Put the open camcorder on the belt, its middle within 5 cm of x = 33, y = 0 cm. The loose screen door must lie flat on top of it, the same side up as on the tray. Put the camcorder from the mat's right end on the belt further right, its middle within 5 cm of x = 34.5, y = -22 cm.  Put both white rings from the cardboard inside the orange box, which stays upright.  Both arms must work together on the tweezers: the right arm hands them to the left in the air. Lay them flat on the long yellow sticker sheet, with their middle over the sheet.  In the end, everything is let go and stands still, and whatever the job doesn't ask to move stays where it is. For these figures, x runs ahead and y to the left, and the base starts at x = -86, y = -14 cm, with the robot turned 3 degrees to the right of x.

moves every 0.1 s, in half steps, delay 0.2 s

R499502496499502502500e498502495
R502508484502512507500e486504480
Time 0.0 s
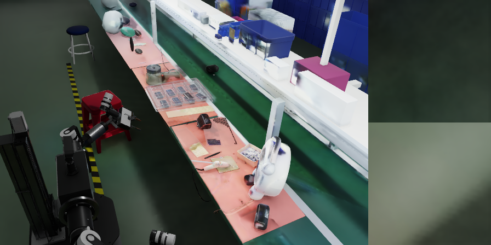C534 R468914497499600500537501593075e463897436 L429834725572564527501538407074e369838769 E500510

R504514465503524516500e472506460
R504520446501534522500e459506443
R505524427501544526500e446502426
R506526406502554530500e431494412
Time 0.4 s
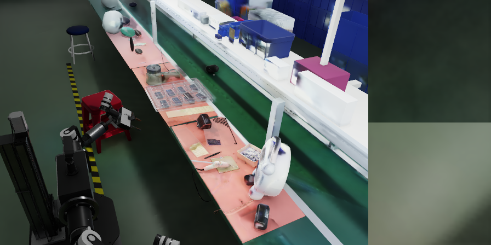C534 R469916490488599502552504585075e457897428 L428834725572564527501538407074e369838769 E500510

R507526386499564532500e420484402
R507522367497570533500e412468396
R506514345495576532500e407450393
R505500324491584526500e401430395
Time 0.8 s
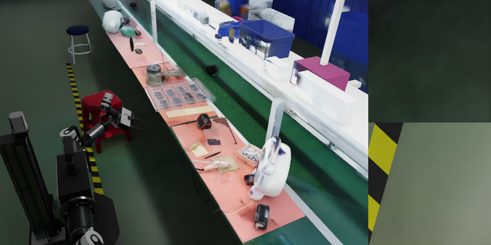C534 R471921466468594514583520552075e440892408 L428834725572564527501538407074e369838769 E500510

R505482307488586523500e402408399
R506462296485588518500e411384411
R509436289481588512500e420366425
R512408288476584507500e436348441
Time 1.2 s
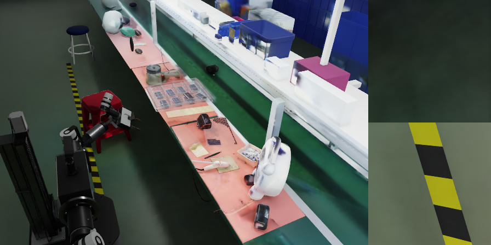C534 R474917424467590529592538488075e421873388 L429834725572564527501538407074e369838769 E500510

R519378297473582499500e453336460
R529348309472578490500e470334483
R538324325470574488500e493318502
R550312363472562484500e514330522
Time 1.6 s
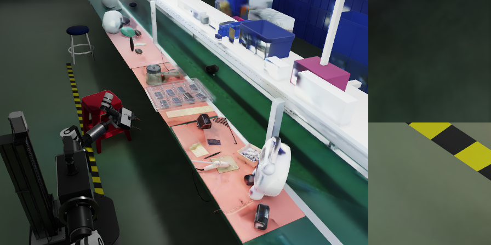C534 R479887374490596525560526425075e410835379 L429834725572564527501538407074e370838769 E500510

R564306397473554480500e533344539
R577308432474546478500e545358554
R585316464476538477500e554376563
R588332491479530476500e557396569
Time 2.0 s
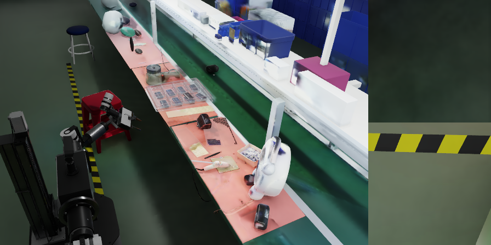C534 R495844353513599505527501404075e416803387 L429834725572564527501538407074e370838769 E500510

R589354512483524477500e558414571
R584376527486518478500e558432569
R575400533490512481500e554450563
R562426535494508487500e550464556
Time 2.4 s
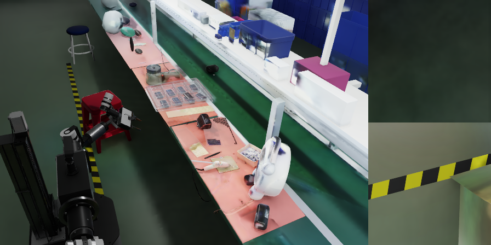C534 R512816355529595491510487401075e426786399 L429834725572564527501538407074e369838769 E500510

R545450529496506492500e536476542
R526474516498504495500e518488521
R509492503e501498503
hold
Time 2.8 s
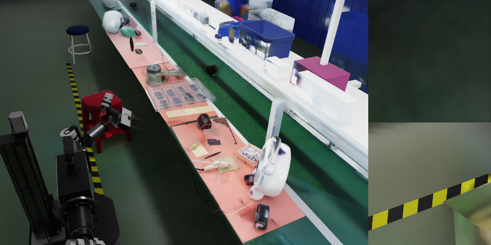C534 R522803362535592486504483402075e434779409 L429834725572564527501538407074e369838769 E500510

hold
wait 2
R500490500 L497490501497496501500
R500478500 L497480501495492502500
R500474500 L497476501495492502500
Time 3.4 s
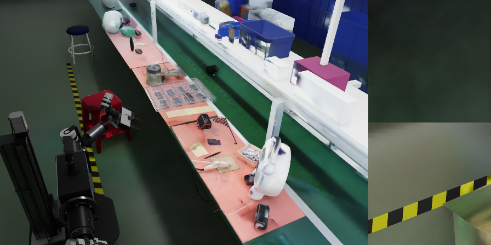C534 R523802362536592486504483402075e437778411 L428833725571565528502537407074e369836768 E500510

R502474501 L497476501495492502500
R504474501 L497476501493492502500
R500470500e524480517 L497474501493492502500
R500474500e524484517 L497478501495492502500
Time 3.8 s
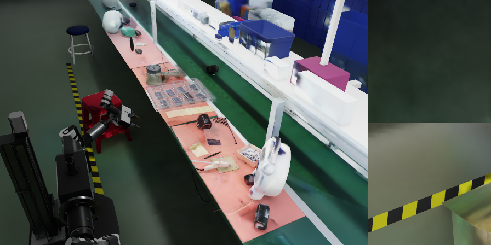C534 R523797362536592486504483402075e444776417 L428828726568568529508533406074e371831767 E500510

R502474501 L497478501497494503500e497466501
R500470500 L497474501495492502500e497464501
R500470500 L497472503495490502500
R500470500 L497474501495492502500
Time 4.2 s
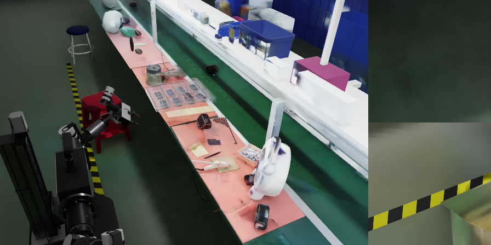C534 R523790362536592486504483402075e446771419 L427823726564570531514529405074e372823766 E500510

R500470500 L497474501493492502500
R500470500 L497474501495492502500
R500474500 L497478501495494502500
R500474500 L497478501495494502500
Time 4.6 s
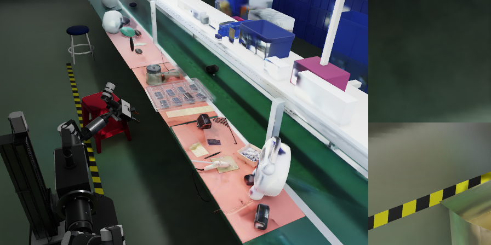C534 R523785362536592486504483402075e446765419 L426818726561573532519526405074e373818765 E500510

R500472500 L497476503495492502500
R500470500 L497474501495492502500
R500470500 L497474501495492502500
R500470500 L497474501495492502500
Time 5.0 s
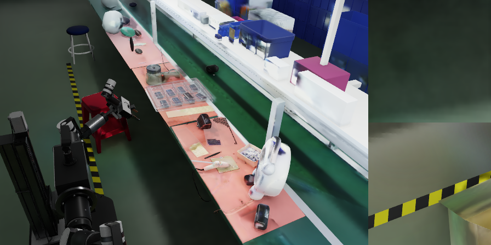C534 R523779362536592486504483402075e446760419 L425814727558575532524522405074e374812765 E500510

R500470500 L497474501493492502500
R500474500 L497476501495492502500
R500474500 L497478501495492502500
R500472500 L497476501495492502500
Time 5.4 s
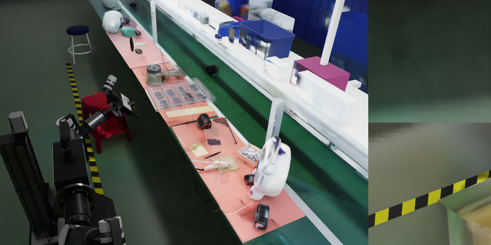C534 R523773362536592486504483402075e446753419 L425808727554578533530518406074e375805764 E500510

R500470500 L497474503495492502500
R500470500 L497474501493492502500
R500470500 L497474501495492502500
R500470500 L497474501495492502500
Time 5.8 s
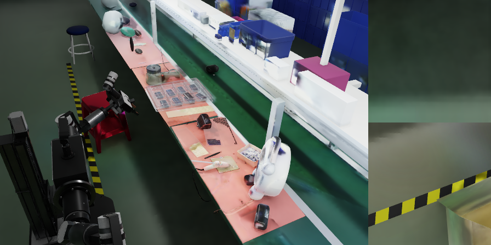C534 R523768362536592486504483402075e446748419 L424804728551580532535515408074e376800763 E500510

R500474500 L497478501495492502500
R500474500 L497478501495492502500
R500472500 L497476501495492502500
R500470500 L497474501495492502500
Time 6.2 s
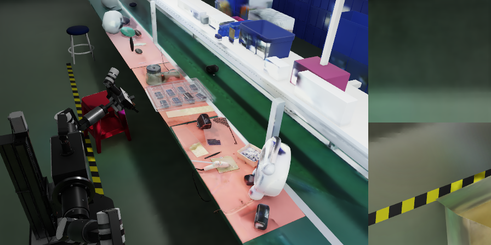C534 R523762362536592486504483402075e446743419 L423799728548582532541512409074e377794763 E500510

R500470500 L497474501493492502500
R500470500 L497474501493492502500
R500470500 L497474503495492502500
R500472500 L497478501495492502500
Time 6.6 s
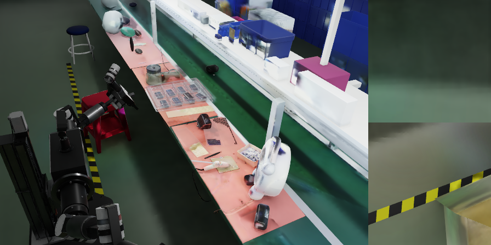C534 R523756362536592486504483402075e446737419 L423794729544584531546509412074e378789762 E500510

R500472500 L497478501495492502500
R500472500 L497476501495492502500
R500470500 L497474501495492502500
R500470500 L496474501495492502500e492464506
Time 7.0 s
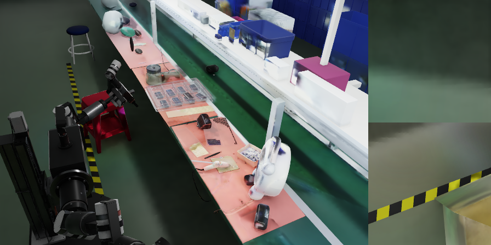C534 R523751362536592486504483402075e447731419 L422789729541586531552506415074e378783762 E500510

R500470500 L496474501495492502500e489462507
R500470500 L497474503495492502500
R500474500 L497476503495492502500
R500474500 L497476503495492502500
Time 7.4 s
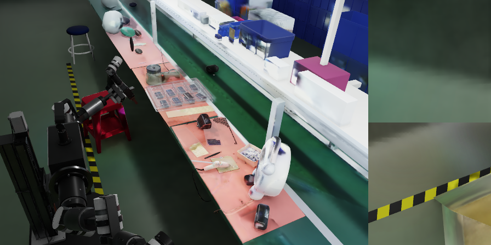C534 R523745362536592486504483402075e447725419 L421784729537588530557504418074e378777762 E500510

R500472500 L497476501495492502500
R500470500 L497476501493492502500
R500470500 L497474501493492502500e491466507
R500470500 L497474501494492504500e489462507
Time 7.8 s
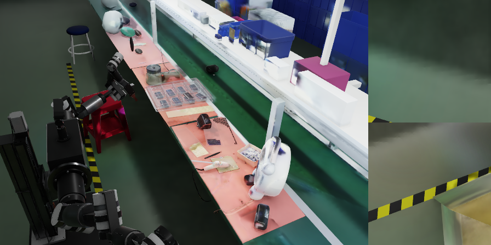C534 R523739362536592486504483402075e447720419 L421779730534590528562501421074e377771762 E500510

R500470500 L497474503495492502500
R500474500 L497476501495492502500
R500486500 L497488501
R500496500
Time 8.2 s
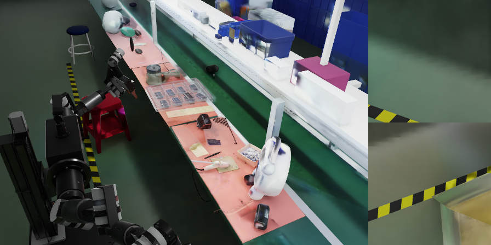C534 R523733362536592486504483402075e447714419 L420774730530592526567499426074e377766763 E500510

hold
hold
E386646
E386646
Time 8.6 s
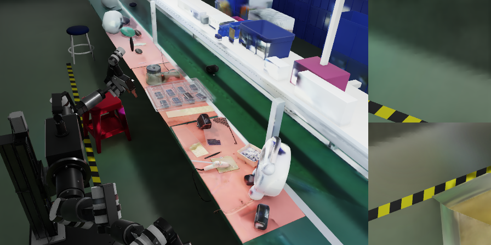C534 R523733362536592486504483402075e447713419 L420774730530592526567499426074e377765763 E494517

E432600
E483530
hold
hold
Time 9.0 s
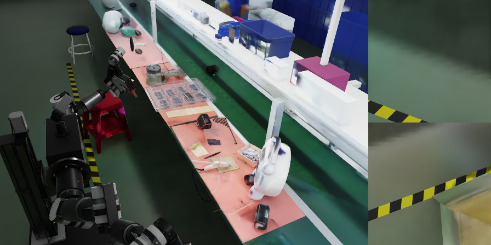C534 R523733362536592486504483402075e447713419 L420774730530592526567499426074e377765763 E477539

hold
B505500501
B510500501
B515500501
B519501501
B520501501
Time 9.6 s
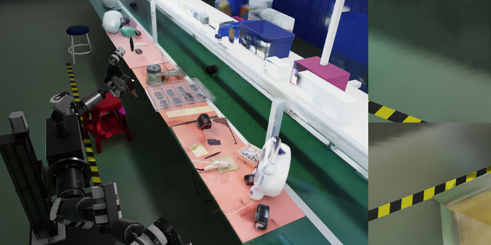C534 R524733362536592486504483402075e448713419 L421774730530592526567499426074e378765764 E477539

B520501501
B520501501
B520501501
B520501501
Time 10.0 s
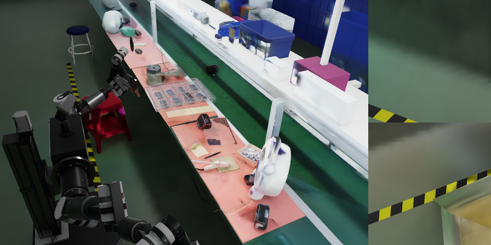C534 R529733364536592486504483402075e452713421 L426774732530592526567499426074e382765765 E477539

B520501501
B520501501
B520502501
B520502501
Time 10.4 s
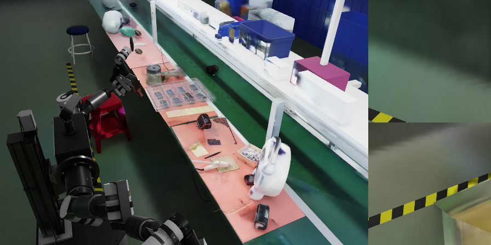C534 R534733366536592486504483402075e457713423 L430774734530592526567499426074e387765767 E477539

B519502501
B519501501
B519501501
B520501501
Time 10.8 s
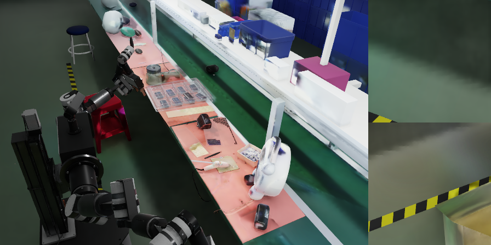C534 R538733368536592486505483402075e462713425 L434774736530592526567499426074e391765769 E477539

B520501501
B520502501
B520502502
B520502502
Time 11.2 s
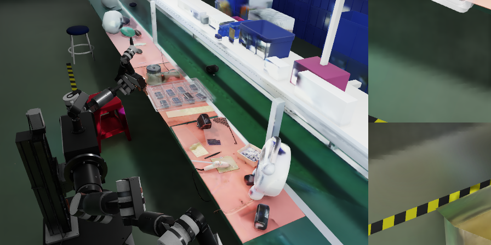C534 R543733370536592486505483402075e467713426 L439774738529592526567499426074e395765770 E477539

B520501501
B520501501
B520501501
B520501501
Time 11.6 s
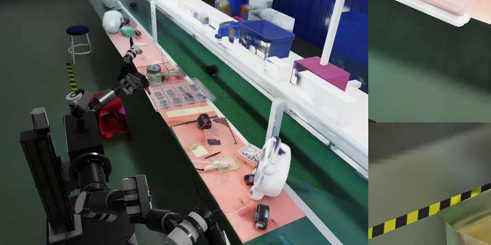C534 R549733372536592486505483402075e472713429 L443774740529592526567499426074e400765773 E477539

B520502501
B520502501
B520502501
B520501501
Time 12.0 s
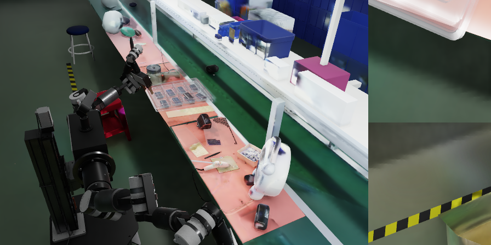C534 R553733374536592486505483402075e476713430 L447774742529592526567499426074e404765774 E477539

B520501501
B519501501
B519501501
B519502501
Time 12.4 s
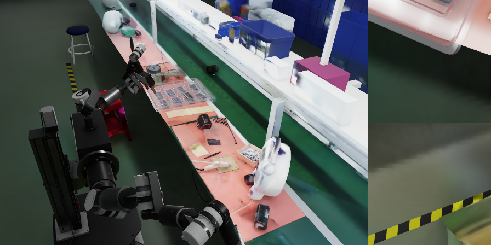C534 R558733376536592486505483402075e481713432 L452774744529592526568499426074e408765776 E477539

B520502501
B520502501
B520502501
B520501501
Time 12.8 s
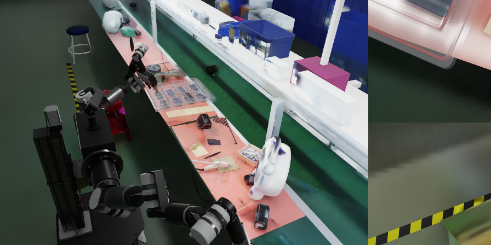C534 R562733378536592486505483402075e486713434 L456774746529592526568499426074e412765778 E477539

B520501502
B520501502
B520501501
B520502501
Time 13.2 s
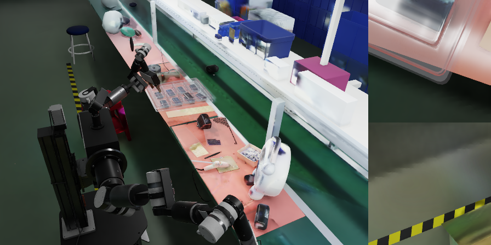C534 R568733381536592486506483402075e491713437 L461774748529592526568499427074e417765780 E477539

B520502501
B520502501
B520501501
B520501501
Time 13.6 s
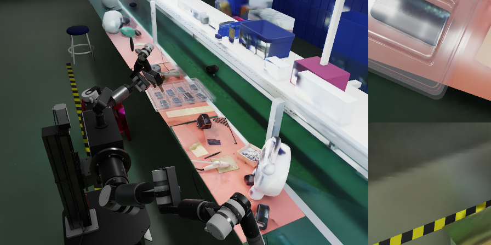C534 R572733383536592486506483402075e495713438 L464774750529592526568499427074e421765782 E477539

B520501501
B519501501
B519502501
B519502501
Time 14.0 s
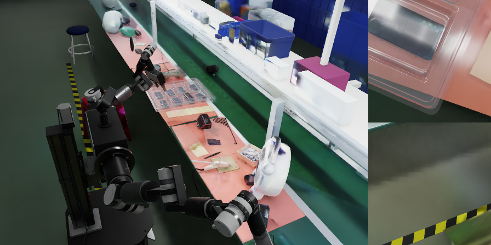C534 R577733385536592486506483402075e500713440 L469774751529592526568499427074e425765784 E477539

B520502501
B520501501
B520501501
B520501501
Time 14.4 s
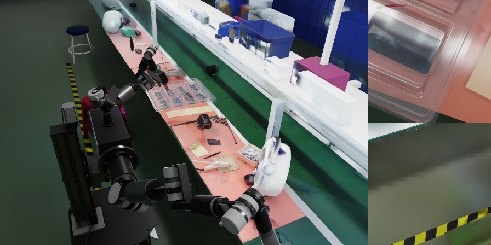C534 R582733387536592486506483402075e505713442 L473774753529592526568499427074e429765786 E477539

B520501502
B520502501
B520502501
B520502501
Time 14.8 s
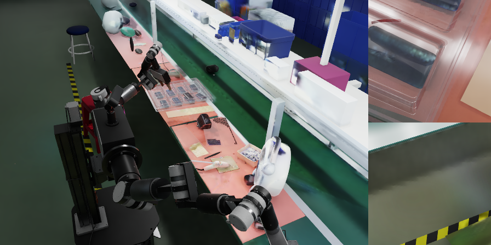C534 R587733389536592486506483402075e510713444 L477774755529592526568499427074e433765787 E477539

B520502501
B520501501
B520501501
B520501501
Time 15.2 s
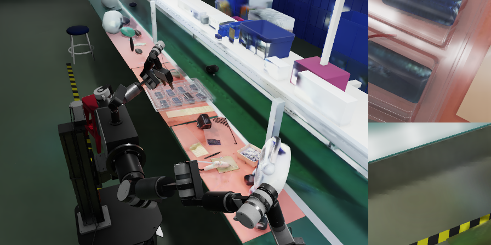C534 R592733391536592487506483402075e515713447 L482774758529592526568499427074e438765790 E477539

B520501502
B520502501
B520502501
B519502501
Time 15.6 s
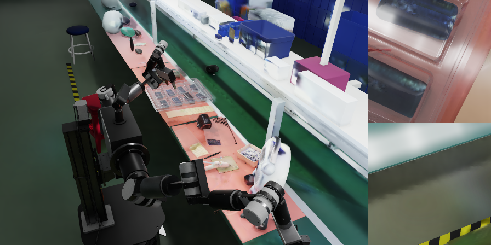C534 R597733393536592487506483402075e519713449 L486774759529592527568499427074e442765791 E477539

B519501501
B519501501
B520501501
B520501501
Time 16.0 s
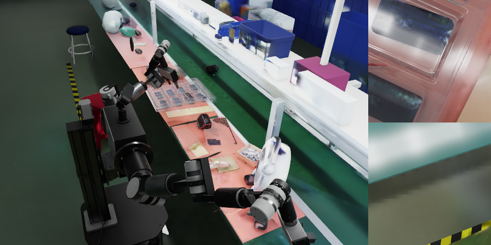C534 R601733395536592487507483402075e524713451 L490774761529592527569499427074e446765793 E477539

B520502501
B520502501
B520502501
B520501502
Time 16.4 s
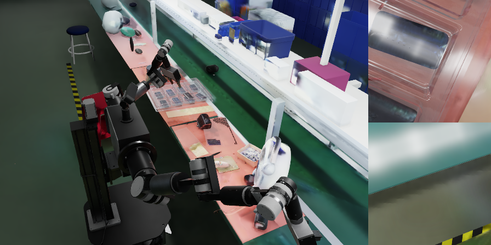C534 R606733398536592487507483402075e529713453 L494774763529592527569499427074e450765795 E477539

B520501502
B520501501
B520501501
B520502501
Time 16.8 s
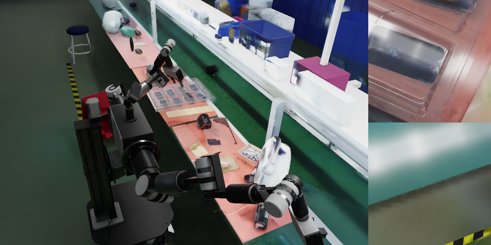C534 R611733400536592487507483402075e533713455 L498774765529592527569499427074e454765797 E477539

B520502501
B520502501
B520502501
B520501501
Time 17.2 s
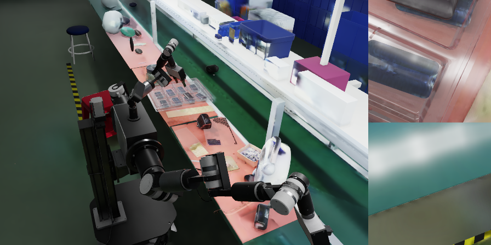C534 R616733402536592487507483402075e538713457 L503774767529592527569499428074e459765799 E477539

B520501501
B519501501
B519501501
B519502501
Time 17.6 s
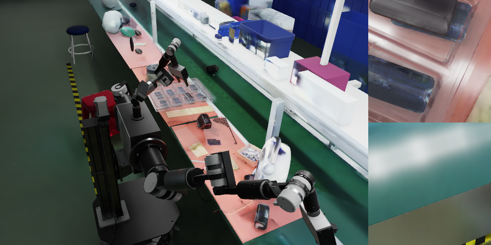C534 R621733404536592487507483402075e543713459 L507774769529592527569499428074e463765801 E477539

B520502501
B520502501
B515501501
B510501501
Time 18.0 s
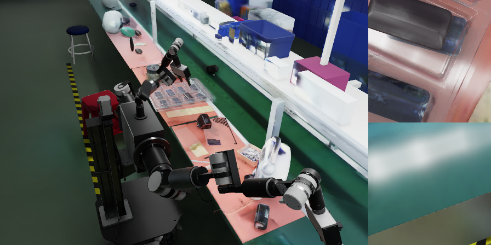C534 R625733406536592487507483402075e547713461 L511774771529592527569499428074e467765803 E477539

B505501501
hold
hold
hold
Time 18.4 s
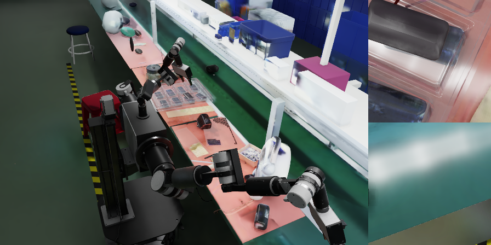C534 R628733407536592487507483402075e549713462 L513774772529592527569499428074e469765804 E477539

hold
R500498502e496498498
R504500504498496500500e492496494
R510502506496490500500e488496490
R514502512494486500500e484494488
R518504518494482500500e476492485
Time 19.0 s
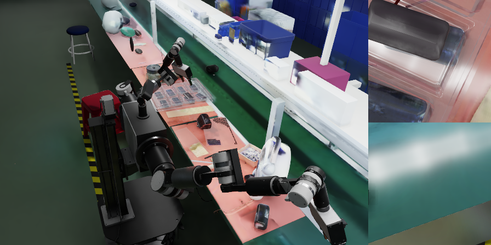C534 R629733409537592487513481403075e547713460 L513774772529592527569499428074e469765804 E477539

R519508524494478500500e476494485
R519518528492476502500e467492479
R519522540494472500500e465496475
R517530548494470500500e461498471
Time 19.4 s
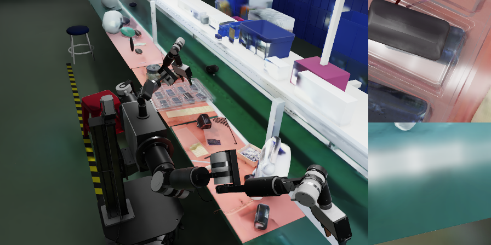C534 R634735414538592488527476407075e542712457 L513774773529592527569499428074e468765804 E477539

R513538558498468502500e461498471
R506550564498468504500e461500471
R498560572500468502500e453502467
R488566580504466502500e453504465
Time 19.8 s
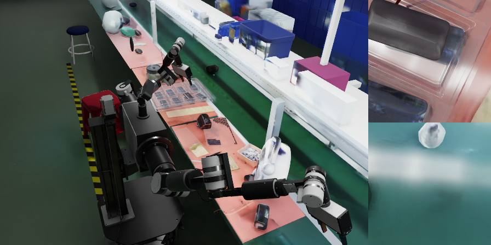C534 R637744427539592494549474417075e534712451 L513774773529592527569499428074e468765804 E477539

R476574587504466506500e457508469
R466578593506466506500e459510471
R458582597510466506500e457512469
R448584599512470506500e459514471
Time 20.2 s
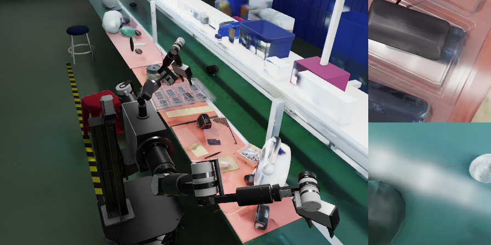C534 R633760446537593508570477433075e525713444 L513774773529592527569499428074e468765804 E477539

R438582601512472508500e461516473
R430576600514472508500e465516475
R428572596514474508500e465516477
R426566590514478508500e471516479
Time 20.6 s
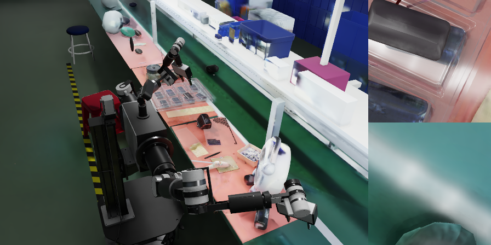C534 R621778469529593524585487449075e516717438 L513774773529592527569499428074e468765804 E477539

R428558582514480508500e474516481
R430550572512484508500e478516485
R437540561510486506500e480514486
R449530547508490506500e486510490
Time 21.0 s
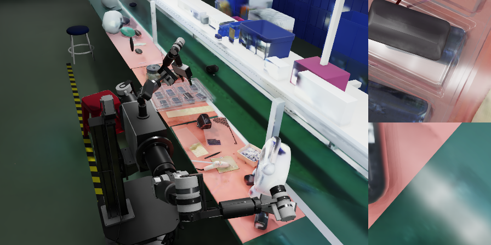C534 R605791487520591537593495462075e511720434 L513774773529592527569499428074e468765804 E477539

R461522533506494506500e490508492
R476514521504496504500e494504496
R490506508e496500498
R496502502
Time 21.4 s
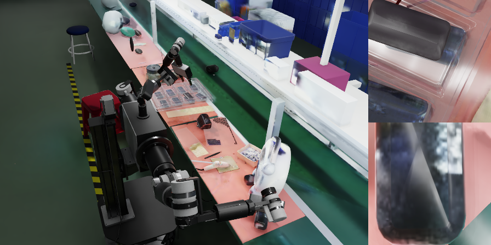C534 R598795495515590542595499468075e508722432 L513774773529592527569499428074e468765804 E477539

hold
R496502500
R496502500
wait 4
R500510506
R502518512502498500500
R502512508e510524490
R502512506e510524490
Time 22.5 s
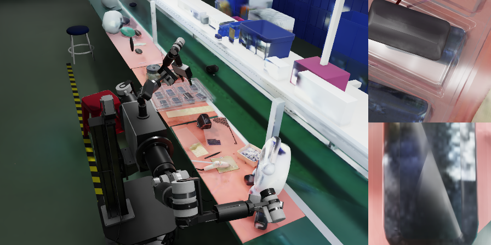C534 R597798497514589543595500469075e509723432 L513774773529592527569499428074e468765804 E477539

R502514510
R500514510500498500500
R502514508
R502514506
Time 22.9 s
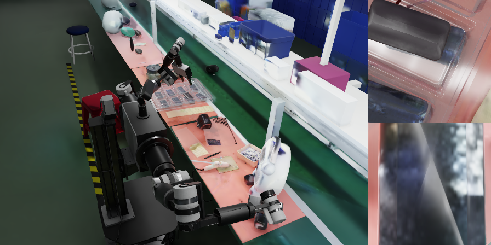C534 R598801498514589543595500470075e511726431 L513774773529592527569499428074e468765804 E477539

R502512506
R502510506e508514496
R500506504e506514494
R500504504
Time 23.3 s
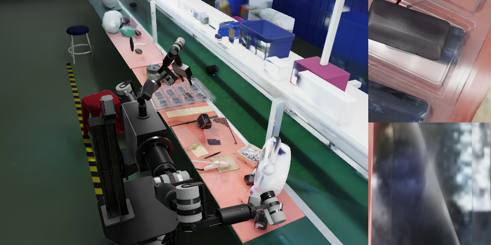C534 R598803499514589543595500470075e512727430 L513774773529592527569499428074e468765804 E477539

R500506504
R500508504
R502508504
R502506504
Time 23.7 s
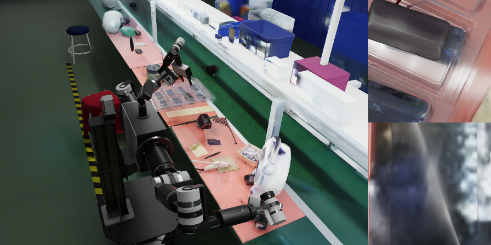C534 R598805500514589543595500470075e513728430 L513774773529592527569499428074e468765804 E477539

R500506502
R500504502
hold
R500502502
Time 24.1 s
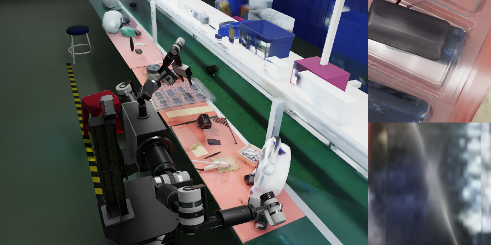C534 R598806501514589543595500470075e514729430 L513774773529592527569499428074e468765804 E477539

R500504502
R500504502
R502504502
R502504502
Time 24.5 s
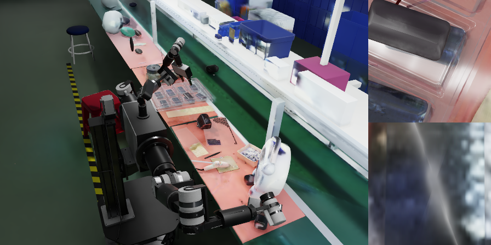C534 R599807501514589543595500470075e514729430 L513774773529592527569499428074e468765804 E477539

R500504502
R500504502
R500504502
R500502502
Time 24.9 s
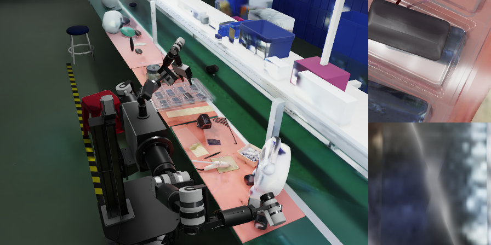C534 R599808502514589543595500470075e515729430 L513774773529592527569499428074e468765804 E477539

R500502502
R500504502
hold
hold
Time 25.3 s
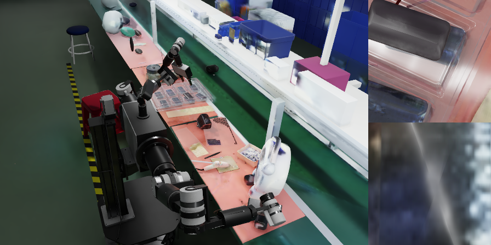C534 R599809502514589543595500470075e515729430 L513774773529592527569499428074e468765804 E477539

hold
hold
R500500500500500500460
R500500500500500500460
R500500500500500500460
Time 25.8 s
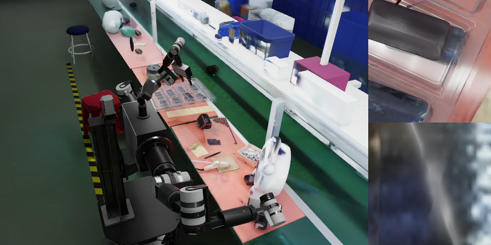C534 R599809502514589543595500470060e515729430 L513774773529592527569499428074e468765804 E477539

R500500500500500500460
R500498500500500500460
R498488500
R496476498
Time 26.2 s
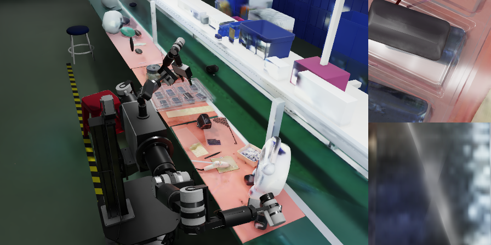C534 R599809502514589543595500470060e515729430 L513774773529592527569499428074e468765804 E477539

R496472496
R498482498
R498482498
R494476498
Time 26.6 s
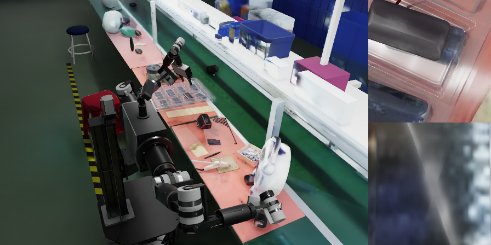C534 R598804502513589543595500470060e513728430 L513774773529592527569499428074e468765804 E477539

R496480498
R500490498
hold
hold
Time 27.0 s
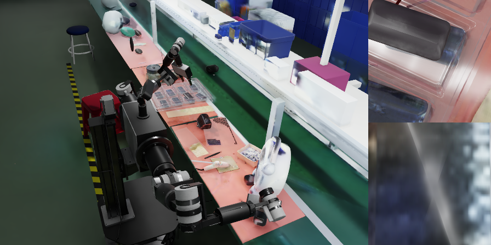C534 R597801502513589543595500470060e512726431 L513774773529592527569499428074e468765804 E477539

hold
R480492518496494502490e502488506
R431478562486482504490e503464522
R380470589472472507490e501442538
R356478582464468507490e501432546
R369490553464472503490e501438546
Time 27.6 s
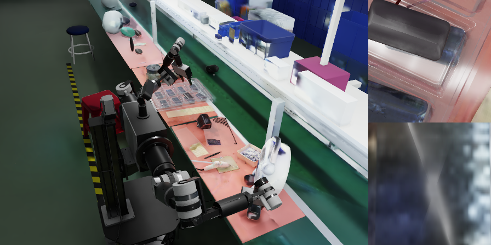C534 R582797513505594534598501482060e512720435 L513774773529592527569499428074e468765804 E477539

R417498522472482501490e501460532
R472500505490494500490e502484514
hold
hold
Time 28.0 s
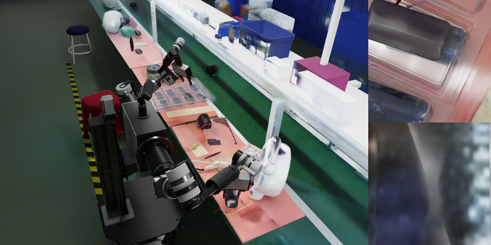C534 R563796520500599516600501495060e512711441 L513774773529592527569499428074e468765804 E477539

hold
hold
R510492516500502498490e508484516
R535476555500506494490e529452551
R559464611500510490490e558424599
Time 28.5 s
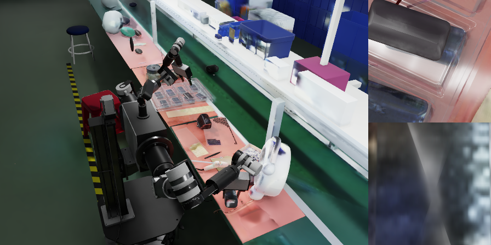C534 R564795521501599516600500494060e515707447 L513774773529592527569499428074e468765804 E477539

R564468670502510490490e588414642
R550486721508506494490e607428673
R517512750512502502490e613454687
R480532745514498508490e605484681
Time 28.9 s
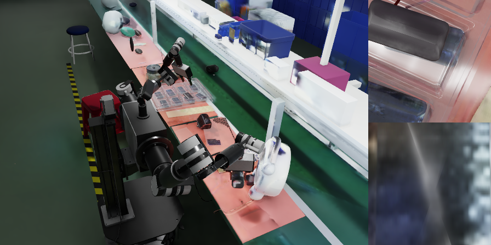C534 R577789558509598520599493487060e530695471 L513774773529592527569499428074e469765804 E477539

R461536701514498512490e582504646
R465526621508498510490e548510589
R483512542e517506534
R496502506
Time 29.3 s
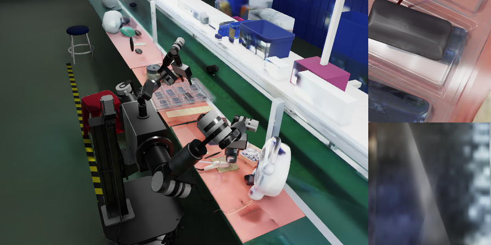C534 R571795601503595530599501488060e547691501 L512774773529592527570499428074e468765804 E477539

hold
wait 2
R508500506e506502504
R527496525502502498490e514508520
R551494553502506494490e527514541
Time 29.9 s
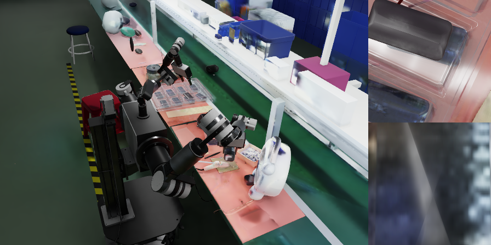C534 R573795604503595530599501487060e551693507 L512774773529592527570499428074e468765804 E477539

R570494576502508492490e537522563
R582494596504510492490e546532577
R591498610506512492490e550544587
R593504618508514494490e550554595
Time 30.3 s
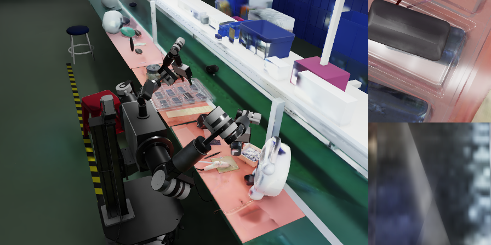C534 R587793618510594532598496481060e557698518 L513774773529592527569499428074e468765804 E477539

R591510622510518496490e549566599
R585518620510520496490e545574599
R577526612510520500490e537580597
R569532600510522502490e528582591
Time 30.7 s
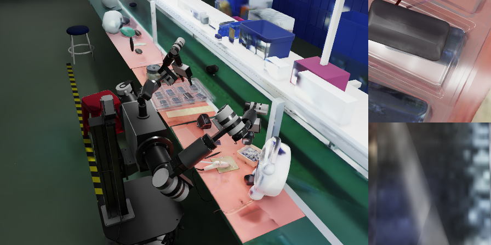C534 R608794644520591536594493467060e566711538 L513774773529592527569499428074e469765804 E477539

R558538583508522504490e520578584
R546542567506520506490e512572572
R535540551504518506490e507562558
R525532533504514504490e503546540
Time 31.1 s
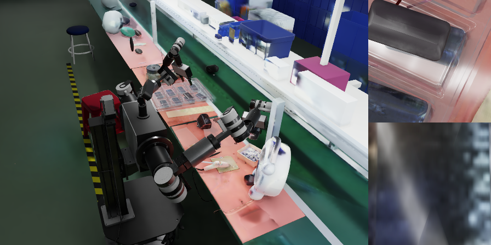C534 R622802663524589538587498451060e572727555 L513774773529592527569499428074e468765804 E477539

R512520518502508502490e500524520
R502506506e500510508
hold
hold
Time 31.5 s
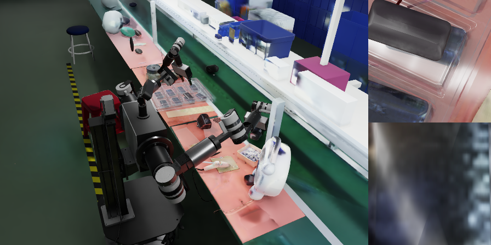C534 R625806668525589538584500446060e572735562 L513774773529592527569499428074e468765804 E477539

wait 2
R502504500
R502506500
R500506500
R500506500
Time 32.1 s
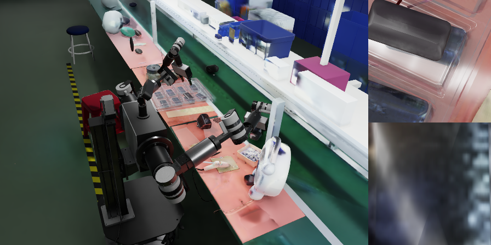C534 R625807668524589538584500446060e573735563 L513774773529592527569499428074e468765804 E477539

R500506500
R500504500
R500504500
R500504500
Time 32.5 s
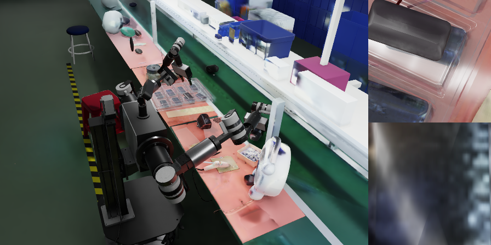C534 R625808668524589538584500446060e573736563 L513774773529592527569499428074e468765804 E477539

R500504500
R500504500
R500504500
R500504500
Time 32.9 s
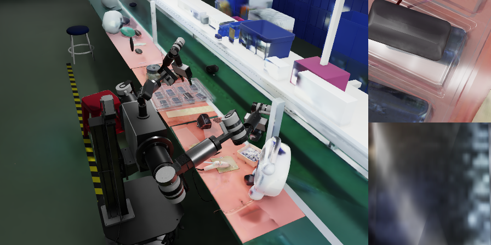C534 R625809668524589538584500446060e573736563 L513774773529592527569499428074e468765804 E477539

R500504500
R500506500
R500506500
hold
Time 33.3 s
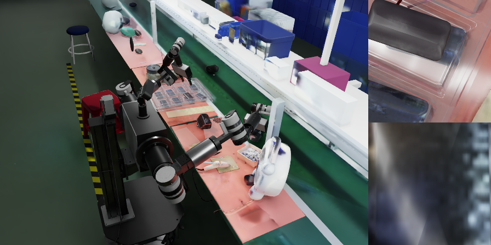C534 R625810668525589538584500446060e573737562 L513774773529592527569499428074e468765804 E477539

hold
Re506508496
Re506508496
hold
hold
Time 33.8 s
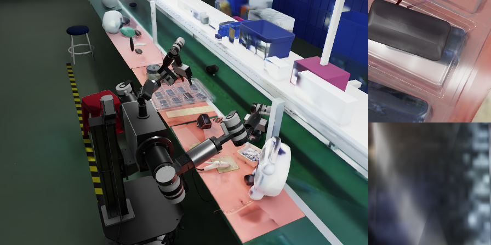C534 R625811668525589538584500446060e574738562 L513774773529592527569499428074e468765804 E477539

hold
R500500498500500500515
R500500498500500500515
R500500500500500500509
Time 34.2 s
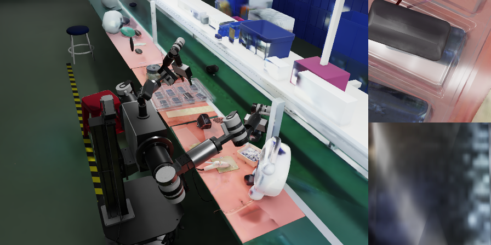C534 R625811668525589538584500446066e574738562 L513774773529592527569499428074e468765804 E477539

hold
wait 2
R496488496
R494478490
R494474490
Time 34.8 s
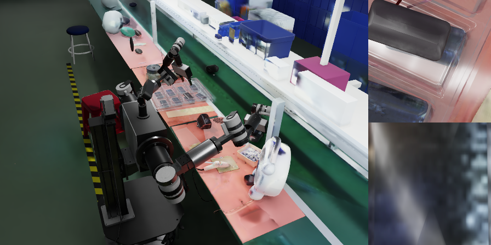C534 R625810668525589538584500446076e574737561 L513774773529592527569499428074e468765804 E477539

R494474490
R496482492
R496482494
R494476492
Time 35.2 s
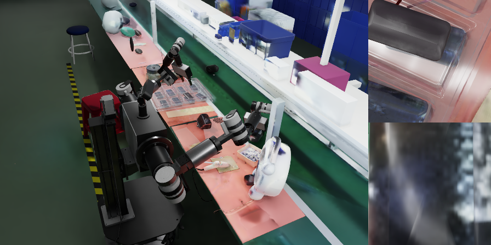C534 R624805665525589538584500446076e573733558 L513774773529592527569499428074e468765804 E477539

R494474490
R496482492
R498492496
hold
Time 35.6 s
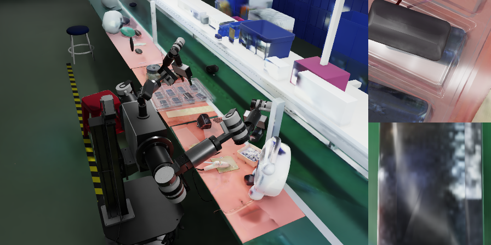C534 R623801664525589538584500446076e573731557 L513774773529592527569499428074e468765804 E477539

hold
hold
R490498500500502502500e498494498
R464494493498504506500e492478492
R434492482496508510500e484458484
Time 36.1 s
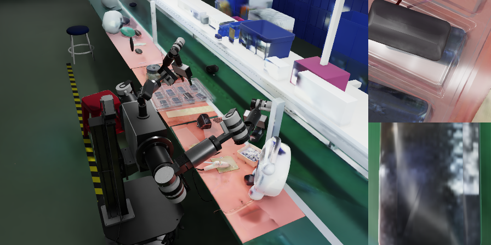C534 R622800663524589538584501445076e572728556 L513774773529592527569499428074e468765804 E477539

R409492466494512514500e477442477
R391498445490518518500e469432471
R382504423485524522500e461426467
R382512401481528522500e455424465
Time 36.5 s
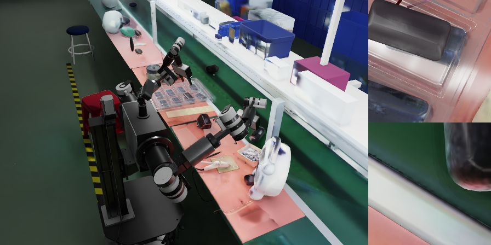C534 R601800656517593532577508436076e567718551 L513774773529592527569499428074e468765804 E477539

R385516385478534521500e449424461
R395516376476538519500e447430461
R409516378478538515500e451440463
R423514392480534512500e457452467
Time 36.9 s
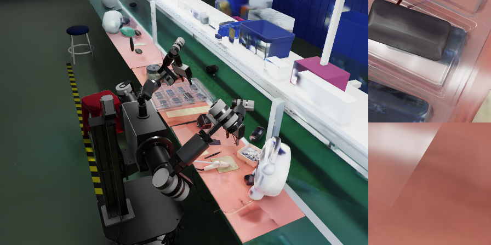C534 R575804631505599513556507417076e558703544 L513774773529592527569499428074e468765804 E477539

R444508417484526508500e465466477
R469504451490514504500e480480486
R490500482e492492494
hold
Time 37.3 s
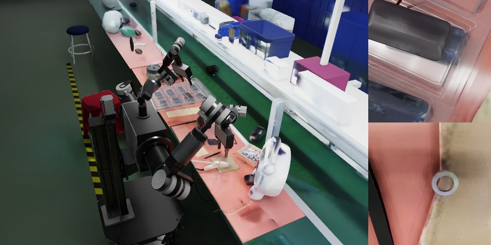C534 R562806613500600500538500407076e551695539 L513774773529592527569499428074e468765804 E477539

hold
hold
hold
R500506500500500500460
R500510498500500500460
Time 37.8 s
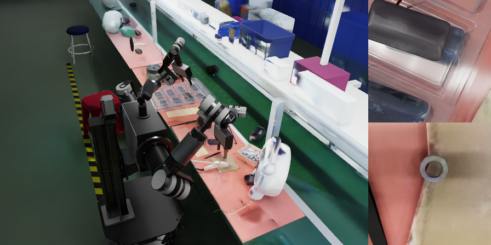C534 R562806612500600500538500407076e550694539 L513774773529592527569499428074e468765804 E477539

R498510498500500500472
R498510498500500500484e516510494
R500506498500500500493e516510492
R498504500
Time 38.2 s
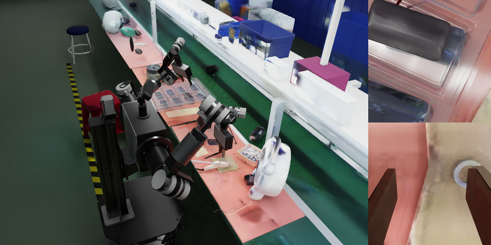C534 R562808612500600500538500407027e551695539 L513774773529592527569499428074e468765804 E477539

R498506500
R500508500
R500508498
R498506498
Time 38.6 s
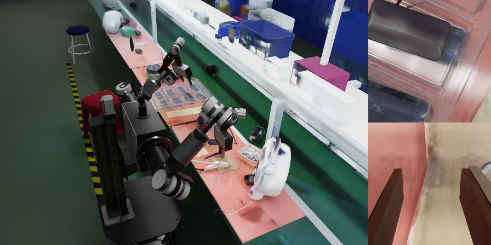C534 R562810612500600500538500407025e552696538 L513774773529592527569499428074e468765804 E477539

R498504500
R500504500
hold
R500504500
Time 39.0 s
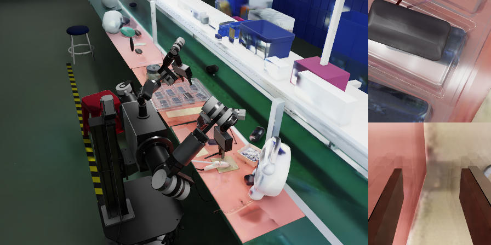C534 R562811612500600500538500407025e553697538 L513774773529592527569499428074e468765804 E477539

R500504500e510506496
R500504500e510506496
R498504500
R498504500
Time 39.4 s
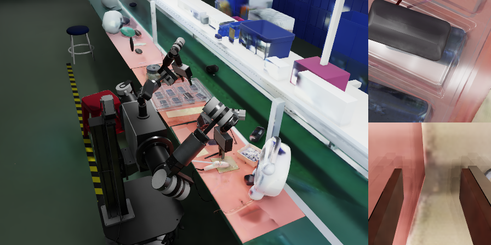C534 R562812612500600500538500407025e554698538 L513774773529592527569499428074e468765804 E477539

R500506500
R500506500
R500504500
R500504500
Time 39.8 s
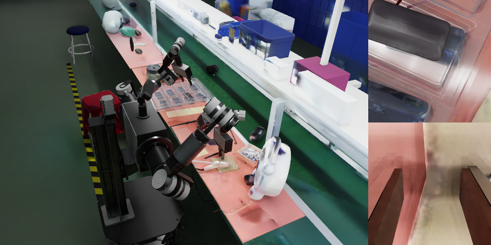C534 R562813612500600500538500407025e554698539 L513774773529592527569499428074e468765804 E477539

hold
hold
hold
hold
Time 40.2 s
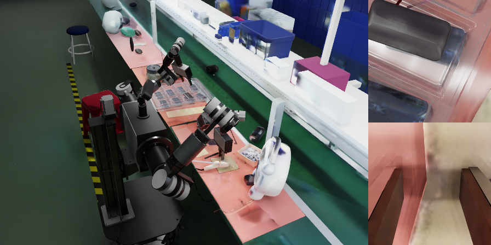C534 R562813612500600500538500407025e555698539 L513774773529592527569499428074e468765804 E477539

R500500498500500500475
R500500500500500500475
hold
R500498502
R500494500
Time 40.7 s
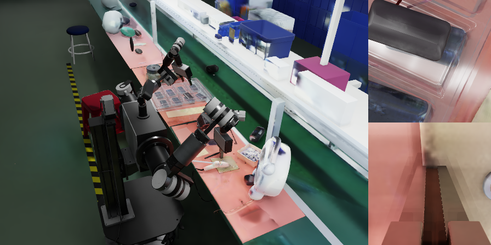C534 R562813612500600500538500407000e554698539 L513774773529592527569499428074e468765804 E477539

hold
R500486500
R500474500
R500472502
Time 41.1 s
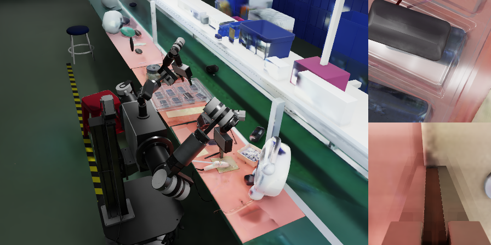C534 R562811612500600500538500407000e554698538 L513774773529592527569499428074e468765804 E477539

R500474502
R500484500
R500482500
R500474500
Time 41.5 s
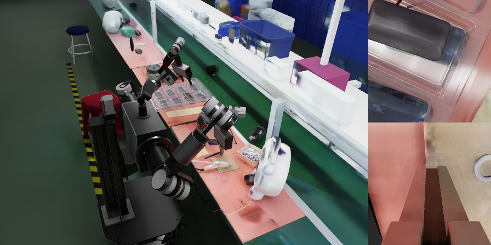C534 R562806612500600500538500407000e552696537 L513774773529592527569499428074e468765804 E477539

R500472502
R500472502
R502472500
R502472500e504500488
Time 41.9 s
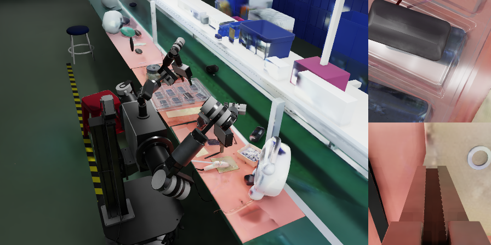C534 R562800612500600500538500407000e551695535 L513774773529592527569499428074e468765804 E477539

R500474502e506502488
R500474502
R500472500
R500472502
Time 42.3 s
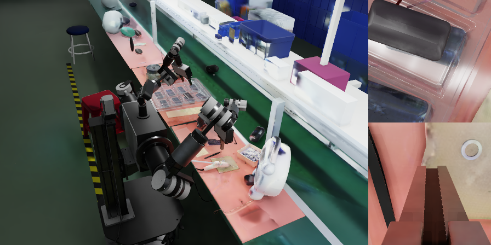C534 R562794612500600500538500407000e551694533 L513774773529592527569499428074e468765804 E477539

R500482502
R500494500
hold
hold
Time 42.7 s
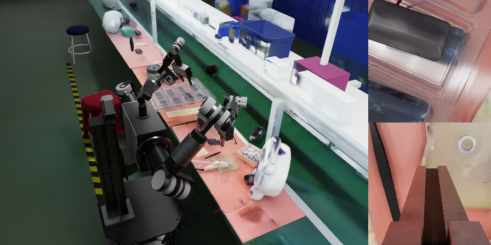C534 R562791612500600500537500407000e550693533 L513774773529592527569499428074e468765804 E477539

hold
R502510494500500500524
R504520490500500500524
R504522488500500500509
R504516490
R504514492
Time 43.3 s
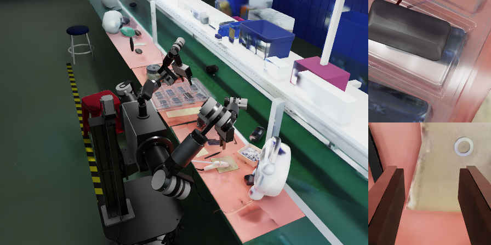C534 R563794610500600500538500408024e551694532 L513774773529592527569499428074e468765804 E477539

R502516492
R502516490
R504514492
R504512492
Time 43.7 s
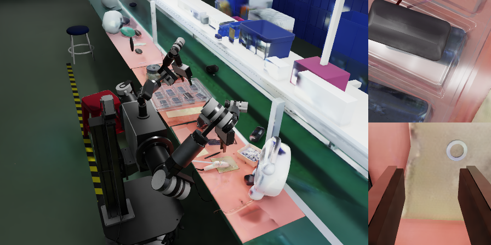C534 R563798608500600500538500408024e552695530 L513774773529592527569499428074e468765804 E477539

R502512492
R502510494
R502508496
R502508496
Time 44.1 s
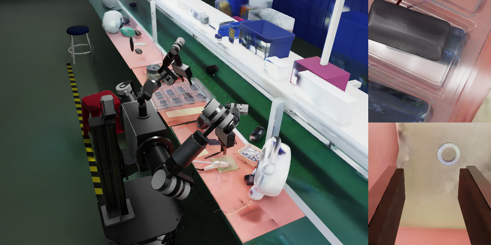C534 R564800607500600500538500408024e553695530 L513774773529592527569499428074e468765804 E477539

R502508494
R502506496
R500506496
R500506496
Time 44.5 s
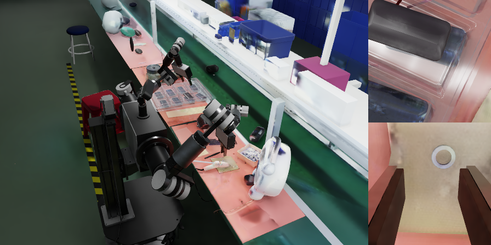C534 R564802606500600500538500408024e554695529 L513774773529592527569499428074e468765804 E477539

R502504498
R502504498
R502504496
R500504496
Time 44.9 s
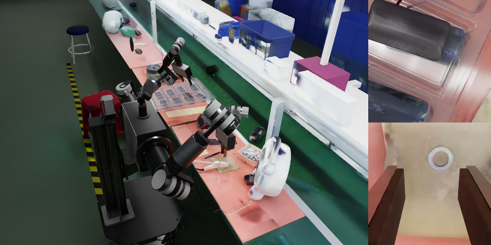C534 R564803606500600500538500407024e554696529 L513774773529592527569499428074e468765804 E477539

R500504498
R502504498
R502504498
R500504498
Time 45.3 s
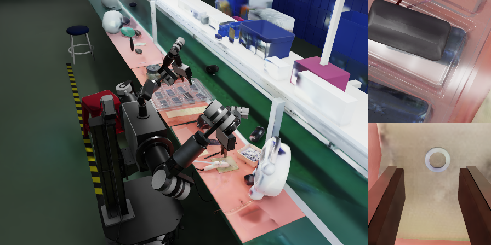C534 R564804605500600500538500407024e554696529 L513774773529592527569499428074e468765804 E477539

R500504496
R502504496
R502504498
hold
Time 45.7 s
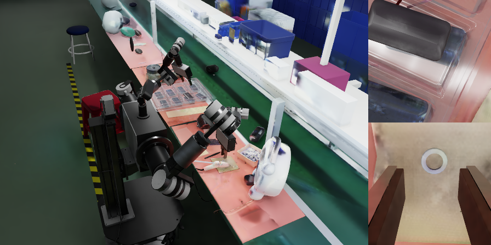C534 R565805605500600500538500407024e555696529 L513774773529592527569499428074e468765804 E477539

hold
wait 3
R500508498
R500514498
R498512500
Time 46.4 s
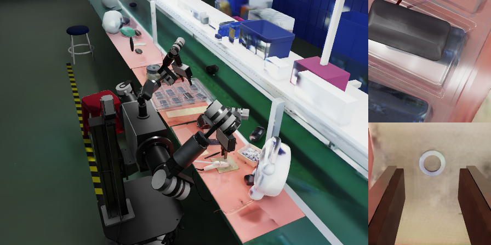C534 R565806604500600500538500407024e555696529 L513774773529592527569499428074e468765804 E477539

R498512500
R500506500
R500506500
R500508500
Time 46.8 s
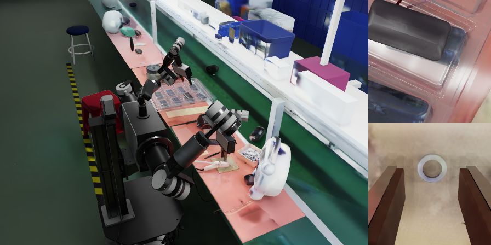C534 R565808604500600500538500407024e556697529 L513774773529592527569499428074e468765804 E477539

R500508500
R500508500
R500506498
R500506500
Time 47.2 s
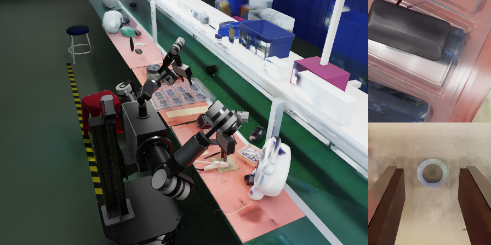C534 R565810605500600500538500407024e556698530 L513774773529592527569499428074e468765804 E477539

R500506500
hold
R500502500
R500504500
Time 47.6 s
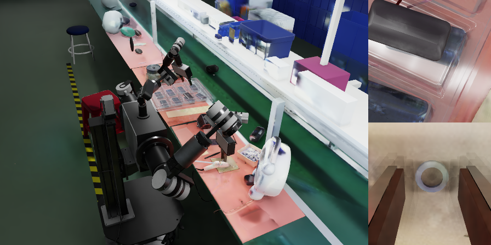C534 R565811604500600500538500407024e557698530 L513774773529592527569499428074e468765804 E477539

R500506500
R500504500
R500504500
R500504500
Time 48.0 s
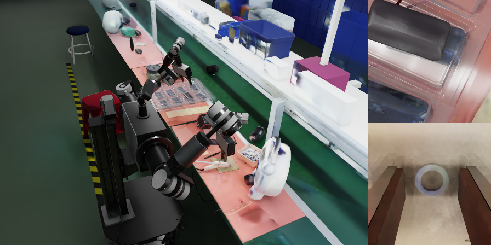C534 R565812604500600500538500407024e557698530 L513774773529592527569499428074e468765804 E477539

R498504500
R500504500
R500504500
R500504500
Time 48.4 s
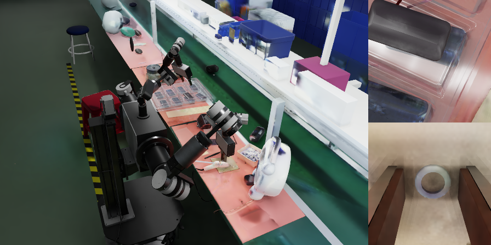C534 R565813604500600500538500407024e557699531 L513774773529592527569499428074e468765804 E477539

R500504500
hold
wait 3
R500500498500502500476
R500500498500502500476
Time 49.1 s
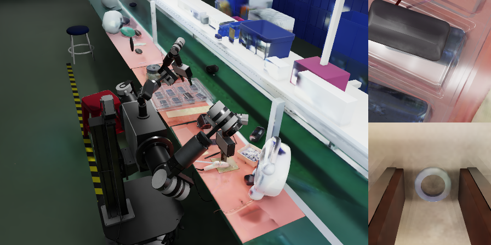C534 R565813604500600500538500407019e557699531 L513774773529592527569499428074e469765804 E477539

R500498500500500500487
R500496500500500500487
R500500500500500500487
R500488500
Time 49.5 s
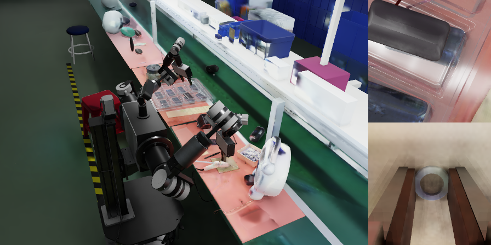C534 R565813604500600500537500407014e557698530 L513774773529592527569499428074e469765804 E477539

R500474500
R500472502
R500472502
R500482500
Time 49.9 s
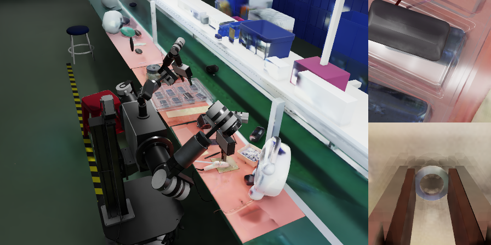C534 R564809604500600500537500407014e556697529 L513774773529592527569499428074e469765804 E477539

R500482500
R500474502
R502472502
R500472500
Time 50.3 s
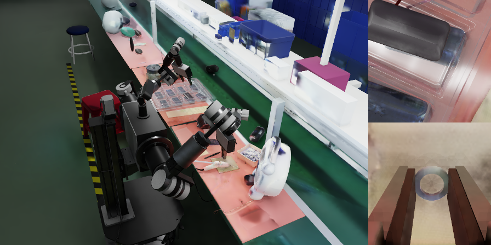C534 R564803604500600500537500407014e554696528 L513774773529592527569499428074e469765804 E477539

R500472502
R500472502
R500474500
R500474500
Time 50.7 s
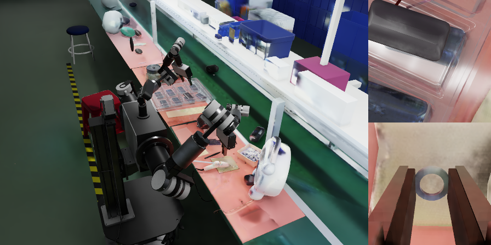C534 R564798604500600500537500407014e552694527 L513774773529592527569499428074e469765804 E477539

R500472502
R500472502
R500482502
R502494502
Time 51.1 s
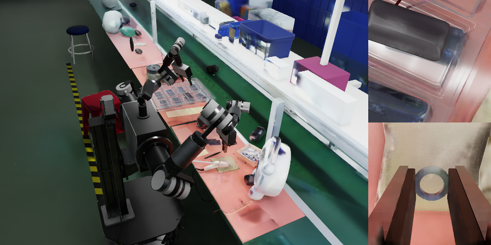C534 R564792604500600500537500407014e551693526 L513774773529592527569499428074e469765804 E477539

hold
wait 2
R524506507500504496490e510508510
R589524524496514486490e537532533
R649546536493524476490e562562560
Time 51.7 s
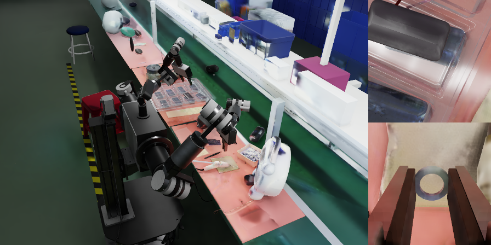C534 R571793606503600499534498406014e555697529 L513774773529592527569499428074e469765804 E477539

R671562535493530474490e568578568
R651562524493530476490e558576562
R594544511494520484490e537554541
R532518503498506496490e514522516
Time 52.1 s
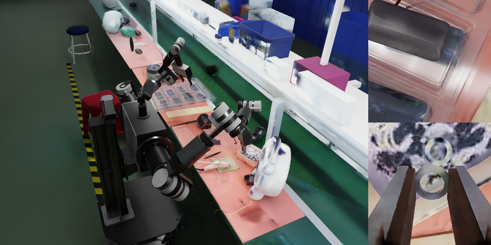C534 R602803611520598492514489402014e563706538 L513774773529592527569499428074e469765804 E477539

R504502502
hold
hold
hold
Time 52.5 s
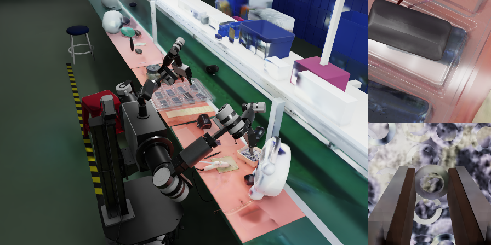C534 R606805612522597491511488401014e566711542 L512774773529592527569499428074e468765804 E477539

R500500500500500500514
R500500500500500500511
hold
hold
hold
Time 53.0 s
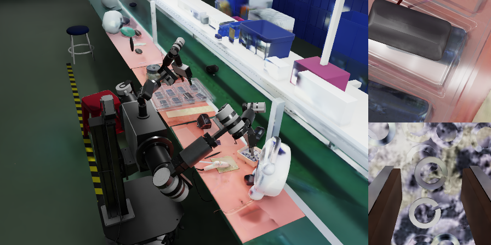C534 R606805612522597491511488401026e566711542 L512774773529592527569499428074e468765804 E477539

hold
R498488502
R494476502
R494474502
R494474504
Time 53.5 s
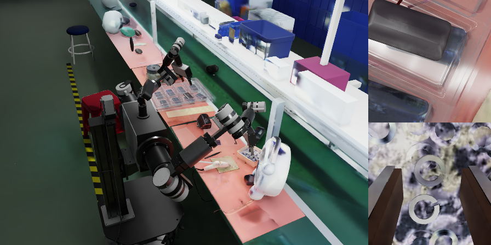C534 R605803612522597491511488401026e566710542 L512774773529592527569499428074e468765804 E477539

R496482504
R496480502
R494474502
R494474504
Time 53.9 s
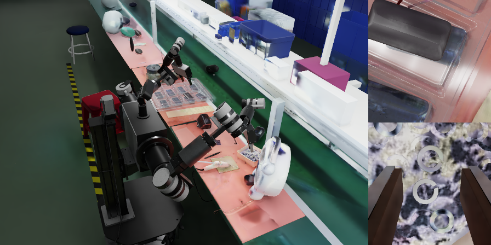C534 R604798613522597491511488401026e564708542 L512774773529592527569499428074e468765804 E477539

R496482502
R498492502
hold
hold
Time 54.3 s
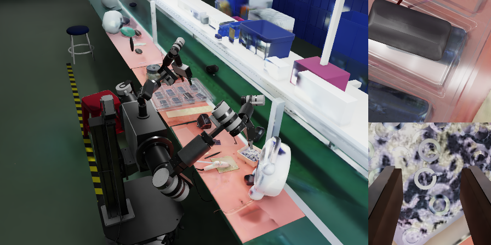C534 R603794613522597491511488401026e562707541 L512774773529592527569499428074e468765804 E477539

hold
R494502496500504500500e496494498
R480508486504514504500e486482490
R461518473508526508500e475466479
R449524457510538510500e465456473
R441524445510548512500e457450467
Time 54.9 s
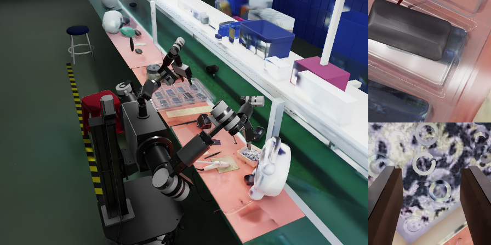C534 R598797610517598492500492400026e559703539 L512774773529592527570499428074e468765804 E477539

R443522437510556514500e451450465
R449520439510562514500e451454467
R459516443510560512500e455460469
R471510455508548508500e463470475
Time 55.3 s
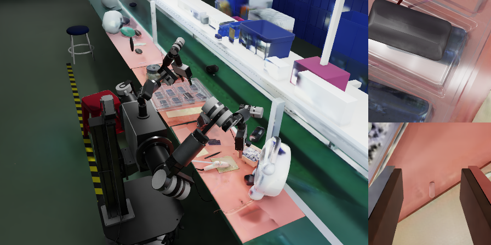C534 R585802598504600497459499409025e550693533 L512774773529592527569499428074e468765804 E477539

R483504472504528504500e478482487
R494500490500510502500e492494496
hold
hold
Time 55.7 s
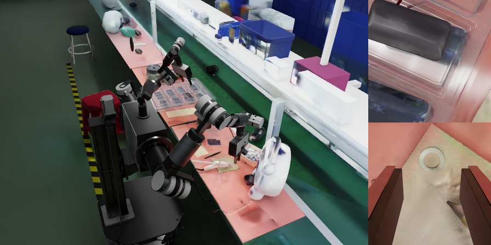C534 R581804592500600500438500421025e545688529 L513774773529592527569499428074e468765804 E477539

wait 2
R500508500
R500514500
R500516500e530518481
R500514500e535522475
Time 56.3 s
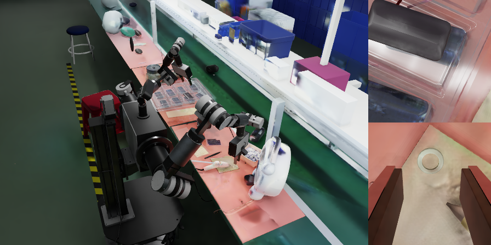C534 R581805592500600500438500421025e546689528 L513774773529592527569499428074e468765804 E477539

R498512502
R498510500
R500510500e524516483
R500510500e530520479
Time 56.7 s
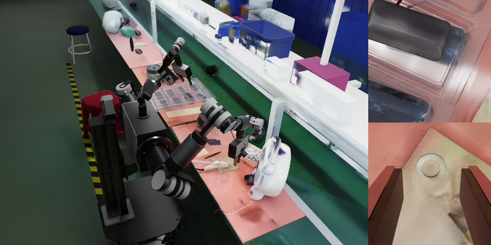C534 R581808592500600500438500421025e551692526 L513774773529592527569499428074e468765804 E477539

R498508502
R498508500
R500506500
Re514510490
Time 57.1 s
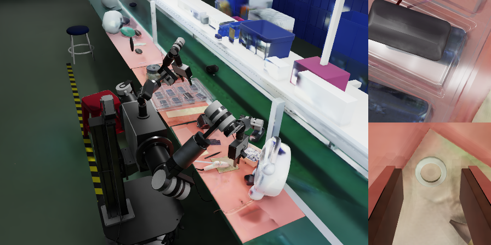C534 R581810592500600500438500421025e554695524 L513774773529592527569499428074e468765804 E477539

R500504500e514512488
R500506502
R500504500
R500504500
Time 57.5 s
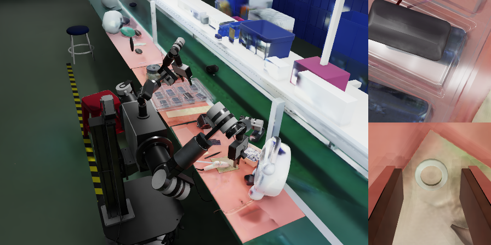C534 R581811592500600500438500421025e556696523 L513774773529592527569499428074e468765804 E477539

R500504500
R500504498
R500506498
R500506500
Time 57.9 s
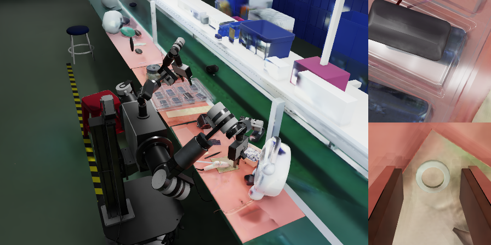C534 R581812592500600500438500421025e556697523 L513774773529592527569499428074e468765804 E477539

R500504500e508506494
R500504500e508506492
R500504500
R500504498
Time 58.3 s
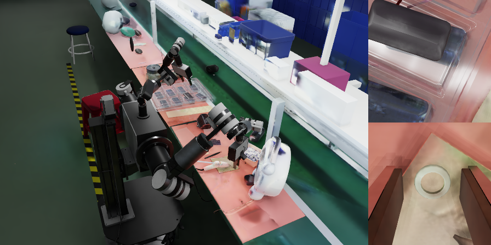C534 R581813592500600500438500421025e557698523 L513774773529592527569499428074e468765804 E477539

hold
hold
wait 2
R500500500500500500475
R500500500500500500475
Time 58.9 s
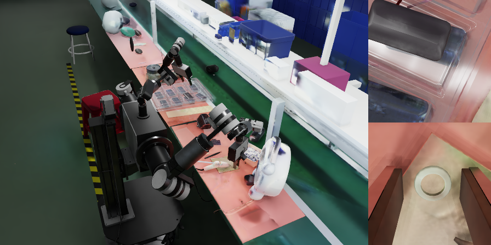C534 R581813592500600500438500421020e558698523 L513774773529592527569499428074e468765804 E477539

R500500500500500500487
R498498498500500500487
R500500500500500500487
R500488500
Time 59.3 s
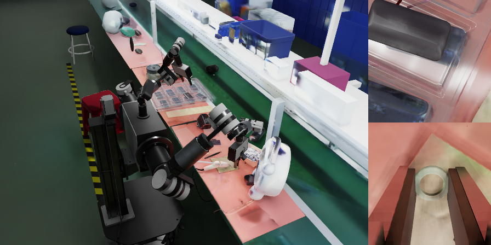C534 R580813592500600500438500421014e558698523 L513774773529592527569499428074e468765804 E477539

R500476500
R502472500
R500472500
R500472502
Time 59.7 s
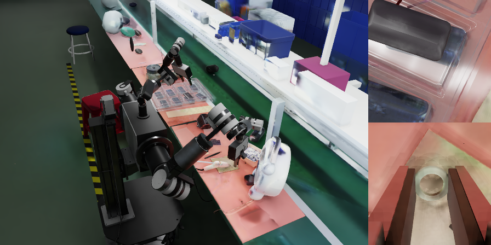C534 R580808592500600500438500421014e556696522 L513774773529592527569499428074e468765804 E477539

R500472502
R500472500
R502472500
R502478500
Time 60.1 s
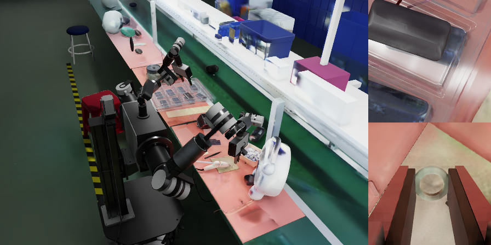C534 R580803592500600500438500421014e554695520 L513774773529592527569499428074e468765804 E477539

R500478500e502502488
R500474500e502502486
R500474502
R500472502
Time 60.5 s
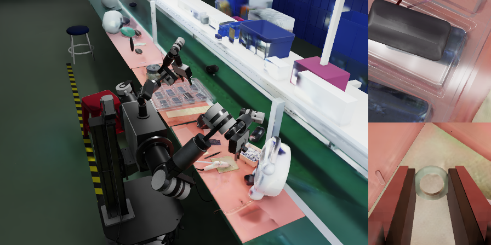C534 R580798592500600500438500421014e553694519 L513774773529592527569499428074e468765804 E477539

R500474500
R502474500
R502472502
R500482502
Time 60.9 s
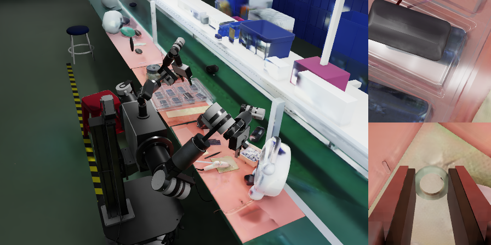C534 R581792592500600500438500421014e552694518 L513774773529592527569499428074e468765804 E477539

R500494500e506506492
Re508506492
hold
hold
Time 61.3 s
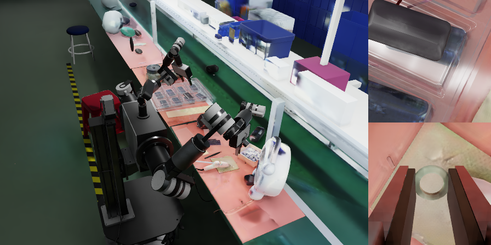C534 R581790592500600500438500421014e552693518 L513774773529592527569499428074e468765804 E477539

hold
R514510514498500496490e504502520
R551532547494502486490e512512572
R580556582489504478490e517526626
R585570604487500474490e514542652
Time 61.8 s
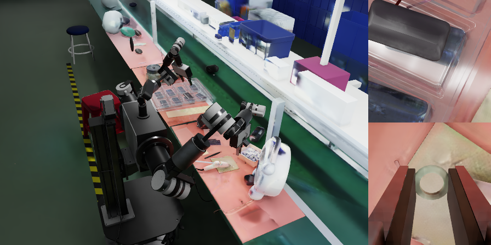C534 R586793596505600498437502422014e553696526 L513774773529592527569499428074e469765804 E477539

R567566600489496476490e506546638
R536544569494496484490e500534590
R511518526496498494490e501516534
R502504504
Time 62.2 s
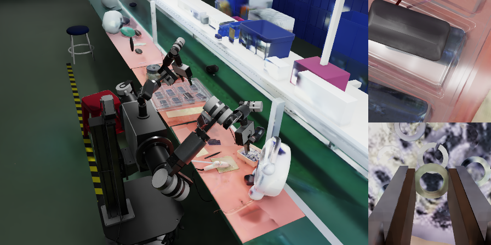C534 R601805617522597491439507421014e555702549 L512774773529592527570499428074e468765804 E477539

hold
hold
hold
R500500500500500500514
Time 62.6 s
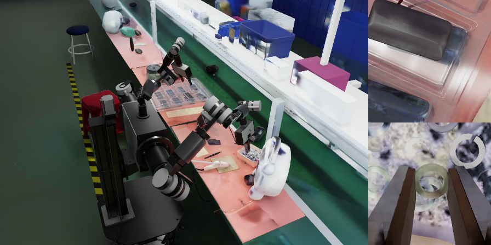C534 R601806617522597491439506421014e555704552 L512774773529592527570499428074e468765804 E477539

R500500500500500500511
hold
hold
hold
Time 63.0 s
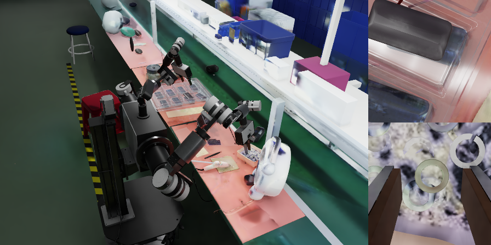C534 R601806617522597491440506421026e555703552 L512774773529592527570499428074e468765804 E477539

hold
R496488500
R494476502
R494472504
R494472504
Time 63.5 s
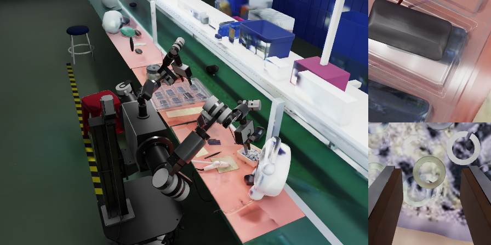C534 R600803617522597490439506421026e555703552 L512774773529592527570499428074e468765804 E477539

R496480502
R496482502
R496476502e502498492
R494472504e502498490
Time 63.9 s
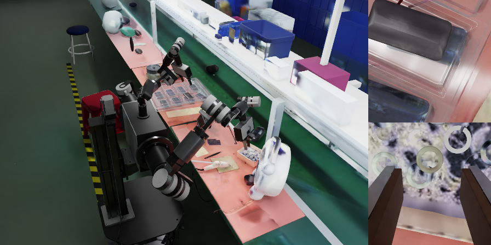C534 R599798618522597490439506421026e553701551 L512774773529592527570499428074e468765804 E477539

R496480504
R500492502
hold
hold
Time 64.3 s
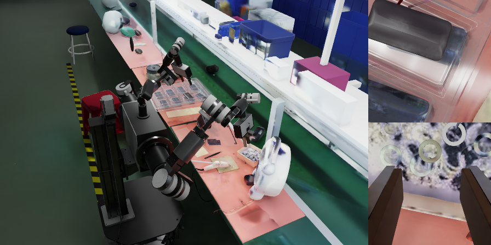C534 R598794618522597491439506421026e553701551 L512774773529592527570499428074e468765804 E479539

hold
E637500
E637500
E591500
E525500
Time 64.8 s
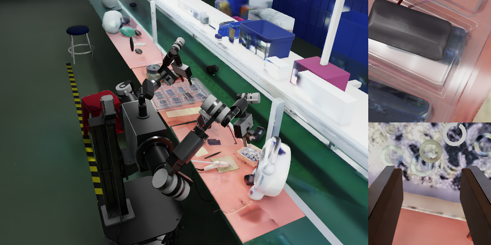C534 R598794618522597491439506421026e553701551 L512774773529592527570499428074e468765804 E491539

hold
hold
L504502493499500502500e504498497
L512514475493498510500e512494490
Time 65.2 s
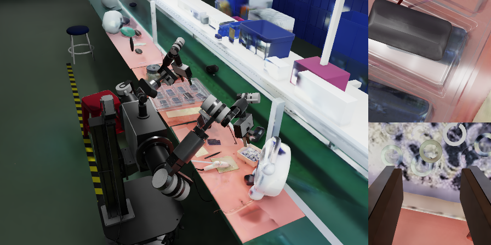C534 R598794618522597491439506421026e553701551 L512774773529592527570499428074e469765804 E505539

L522528451484496519500e523488480
L526538428478490527500e534484472
L528544411474482534500e541478462
L530546397474476539500e547476454
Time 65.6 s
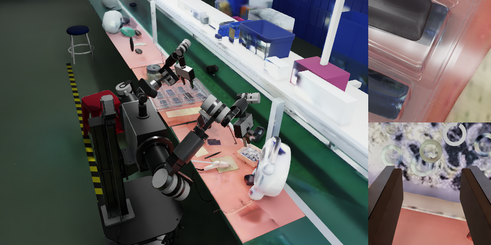C534 R598794618522597491439506421026e553701551 L517780762515597517573501431074e473762800 E505539

L532546389474466540500e551476447
L536542386474456543500e551476442
L543536390477450542500e550476438
L552530394482444538500e547480436
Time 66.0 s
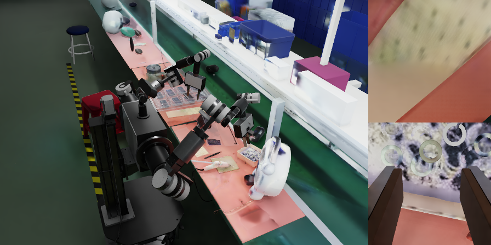C534 R598794618522597491439506421026e553701551 L524790737481598494586514452074e483758789 E505539

L559526402488440534500e542482436
L565522416491442527500e538484441
L567516431494446522500e530488448
L561510448497454516500e525490454
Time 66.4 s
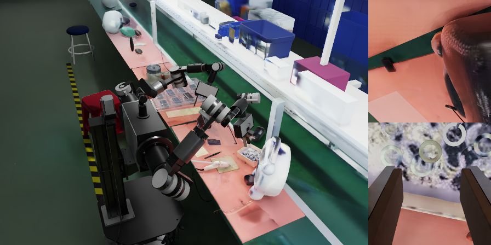C534 R598794618522597491439506421026e553701551 L537796715465589470594534491074e493754776 E505539

L549508464497468510500e517494466
L528504480499482506500e510496480
L510500494499494502500e503498495
hold
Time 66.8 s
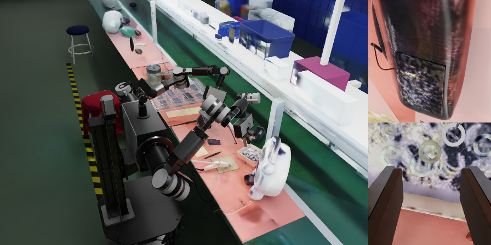C534 R598794618522597491439506421026e553701550 L548797707467585459590542514074e497752768 E505539

hold
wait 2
L494508495
L489516490
L491516491
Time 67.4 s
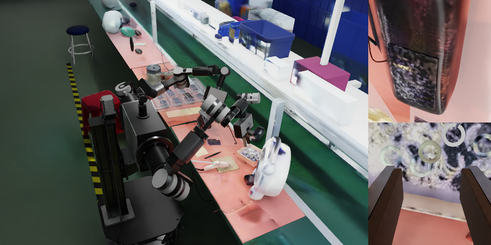C534 R598794618522597491439506421026e553701550 L547798706467585459590542514074e497752768 E505539

L493514492
L493512492
L493512492
L494512495
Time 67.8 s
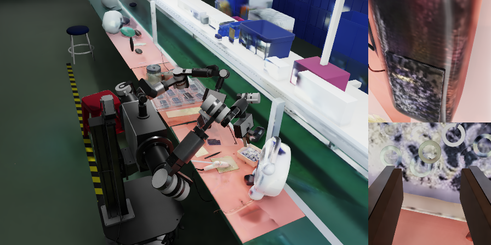C534 R598794618522597491439506421026e553701550 L546801704467585459590542514074e497754770 E505539

L495510496
L495510496
L495510496
L497508496
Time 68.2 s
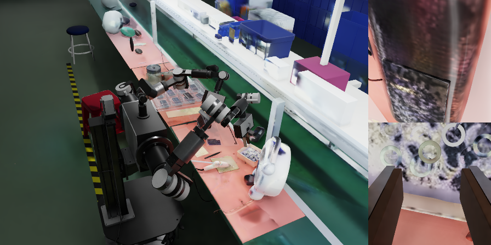C534 R598794618522597491439506421026e553701550 L544804703467585459590542514074e496755771 E505539

L497506496
L497506496
L496506498
L498504499
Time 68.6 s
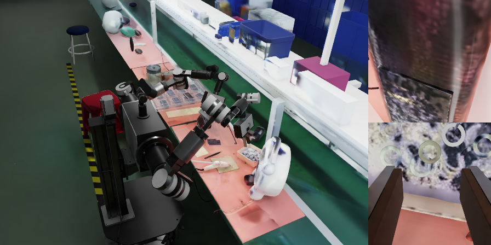C534 R598794618522597491439506421026e553701550 L544805702467585459590542514074e496756771 E505539

L498504499
L499504497
L499504497
L498504499
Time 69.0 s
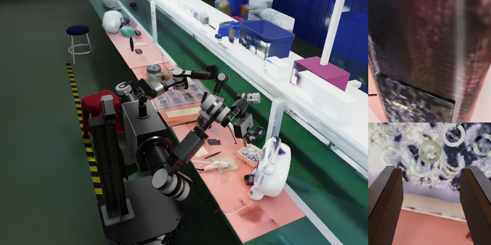C534 R598794618522597491439506421026e553701550 L543806702467585459590542514074e496756772 E505539

L498504499
L499504497
L499504497
L498504499
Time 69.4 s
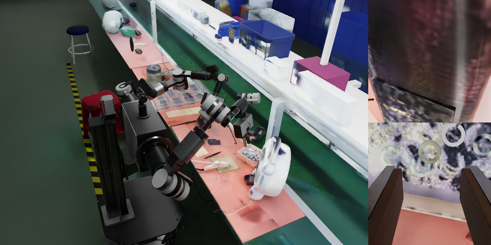C534 R598794618522597491439506421026e553701550 L543807701467585459590542514074e496757772 E505539

L498504499
L499504497
L497504496
L496504498
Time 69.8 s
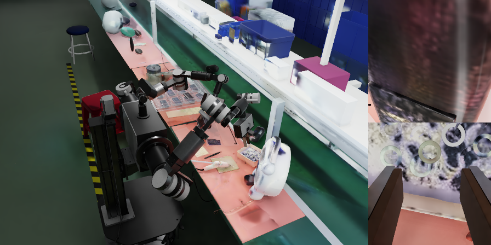C534 R598794618522597491439506421026e553701550 L543808701467585459590542514074e496757772 E505539

hold
hold
hold
hold
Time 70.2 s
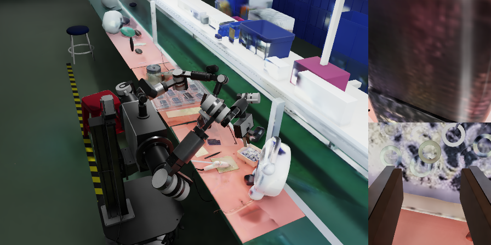C534 R598794618522597491439506421026e553701550 L543808700467585459590542514074e496757772 E505539

hold
L500500500502500501460
L500500500502500501460
L502500501500500500460
L500500500500500500460
L500500500500500500460
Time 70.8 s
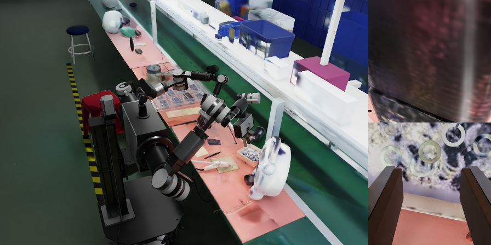C534 R598794618522597491439506421026e553701550 L543808701467585459589542515061e496757772 E505539

L500488500
L500476500
L501472498
L501482498
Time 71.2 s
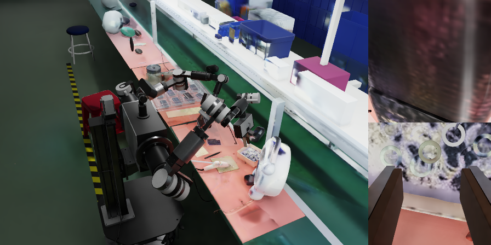C534 R598794618522597491439506421026e553701550 L543806701467585459589542515061e496756772 E505539

L500482500
L500476500
L500480500
L500492500
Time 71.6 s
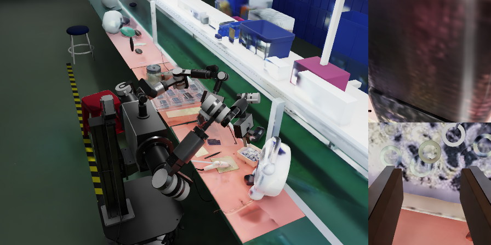C534 R598794618522597491439506421026e553701550 L543802701467585459589542515061e496754771 E505539

hold
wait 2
L511500501501494498490e500500500
L538506501503478499490e501502498
L571512506503460499490e505506494
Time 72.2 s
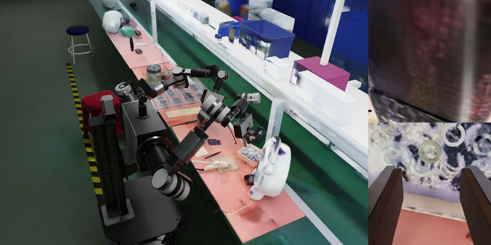C534 R598794618522597491439506421026e553701550 L544801700468585459589542517061e496753770 E505539

L598516514503444499490e505510494
L619518525503432499490e506512492
L631516537503424499490e510514489
L631514551500422500490e510516489
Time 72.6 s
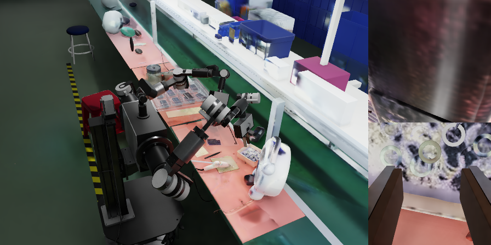C534 R598794618522597491439506421026e553701550 L565804704488586451574540553061e497755769 E505539

L626512561498426499490e508514488
L614508567498432499490e508512488
L594504564496442498490e506510492
L568502553496456498490e504510497
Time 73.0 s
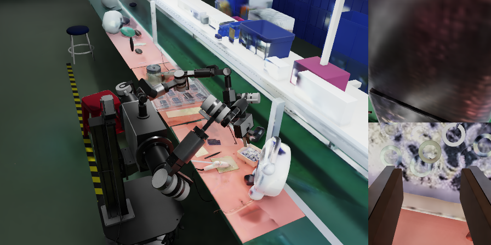C534 R598794618522597491439506421026e553701550 L596806718521586453528541587061e499758766 E505539

L538500532498474499490e501506498
L511500510498492499490e499502502
hold
hold
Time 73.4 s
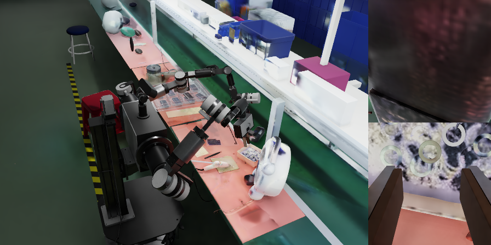C534 R598794618522597491439506421026e553701550 L603806724529585456514542590061e500759765 E505539

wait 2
L500504500
L500506500
L500506500
L500506500
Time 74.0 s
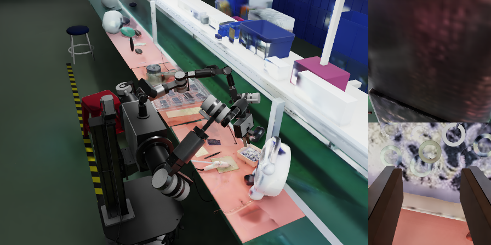C534 R598794618522597491439506421026e553701550 L603807724529585456514542590061e500760766 E505539

L500506500
L500506500
L500504500
L500504500
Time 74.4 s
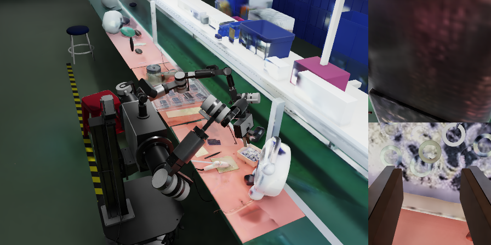C534 R598794618522597491439506421026e553701550 L603808724529585456514542590061e500760766 E505539

L500504500
L500504500
L500504500
L500506500
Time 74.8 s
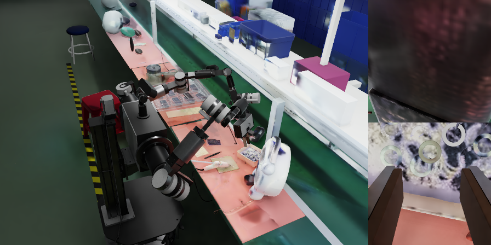C534 R598794618522597491439506421026e553701550 L603809724529585456514542590061e500761766 E505539

L499506502
L499504502
L500504500
hold
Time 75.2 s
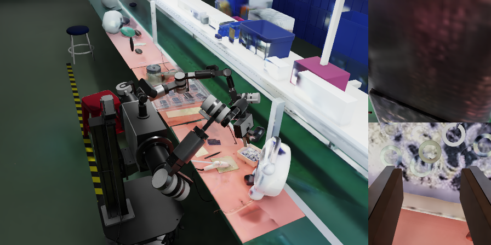C534 R598794618522597491439506421026e553701550 L603810724529585456514542590061e500761767 E505539

hold
hold
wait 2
L500500500500500500514
L500500500500500500514
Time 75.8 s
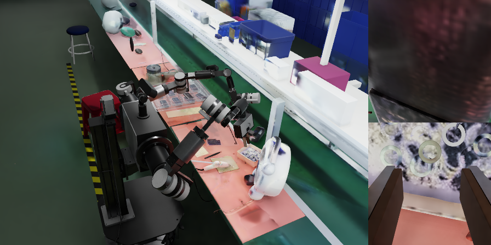C534 R598794618522597491439506421026e553701550 L603811724529585456514542590061e500761767 E505539

L500500500500500500508
hold
hold
hold
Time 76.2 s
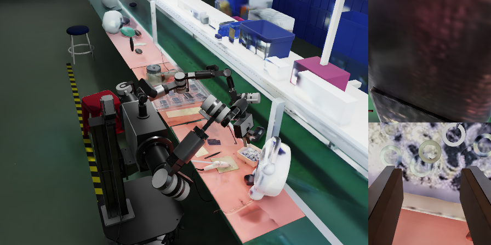C534 R598794618522597491439506421026e553701550 L603811724529585456514542590075e499761767 E505539

L497490505
L493480510
L492474512
L494474513
L496484509
L496484509
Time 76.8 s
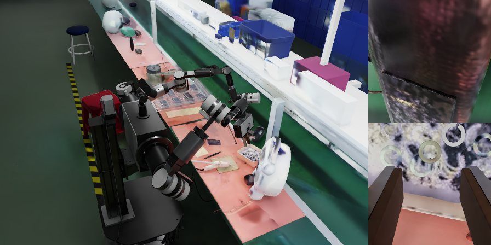C534 R598794618522597491439506421026e553701550 L602806727529585456514542590075e498759768 E505539

L492478512
L492474512
L496482509
L500492504
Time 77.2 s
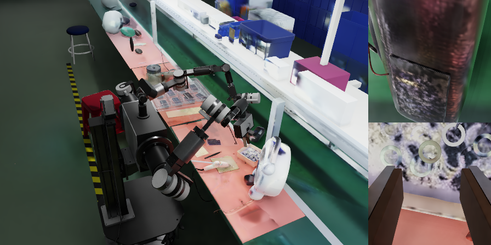C534 R598794618522597491439506421026e553701550 L600802729529585456514542590075e497757769 E505539

hold
hold
hold
L492498507503504499500e492494512
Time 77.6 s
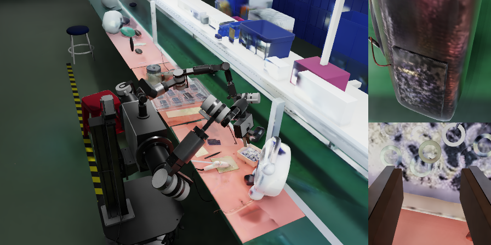C534 R598794618522597491439506421026e553701550 L600801730529585456514542590075e495755773 E505539

L472492531507516495500e475484537
L444488560512528488500e452474566
L420490577515538487500e431466587
L401492581512544488500e420464588
L393498575510542489500e411468588
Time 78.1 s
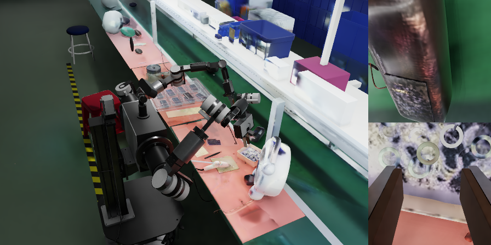C534 R598794618522597491439506421026e553701550 L589799740526587457536533587075e487751782 E505539

L394502562507538490500e412476575
L412504544503530493500e427484558
L446504525500518496500e455492534
L480500508499506497500e483496512
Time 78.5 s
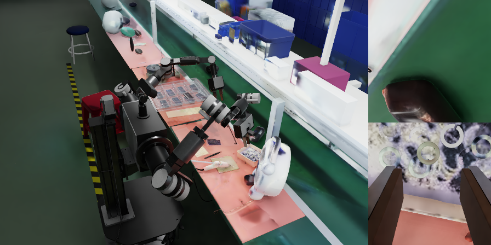C534 R598794618522597491439506421026e553701550 L566800753519587455563524574075e472746797 E505539

hold
hold
hold
hold
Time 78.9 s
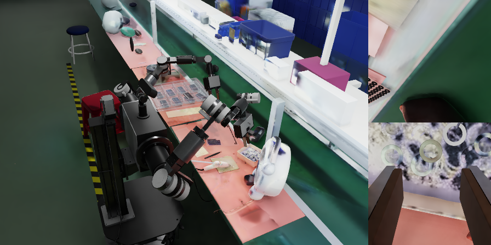C534 R598794618522597491440506421026e553701551 L563800754519587454565524572075e465744802 E505539

L488496514503502499500e488494505
L454488553510510494500e452480525
L413480591516520490500e408470546
L380478611517526488500e375472555
L359484607514528485500e352482557
L353494587510530485500e347498550
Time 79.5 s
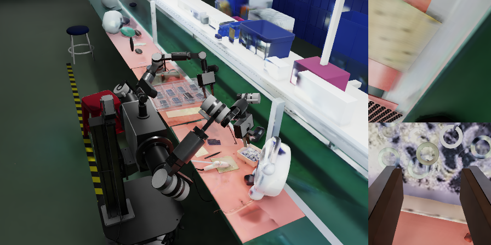C534 R598794618522597490439506421026e553701550 L546797771518590461576512563075e449741808 E505539

L366502557506530487500e366514537
L396506532503526488500e397522525
L439506515502516492500e438518514
L479502506e478506505
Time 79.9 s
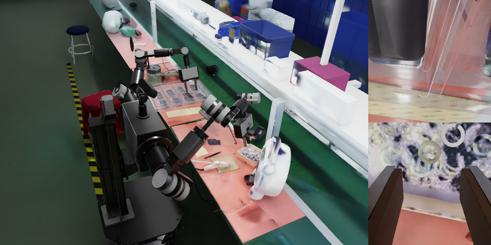C534 R598794618522597491439506421025e553701551 L516798785519591462589501545075e423741817 E505539

L497498501
hold
hold
hold
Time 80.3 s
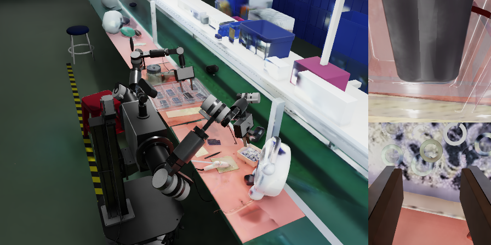C534 R598794618522597491440506421025e553701551 L514798786519590462590499543075e417743818 E505539

L499508497500500500478
L499514497500500500478
L498514499500498500492
L499512497
L499512497
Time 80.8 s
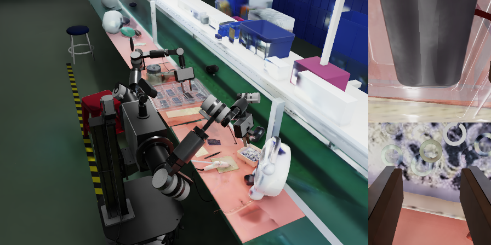C534 R598794618522597491440506421025e553701551 L514800785519590462590499543054e417744818 E505539

L498512499
L497510501
L500508500
L500508500
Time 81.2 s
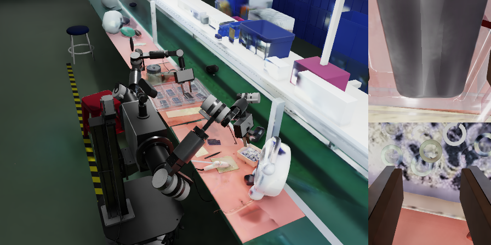C534 R598794618522597491440506421025e553701551 L513802785519590462590499544053e416745819 E505539

L500508500
L500506500
hold
L500504500
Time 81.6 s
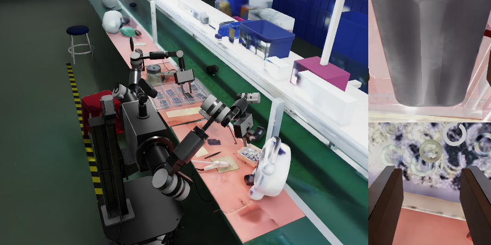C534 R598794618522597491439506421025e553701551 L513804785519590462590499544053e416746819 E505539

L500504500
L500504500
L500506500
L500506500
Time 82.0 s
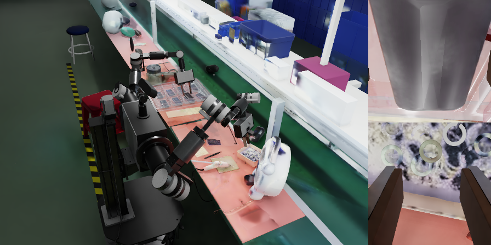C534 R598794618522597491439506421025e553701551 L513805785519590462590499544053e416746819 E505539

L500504500
L500504500
L500506500
L498506499
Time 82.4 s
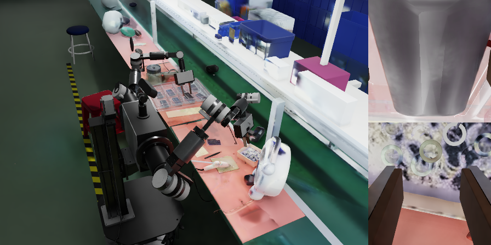C534 R598794618522597491439506421025e553701551 L513806785519590462590499544053e416746819 E505539

L498504499
L500504500
hold
hold
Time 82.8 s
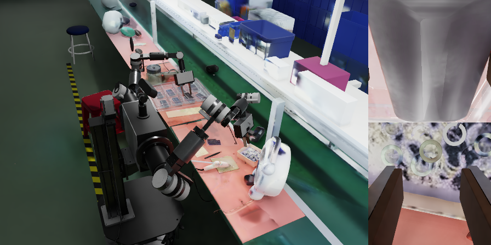C534 R598794618522597491439506421025e553701551 L513806785519590462590499544053e416747819 E505539

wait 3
L500502500499500502460
L500502500499500502460
L499500502500500500460
L499500502500500500460
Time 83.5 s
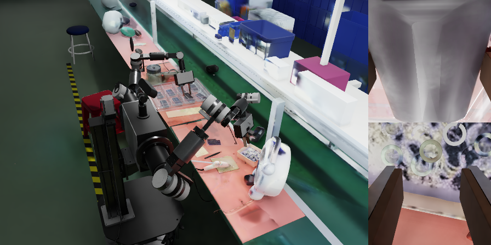C534 R598794618522597491440506421025e553701551 L513807785519590461590500544047e416747819 E505539

L500502500500500500460
L500490500
L500476500
L502472501
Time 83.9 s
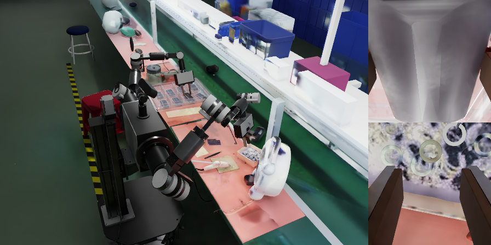C534 R598794618522597491439506421025e553701551 L513806785519590461590500544047e416746819 E505539

L502482501
L500482500
L500474500
L500478500
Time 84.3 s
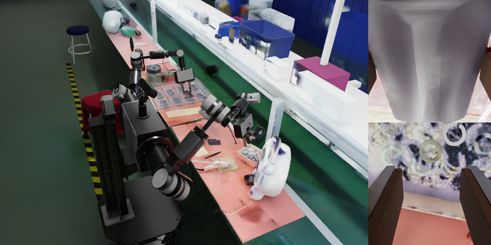C534 R598794618522597491439506421025e553701551 L513801785519590461590500544047e416744818 E505539

L500492500
hold
hold
hold
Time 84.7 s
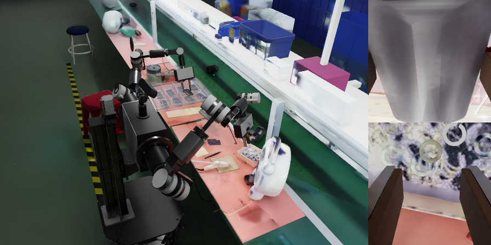C534 R598794618522597491439506421025e553701551 L513798785519590461590500544047e418742817 E505539

L509498495500498500490e508494497
L532494485500490504490e529478490
L561490472500482509490e557456479
L587490458500474509490e582440465
L610490445501466512490e602430447
L627492433503462513490e620424428
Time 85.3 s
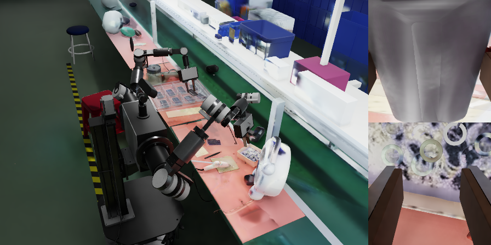C534 R598794619522597491440506421025e553701551 L530796777520591464580505559047e433732810 E505539

L639500421505458509490e628426407
L643504412505454507490e630434390
L644508406507454504490e627444373
L641512400510456498490e619458362
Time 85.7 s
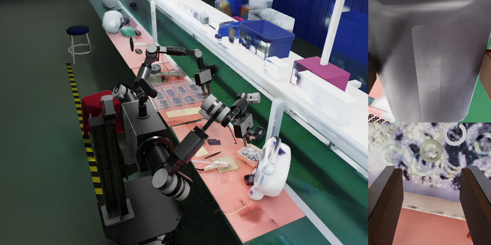C534 R598794618522597491439506421025e553701551 L557795762524593473558508581047e455720793 E505539

L631512397507458495490e605472358
L619512398506464492490e588484361
L600512404505470489490e570496374
L579510416503476490490e551502396
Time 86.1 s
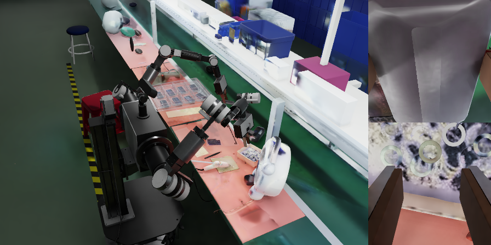C534 R598794618522597491439506421025e553701550 L588797740535593488528502596047e478712765 E505539

L556508436502484492490e537506420
L532506462501492494490e518504453
L509502486e506502483
hold
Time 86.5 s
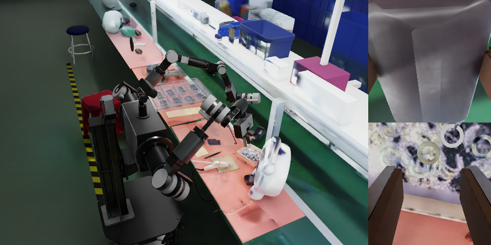C534 R598794618522597491439506421025e553701550 L601799726542590494515500599047e488712747 E505539

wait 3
L500502500
L500506500
L500508500
L500508500
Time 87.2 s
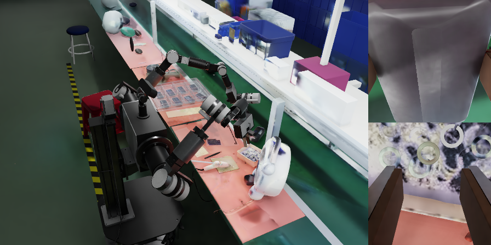C534 R598794618522597491439506421025e553701550 L601799725543590494515499599047e488712745 E505539

L500506500
L500506500
L500506500
L500506500
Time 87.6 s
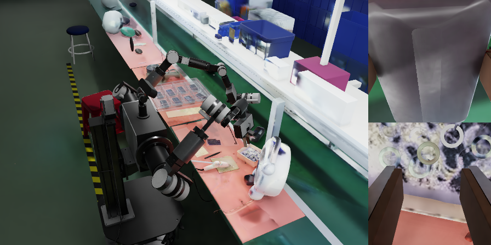C534 R598794618522597491439506421025e553701550 L601801725543590494515500599047e488713745 E505539

L500506500
L500506500
L500504500
L499504502
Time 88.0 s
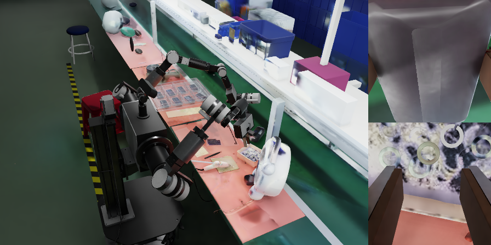C534 R598794618522597491439506421025e553701550 L601802725543590494515500599047e489713745 E505539

L499506502
L500506500
L500506500
L500504500
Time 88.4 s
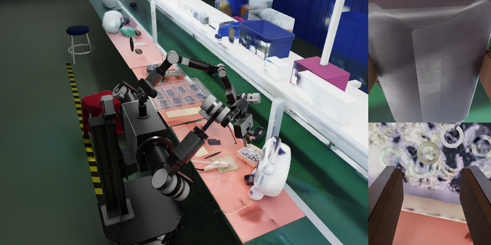C534 R598794618522597491439506421025e553701550 L601803725543590494515500599047e489713746 E505539

hold
hold
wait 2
L500500500502500501514
L500500500500500500514
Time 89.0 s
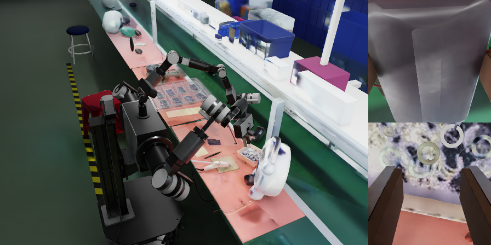C534 R598794618522597491439506421025e553701550 L601803725543590494515500599047e489713746 E505539

L500500500500500500508
hold
hold
hold
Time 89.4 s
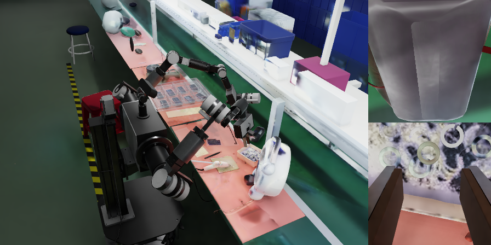C534 R598794618522597491439506421025e553701550 L601803725542590494515499599061e489713745 E505539

L496490500
L490478502
L490476502
L490476502
L488474501
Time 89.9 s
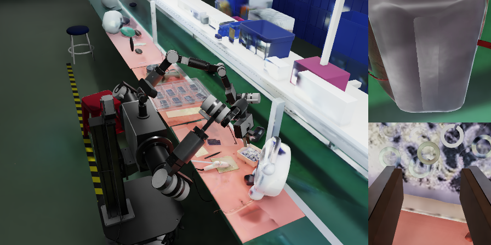C534 R598794618522597491439506421025e553701550 L600800726542590494515499599061e487711745 E505539

L493484501
L497494501
hold
hold
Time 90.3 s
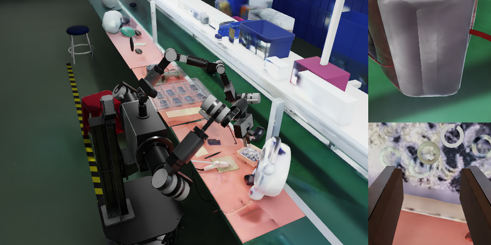C534 R598794618522597491439506421025e553701550 L598796726542590494515499599061e485709746 E505539

hold
R491506500499496502500e504502497
R470518503497482510500e512508493
R441530507494464517500e522516491
R419536507493450523500e530526488
R404534509495438529500e538532485
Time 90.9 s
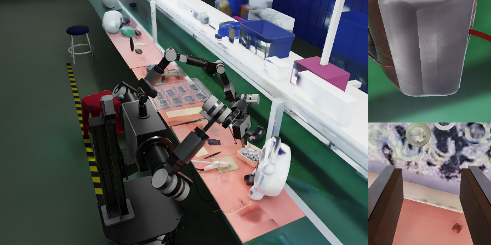C534 R591798619517598491452500412025e556703549 L598796726542590494515499599061e485709746 E505539

R396528507498432528500e541536484
R397518506501428525500e540538482
R404506505502428523500e538538485
R415498501504436520500e533536487
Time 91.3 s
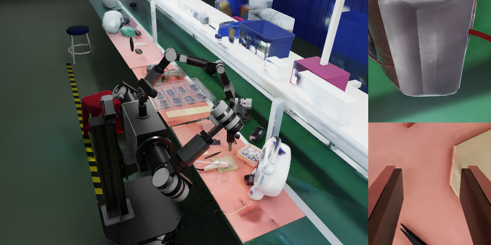C534 R567804620499600493511493401025e564711545 L598796726542590494515499599061e485709746 E505539

R431494500508446515500e528530485
R452492499508458511500e520522487
R474494498504476506500e512514495
R491498500501492503500e504506500
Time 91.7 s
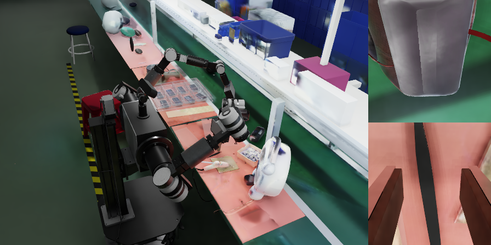C534 R554803620491599495547500412025e569716543 L598796726542590494515499599061e485709746 E505539

hold
hold
hold
hold
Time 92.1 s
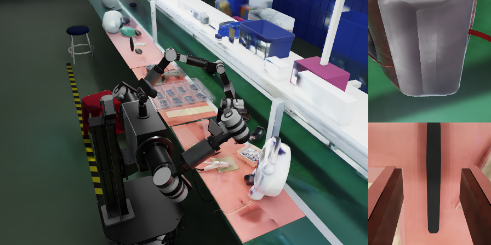C534 R553803620490599495549500413025e571718542 L598796726542590494515499599061e485709746 E505539

R500508500
R501516498
R501516498
R500514500
R500514500
R501512498
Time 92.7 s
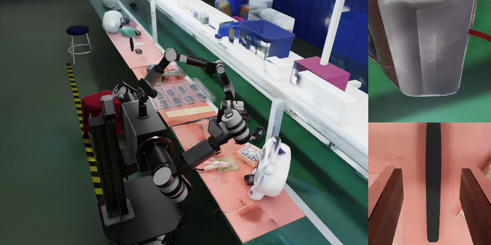C534 R553806620490599495549501413025e571719542 L598796726542590494515499599061e485709746 E505539

R501510498
R500506500500498500500
R500506500
R500508500
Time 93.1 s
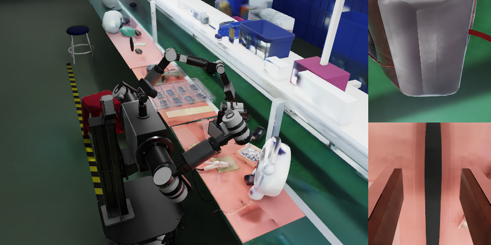C534 R553808620490599495550501413025e572720542 L598796726542590494515499599061e485709746 E505539

R500508500
R500508500
R500508500
R501506498
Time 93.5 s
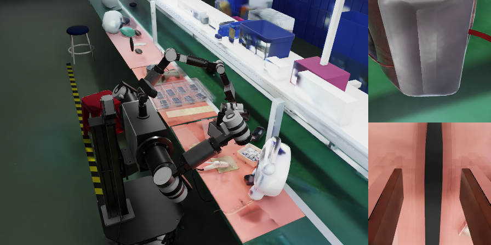C534 R553810620490599495550501413025e572720543 L598796726542590494515499599061e485709746 E505539

R501504498
R500504500
R500504500
R500504500
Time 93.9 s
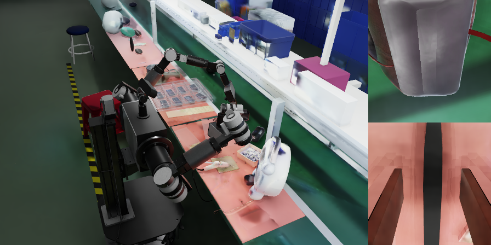C534 R553811620490599495550501413025e573721543 L598796726542590494515499599061e485709746 E505539

R500504500
R500504500
R500506500
R500506500
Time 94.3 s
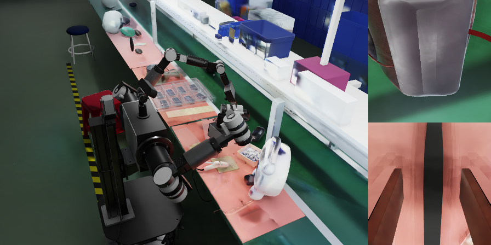C534 R553812620490599495550501413025e573721543 L598796726542590494515499599061e485709746 E505539

R500504500
R500504500
R500506500
R500504500
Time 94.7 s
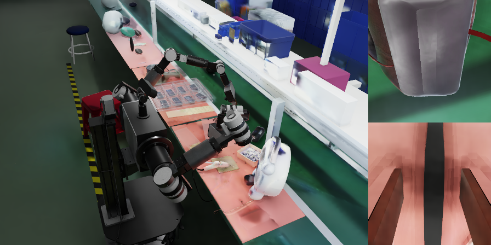C534 R553813620490599495550501413025e573722543 L598796726542590494515499599061e485709746 E505539

hold
hold
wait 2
R501500498500500500475
R501500498500500500475
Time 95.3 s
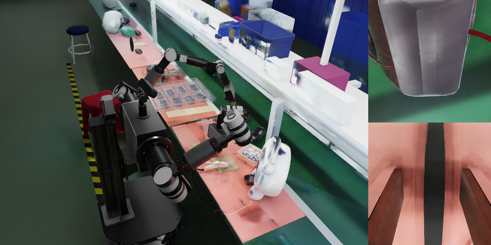C534 R553813620490599495550501413017e573722543 L598796726542590494515499599061e485709746 E505539

R500500500500500500493
R500500500500500500493
R500500500500500500493
R500488500
R500476500
R502480501
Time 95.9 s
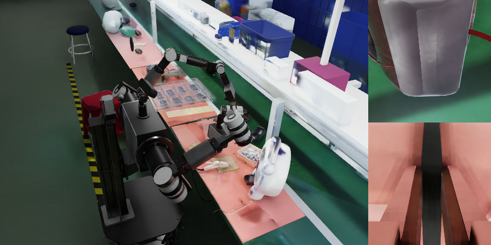C534 R553813620490599495550500413008e573721543 L598796726542590494515499599061e485709746 E505539

R502482501
R499478502
R499486502
hold
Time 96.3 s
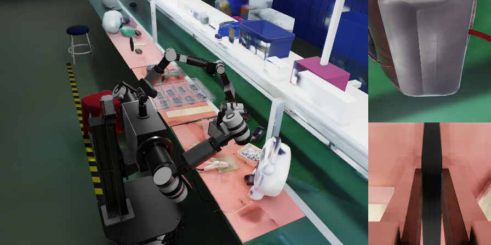C534 R553808620490599495550501413008e572720543 L598796726542590494515499599061e485709746 E505539

hold
hold
L466482401497514505500e489476459
L362464204501542521500e459430364
L389476281504532515500e467448395
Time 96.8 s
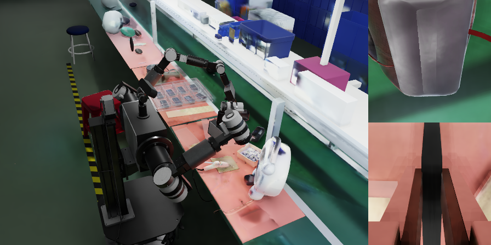C534 R553807620490599495550501413008e572719543 L594795717540591491519501598061e483706739 E505539

L345508299511534519500e454454381
L366514341509526518500e461466406
L404518410510516512500e471482432
L434516443506510510500e481490457
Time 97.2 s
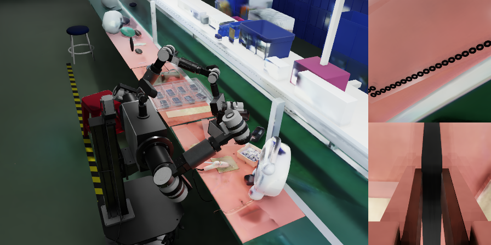C534 R553807620490599495550501413008e572719543 L564794669524596488543500590061e476697718 E505539

L486504489
hold
hold
hold
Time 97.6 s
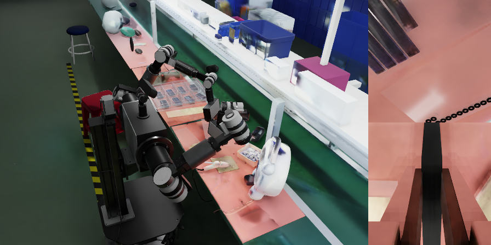C534 R553807620490599495550501413008e571719544 L555796662519598490547500588061e473695712 E505539

R502500505498508499493e496498507
R510500525496526500493e488494525
R520496550495546502493e477492547
R528492571495564502494e469490563
R534488586496574500494e460490574
R538480592497574496494e453492577
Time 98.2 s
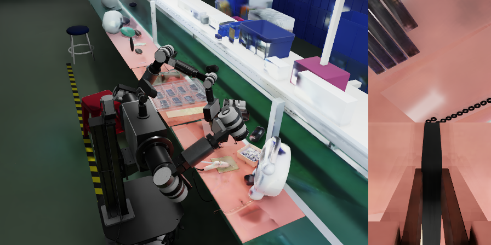C534 R557806630487599495517498402008e567718552 L555796662519598490547500588061e473695712 E505539

R537472594500570496494e451494574
R533468587504560495494e453496564
R524470570504546495494e464498547
R513480542504526497494e478500527
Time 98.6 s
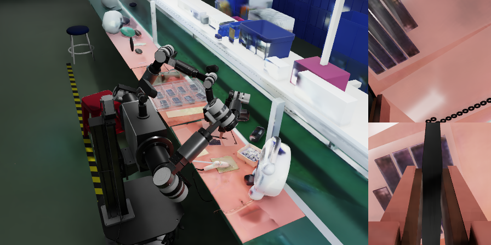C534 R565800650489599503464499407008e558717566 L555796662519598490547500588061e473695712 E505539

R504494515503508499494e492498507
hold
hold
hold
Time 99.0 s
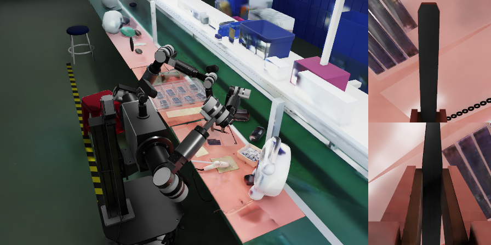C534 R566798656490599506454501411008e554716571 L555796662519598490547500588061e473695712 E505539

hold
L501502498500502500461
L501504498500502500461
L500506500500500500484
L502506501
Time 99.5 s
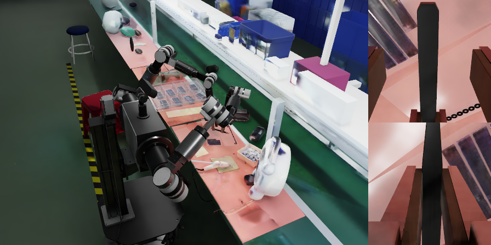C534 R566798656490599506453501412008e554716571 L555796662519598490548500588026e474695712 E505539

L502506501e512508517
L501506498e514508522
L499504497
L500504500
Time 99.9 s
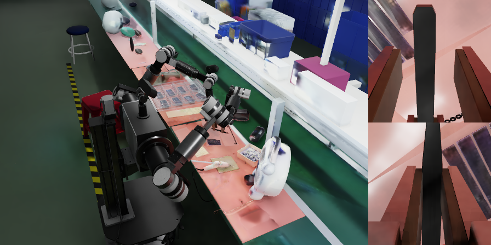C534 R567798656490599506453501412008e554716571 L556797662519598490548500588023e475696713 E505539

L501506498
L501506498
L500504500e510508516
L500504500e511508519
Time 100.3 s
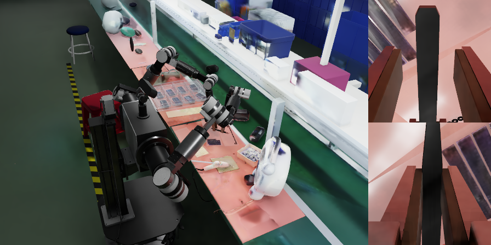C534 R567798656490599506453501412008e554716571 L556798662519598490548500588023e476697715 E505539

L501506498
L501504498500502500500
hold
hold
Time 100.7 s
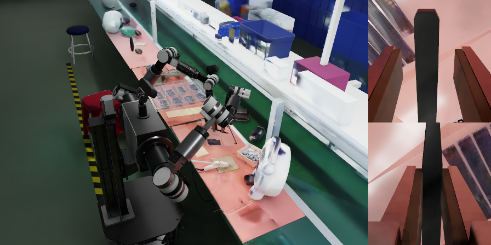C534 R567798656490599506453501412008e554716571 L556799662519598490548500588023e477698716 E505539

hold
hold
L500502500500502500477
L500500500500500500477
L500500500500500500492
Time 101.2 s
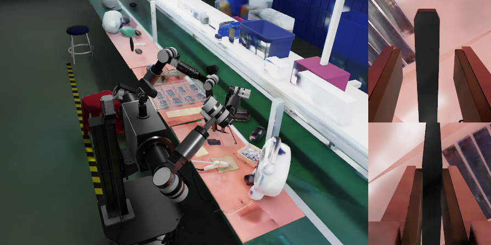C534 R567798656490599506453501412008e554716571 L556799661519598490549500587009e477698716 E505539

L500500500500500500492
L500500500500500500492
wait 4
R500500500500500500523
R500500500500500500523
R500500500500500500509
hold
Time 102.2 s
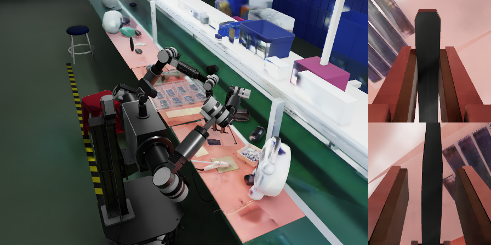C534 R567798656490599506453501412029e554716571 L556799662519598490548500588009e477698717 E505539

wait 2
R501488498
R503476499
R503472499
R503474499e509506495
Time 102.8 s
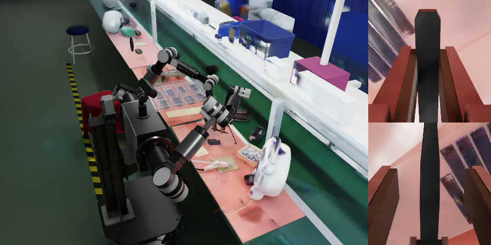C534 R567795655490599506453501412029e554716571 L556799662519598490548500587009e477698717 E505539

R502482501e512512497
R499482502
R503476499
R503472499
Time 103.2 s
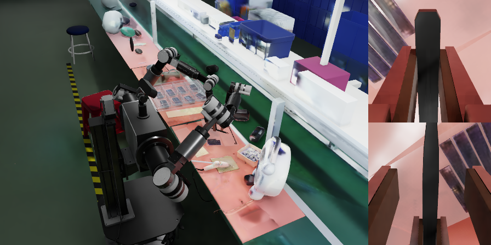C534 R567791655490599506453501412029e554716571 L556799661519598490548500587009e477698717 E505539

R502482501
R502494501
hold
hold
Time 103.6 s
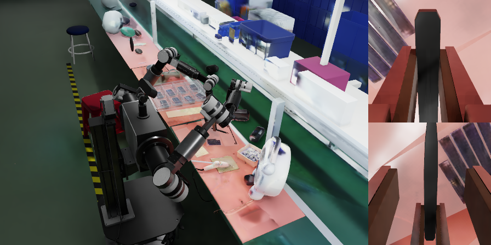C534 R568787655490599506453501412029e554716571 L556799661519598490548500587009e477697718 E505539

hold
L506500529501494498492e494494513
L513500606504478495492e479480543
L510498694507462495492e458464577
L487502750507450495492e439458602
L450514763504444497492e425460617
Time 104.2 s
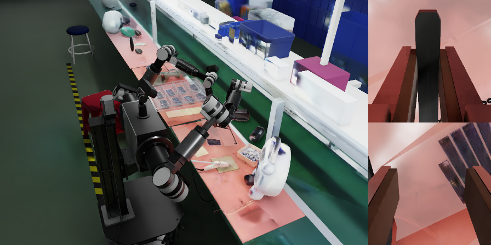C534 R568787655490599506453501412029e554716571 L558800685523597496534496594009e472694727 E505539

L417526735497446501492e417470620
L401534685492452503492e420482610
L408536624490464502492e432492585
L440524564493480501492e458496551
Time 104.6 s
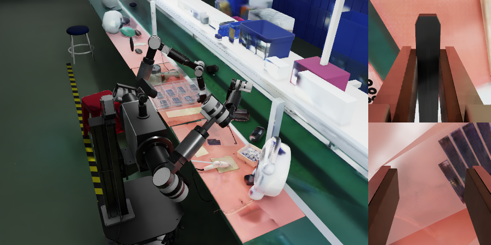C534 R568787655490599506453501412029e554716571 L542806737522597505493496600009e458688748 E505539

L477508520497494501492e484500519
hold
hold
hold
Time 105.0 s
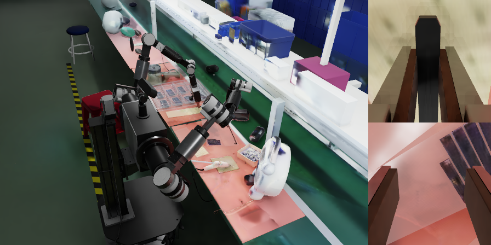C534 R568787655490599506454501411029e554716571 L534809745521598504484499599009e450687758 E505539

hold
L500502500
L500506500
L500506500
L500506500
L500506500
L500506500e503506513
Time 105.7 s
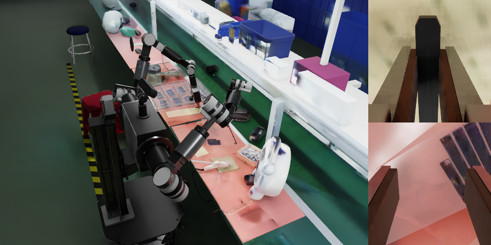C534 R568787655490599506454501411029e554716571 L534810745521598504484499599009e451687758 E505539

L500506500e502508514
L500504500
L500504500
L500506500
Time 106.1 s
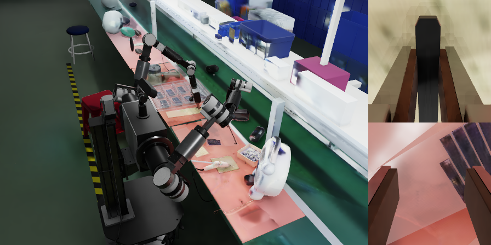C534 R568787655490599506454501411029e554716571 L534811745521598504484499599009e451688760 E505539

L500506500
L500504500
L500504500
L500506500
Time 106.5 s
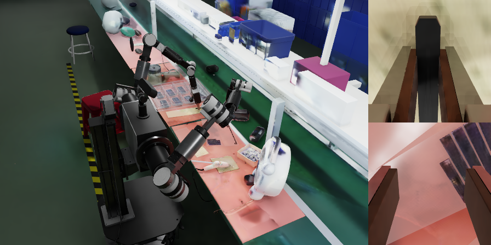C534 R568787655490599506454501411029e554716571 L534812745521598504484499599009e452689760 E505539

L500504500e502508514
Le500506513
hold
hold
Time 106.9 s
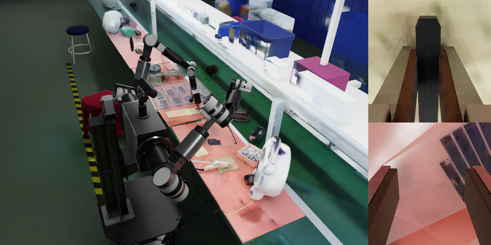C534 R568787655490599506454501411029e554716571 L534813745521598504484499599009e452689761 E505539

hold
hold
L500500500500500500520
L500500500500500500520
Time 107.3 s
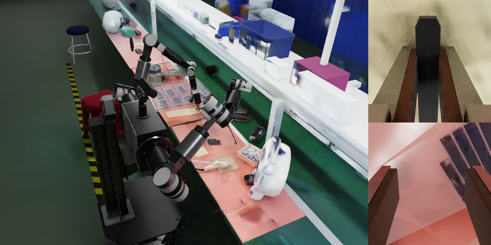C534 R568787655490599506454501411029e554716571 L534813745521598504484499599009e452689761 E505539

L500500500500500500508
hold
hold
hold
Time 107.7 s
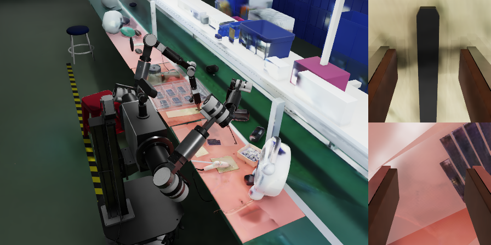C534 R568787655490599506454501411029e554716571 L534813745521598504484499599028e451689761 E505539

L498490499
L494478499
L496478500
L498476499
L496474498
L496472500e481498511
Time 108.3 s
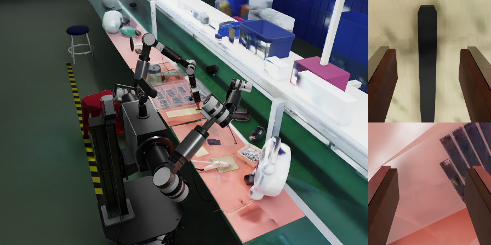C534 R568787655490599506453501411029e554716571 L533808745521598504484499599028e449688762 E505539

L496474500e482498514
L496476498
L496474498
L498484499
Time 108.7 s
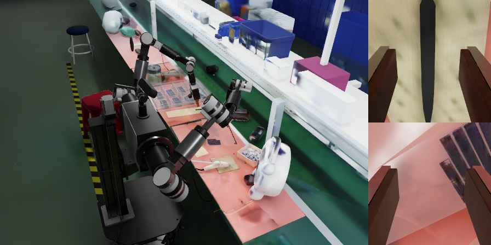C534 R568787655490599506453501411029e554716571 L531802744521598504484499599028e445687763 E505539

hold
hold
hold
hold
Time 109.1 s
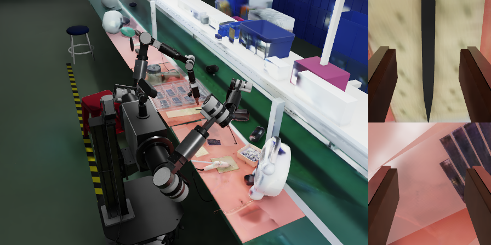C534 R568787655490599506453501411029e554716571 L531800744521598504484499599028e444687762 E505539

hold
hold
hold
hold
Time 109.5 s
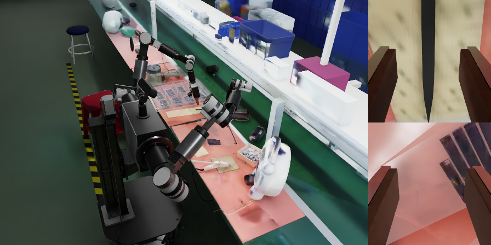C534 R568787655490599506453501411029e554716571 L531800744521598504484499599028e444687762 E505539

hold
hold
hold
hold
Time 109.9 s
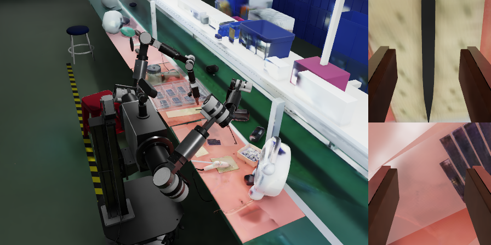C534 R568787655490599506453501411029e554716571 L531800744521598504484499599028e444687762 E505539

hold
hold
hold
hold
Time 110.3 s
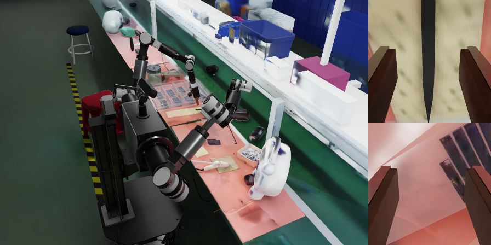C534 R568787655490599506453501411029e554716571 L531800744521598504484499599028e444687762 E505539

done
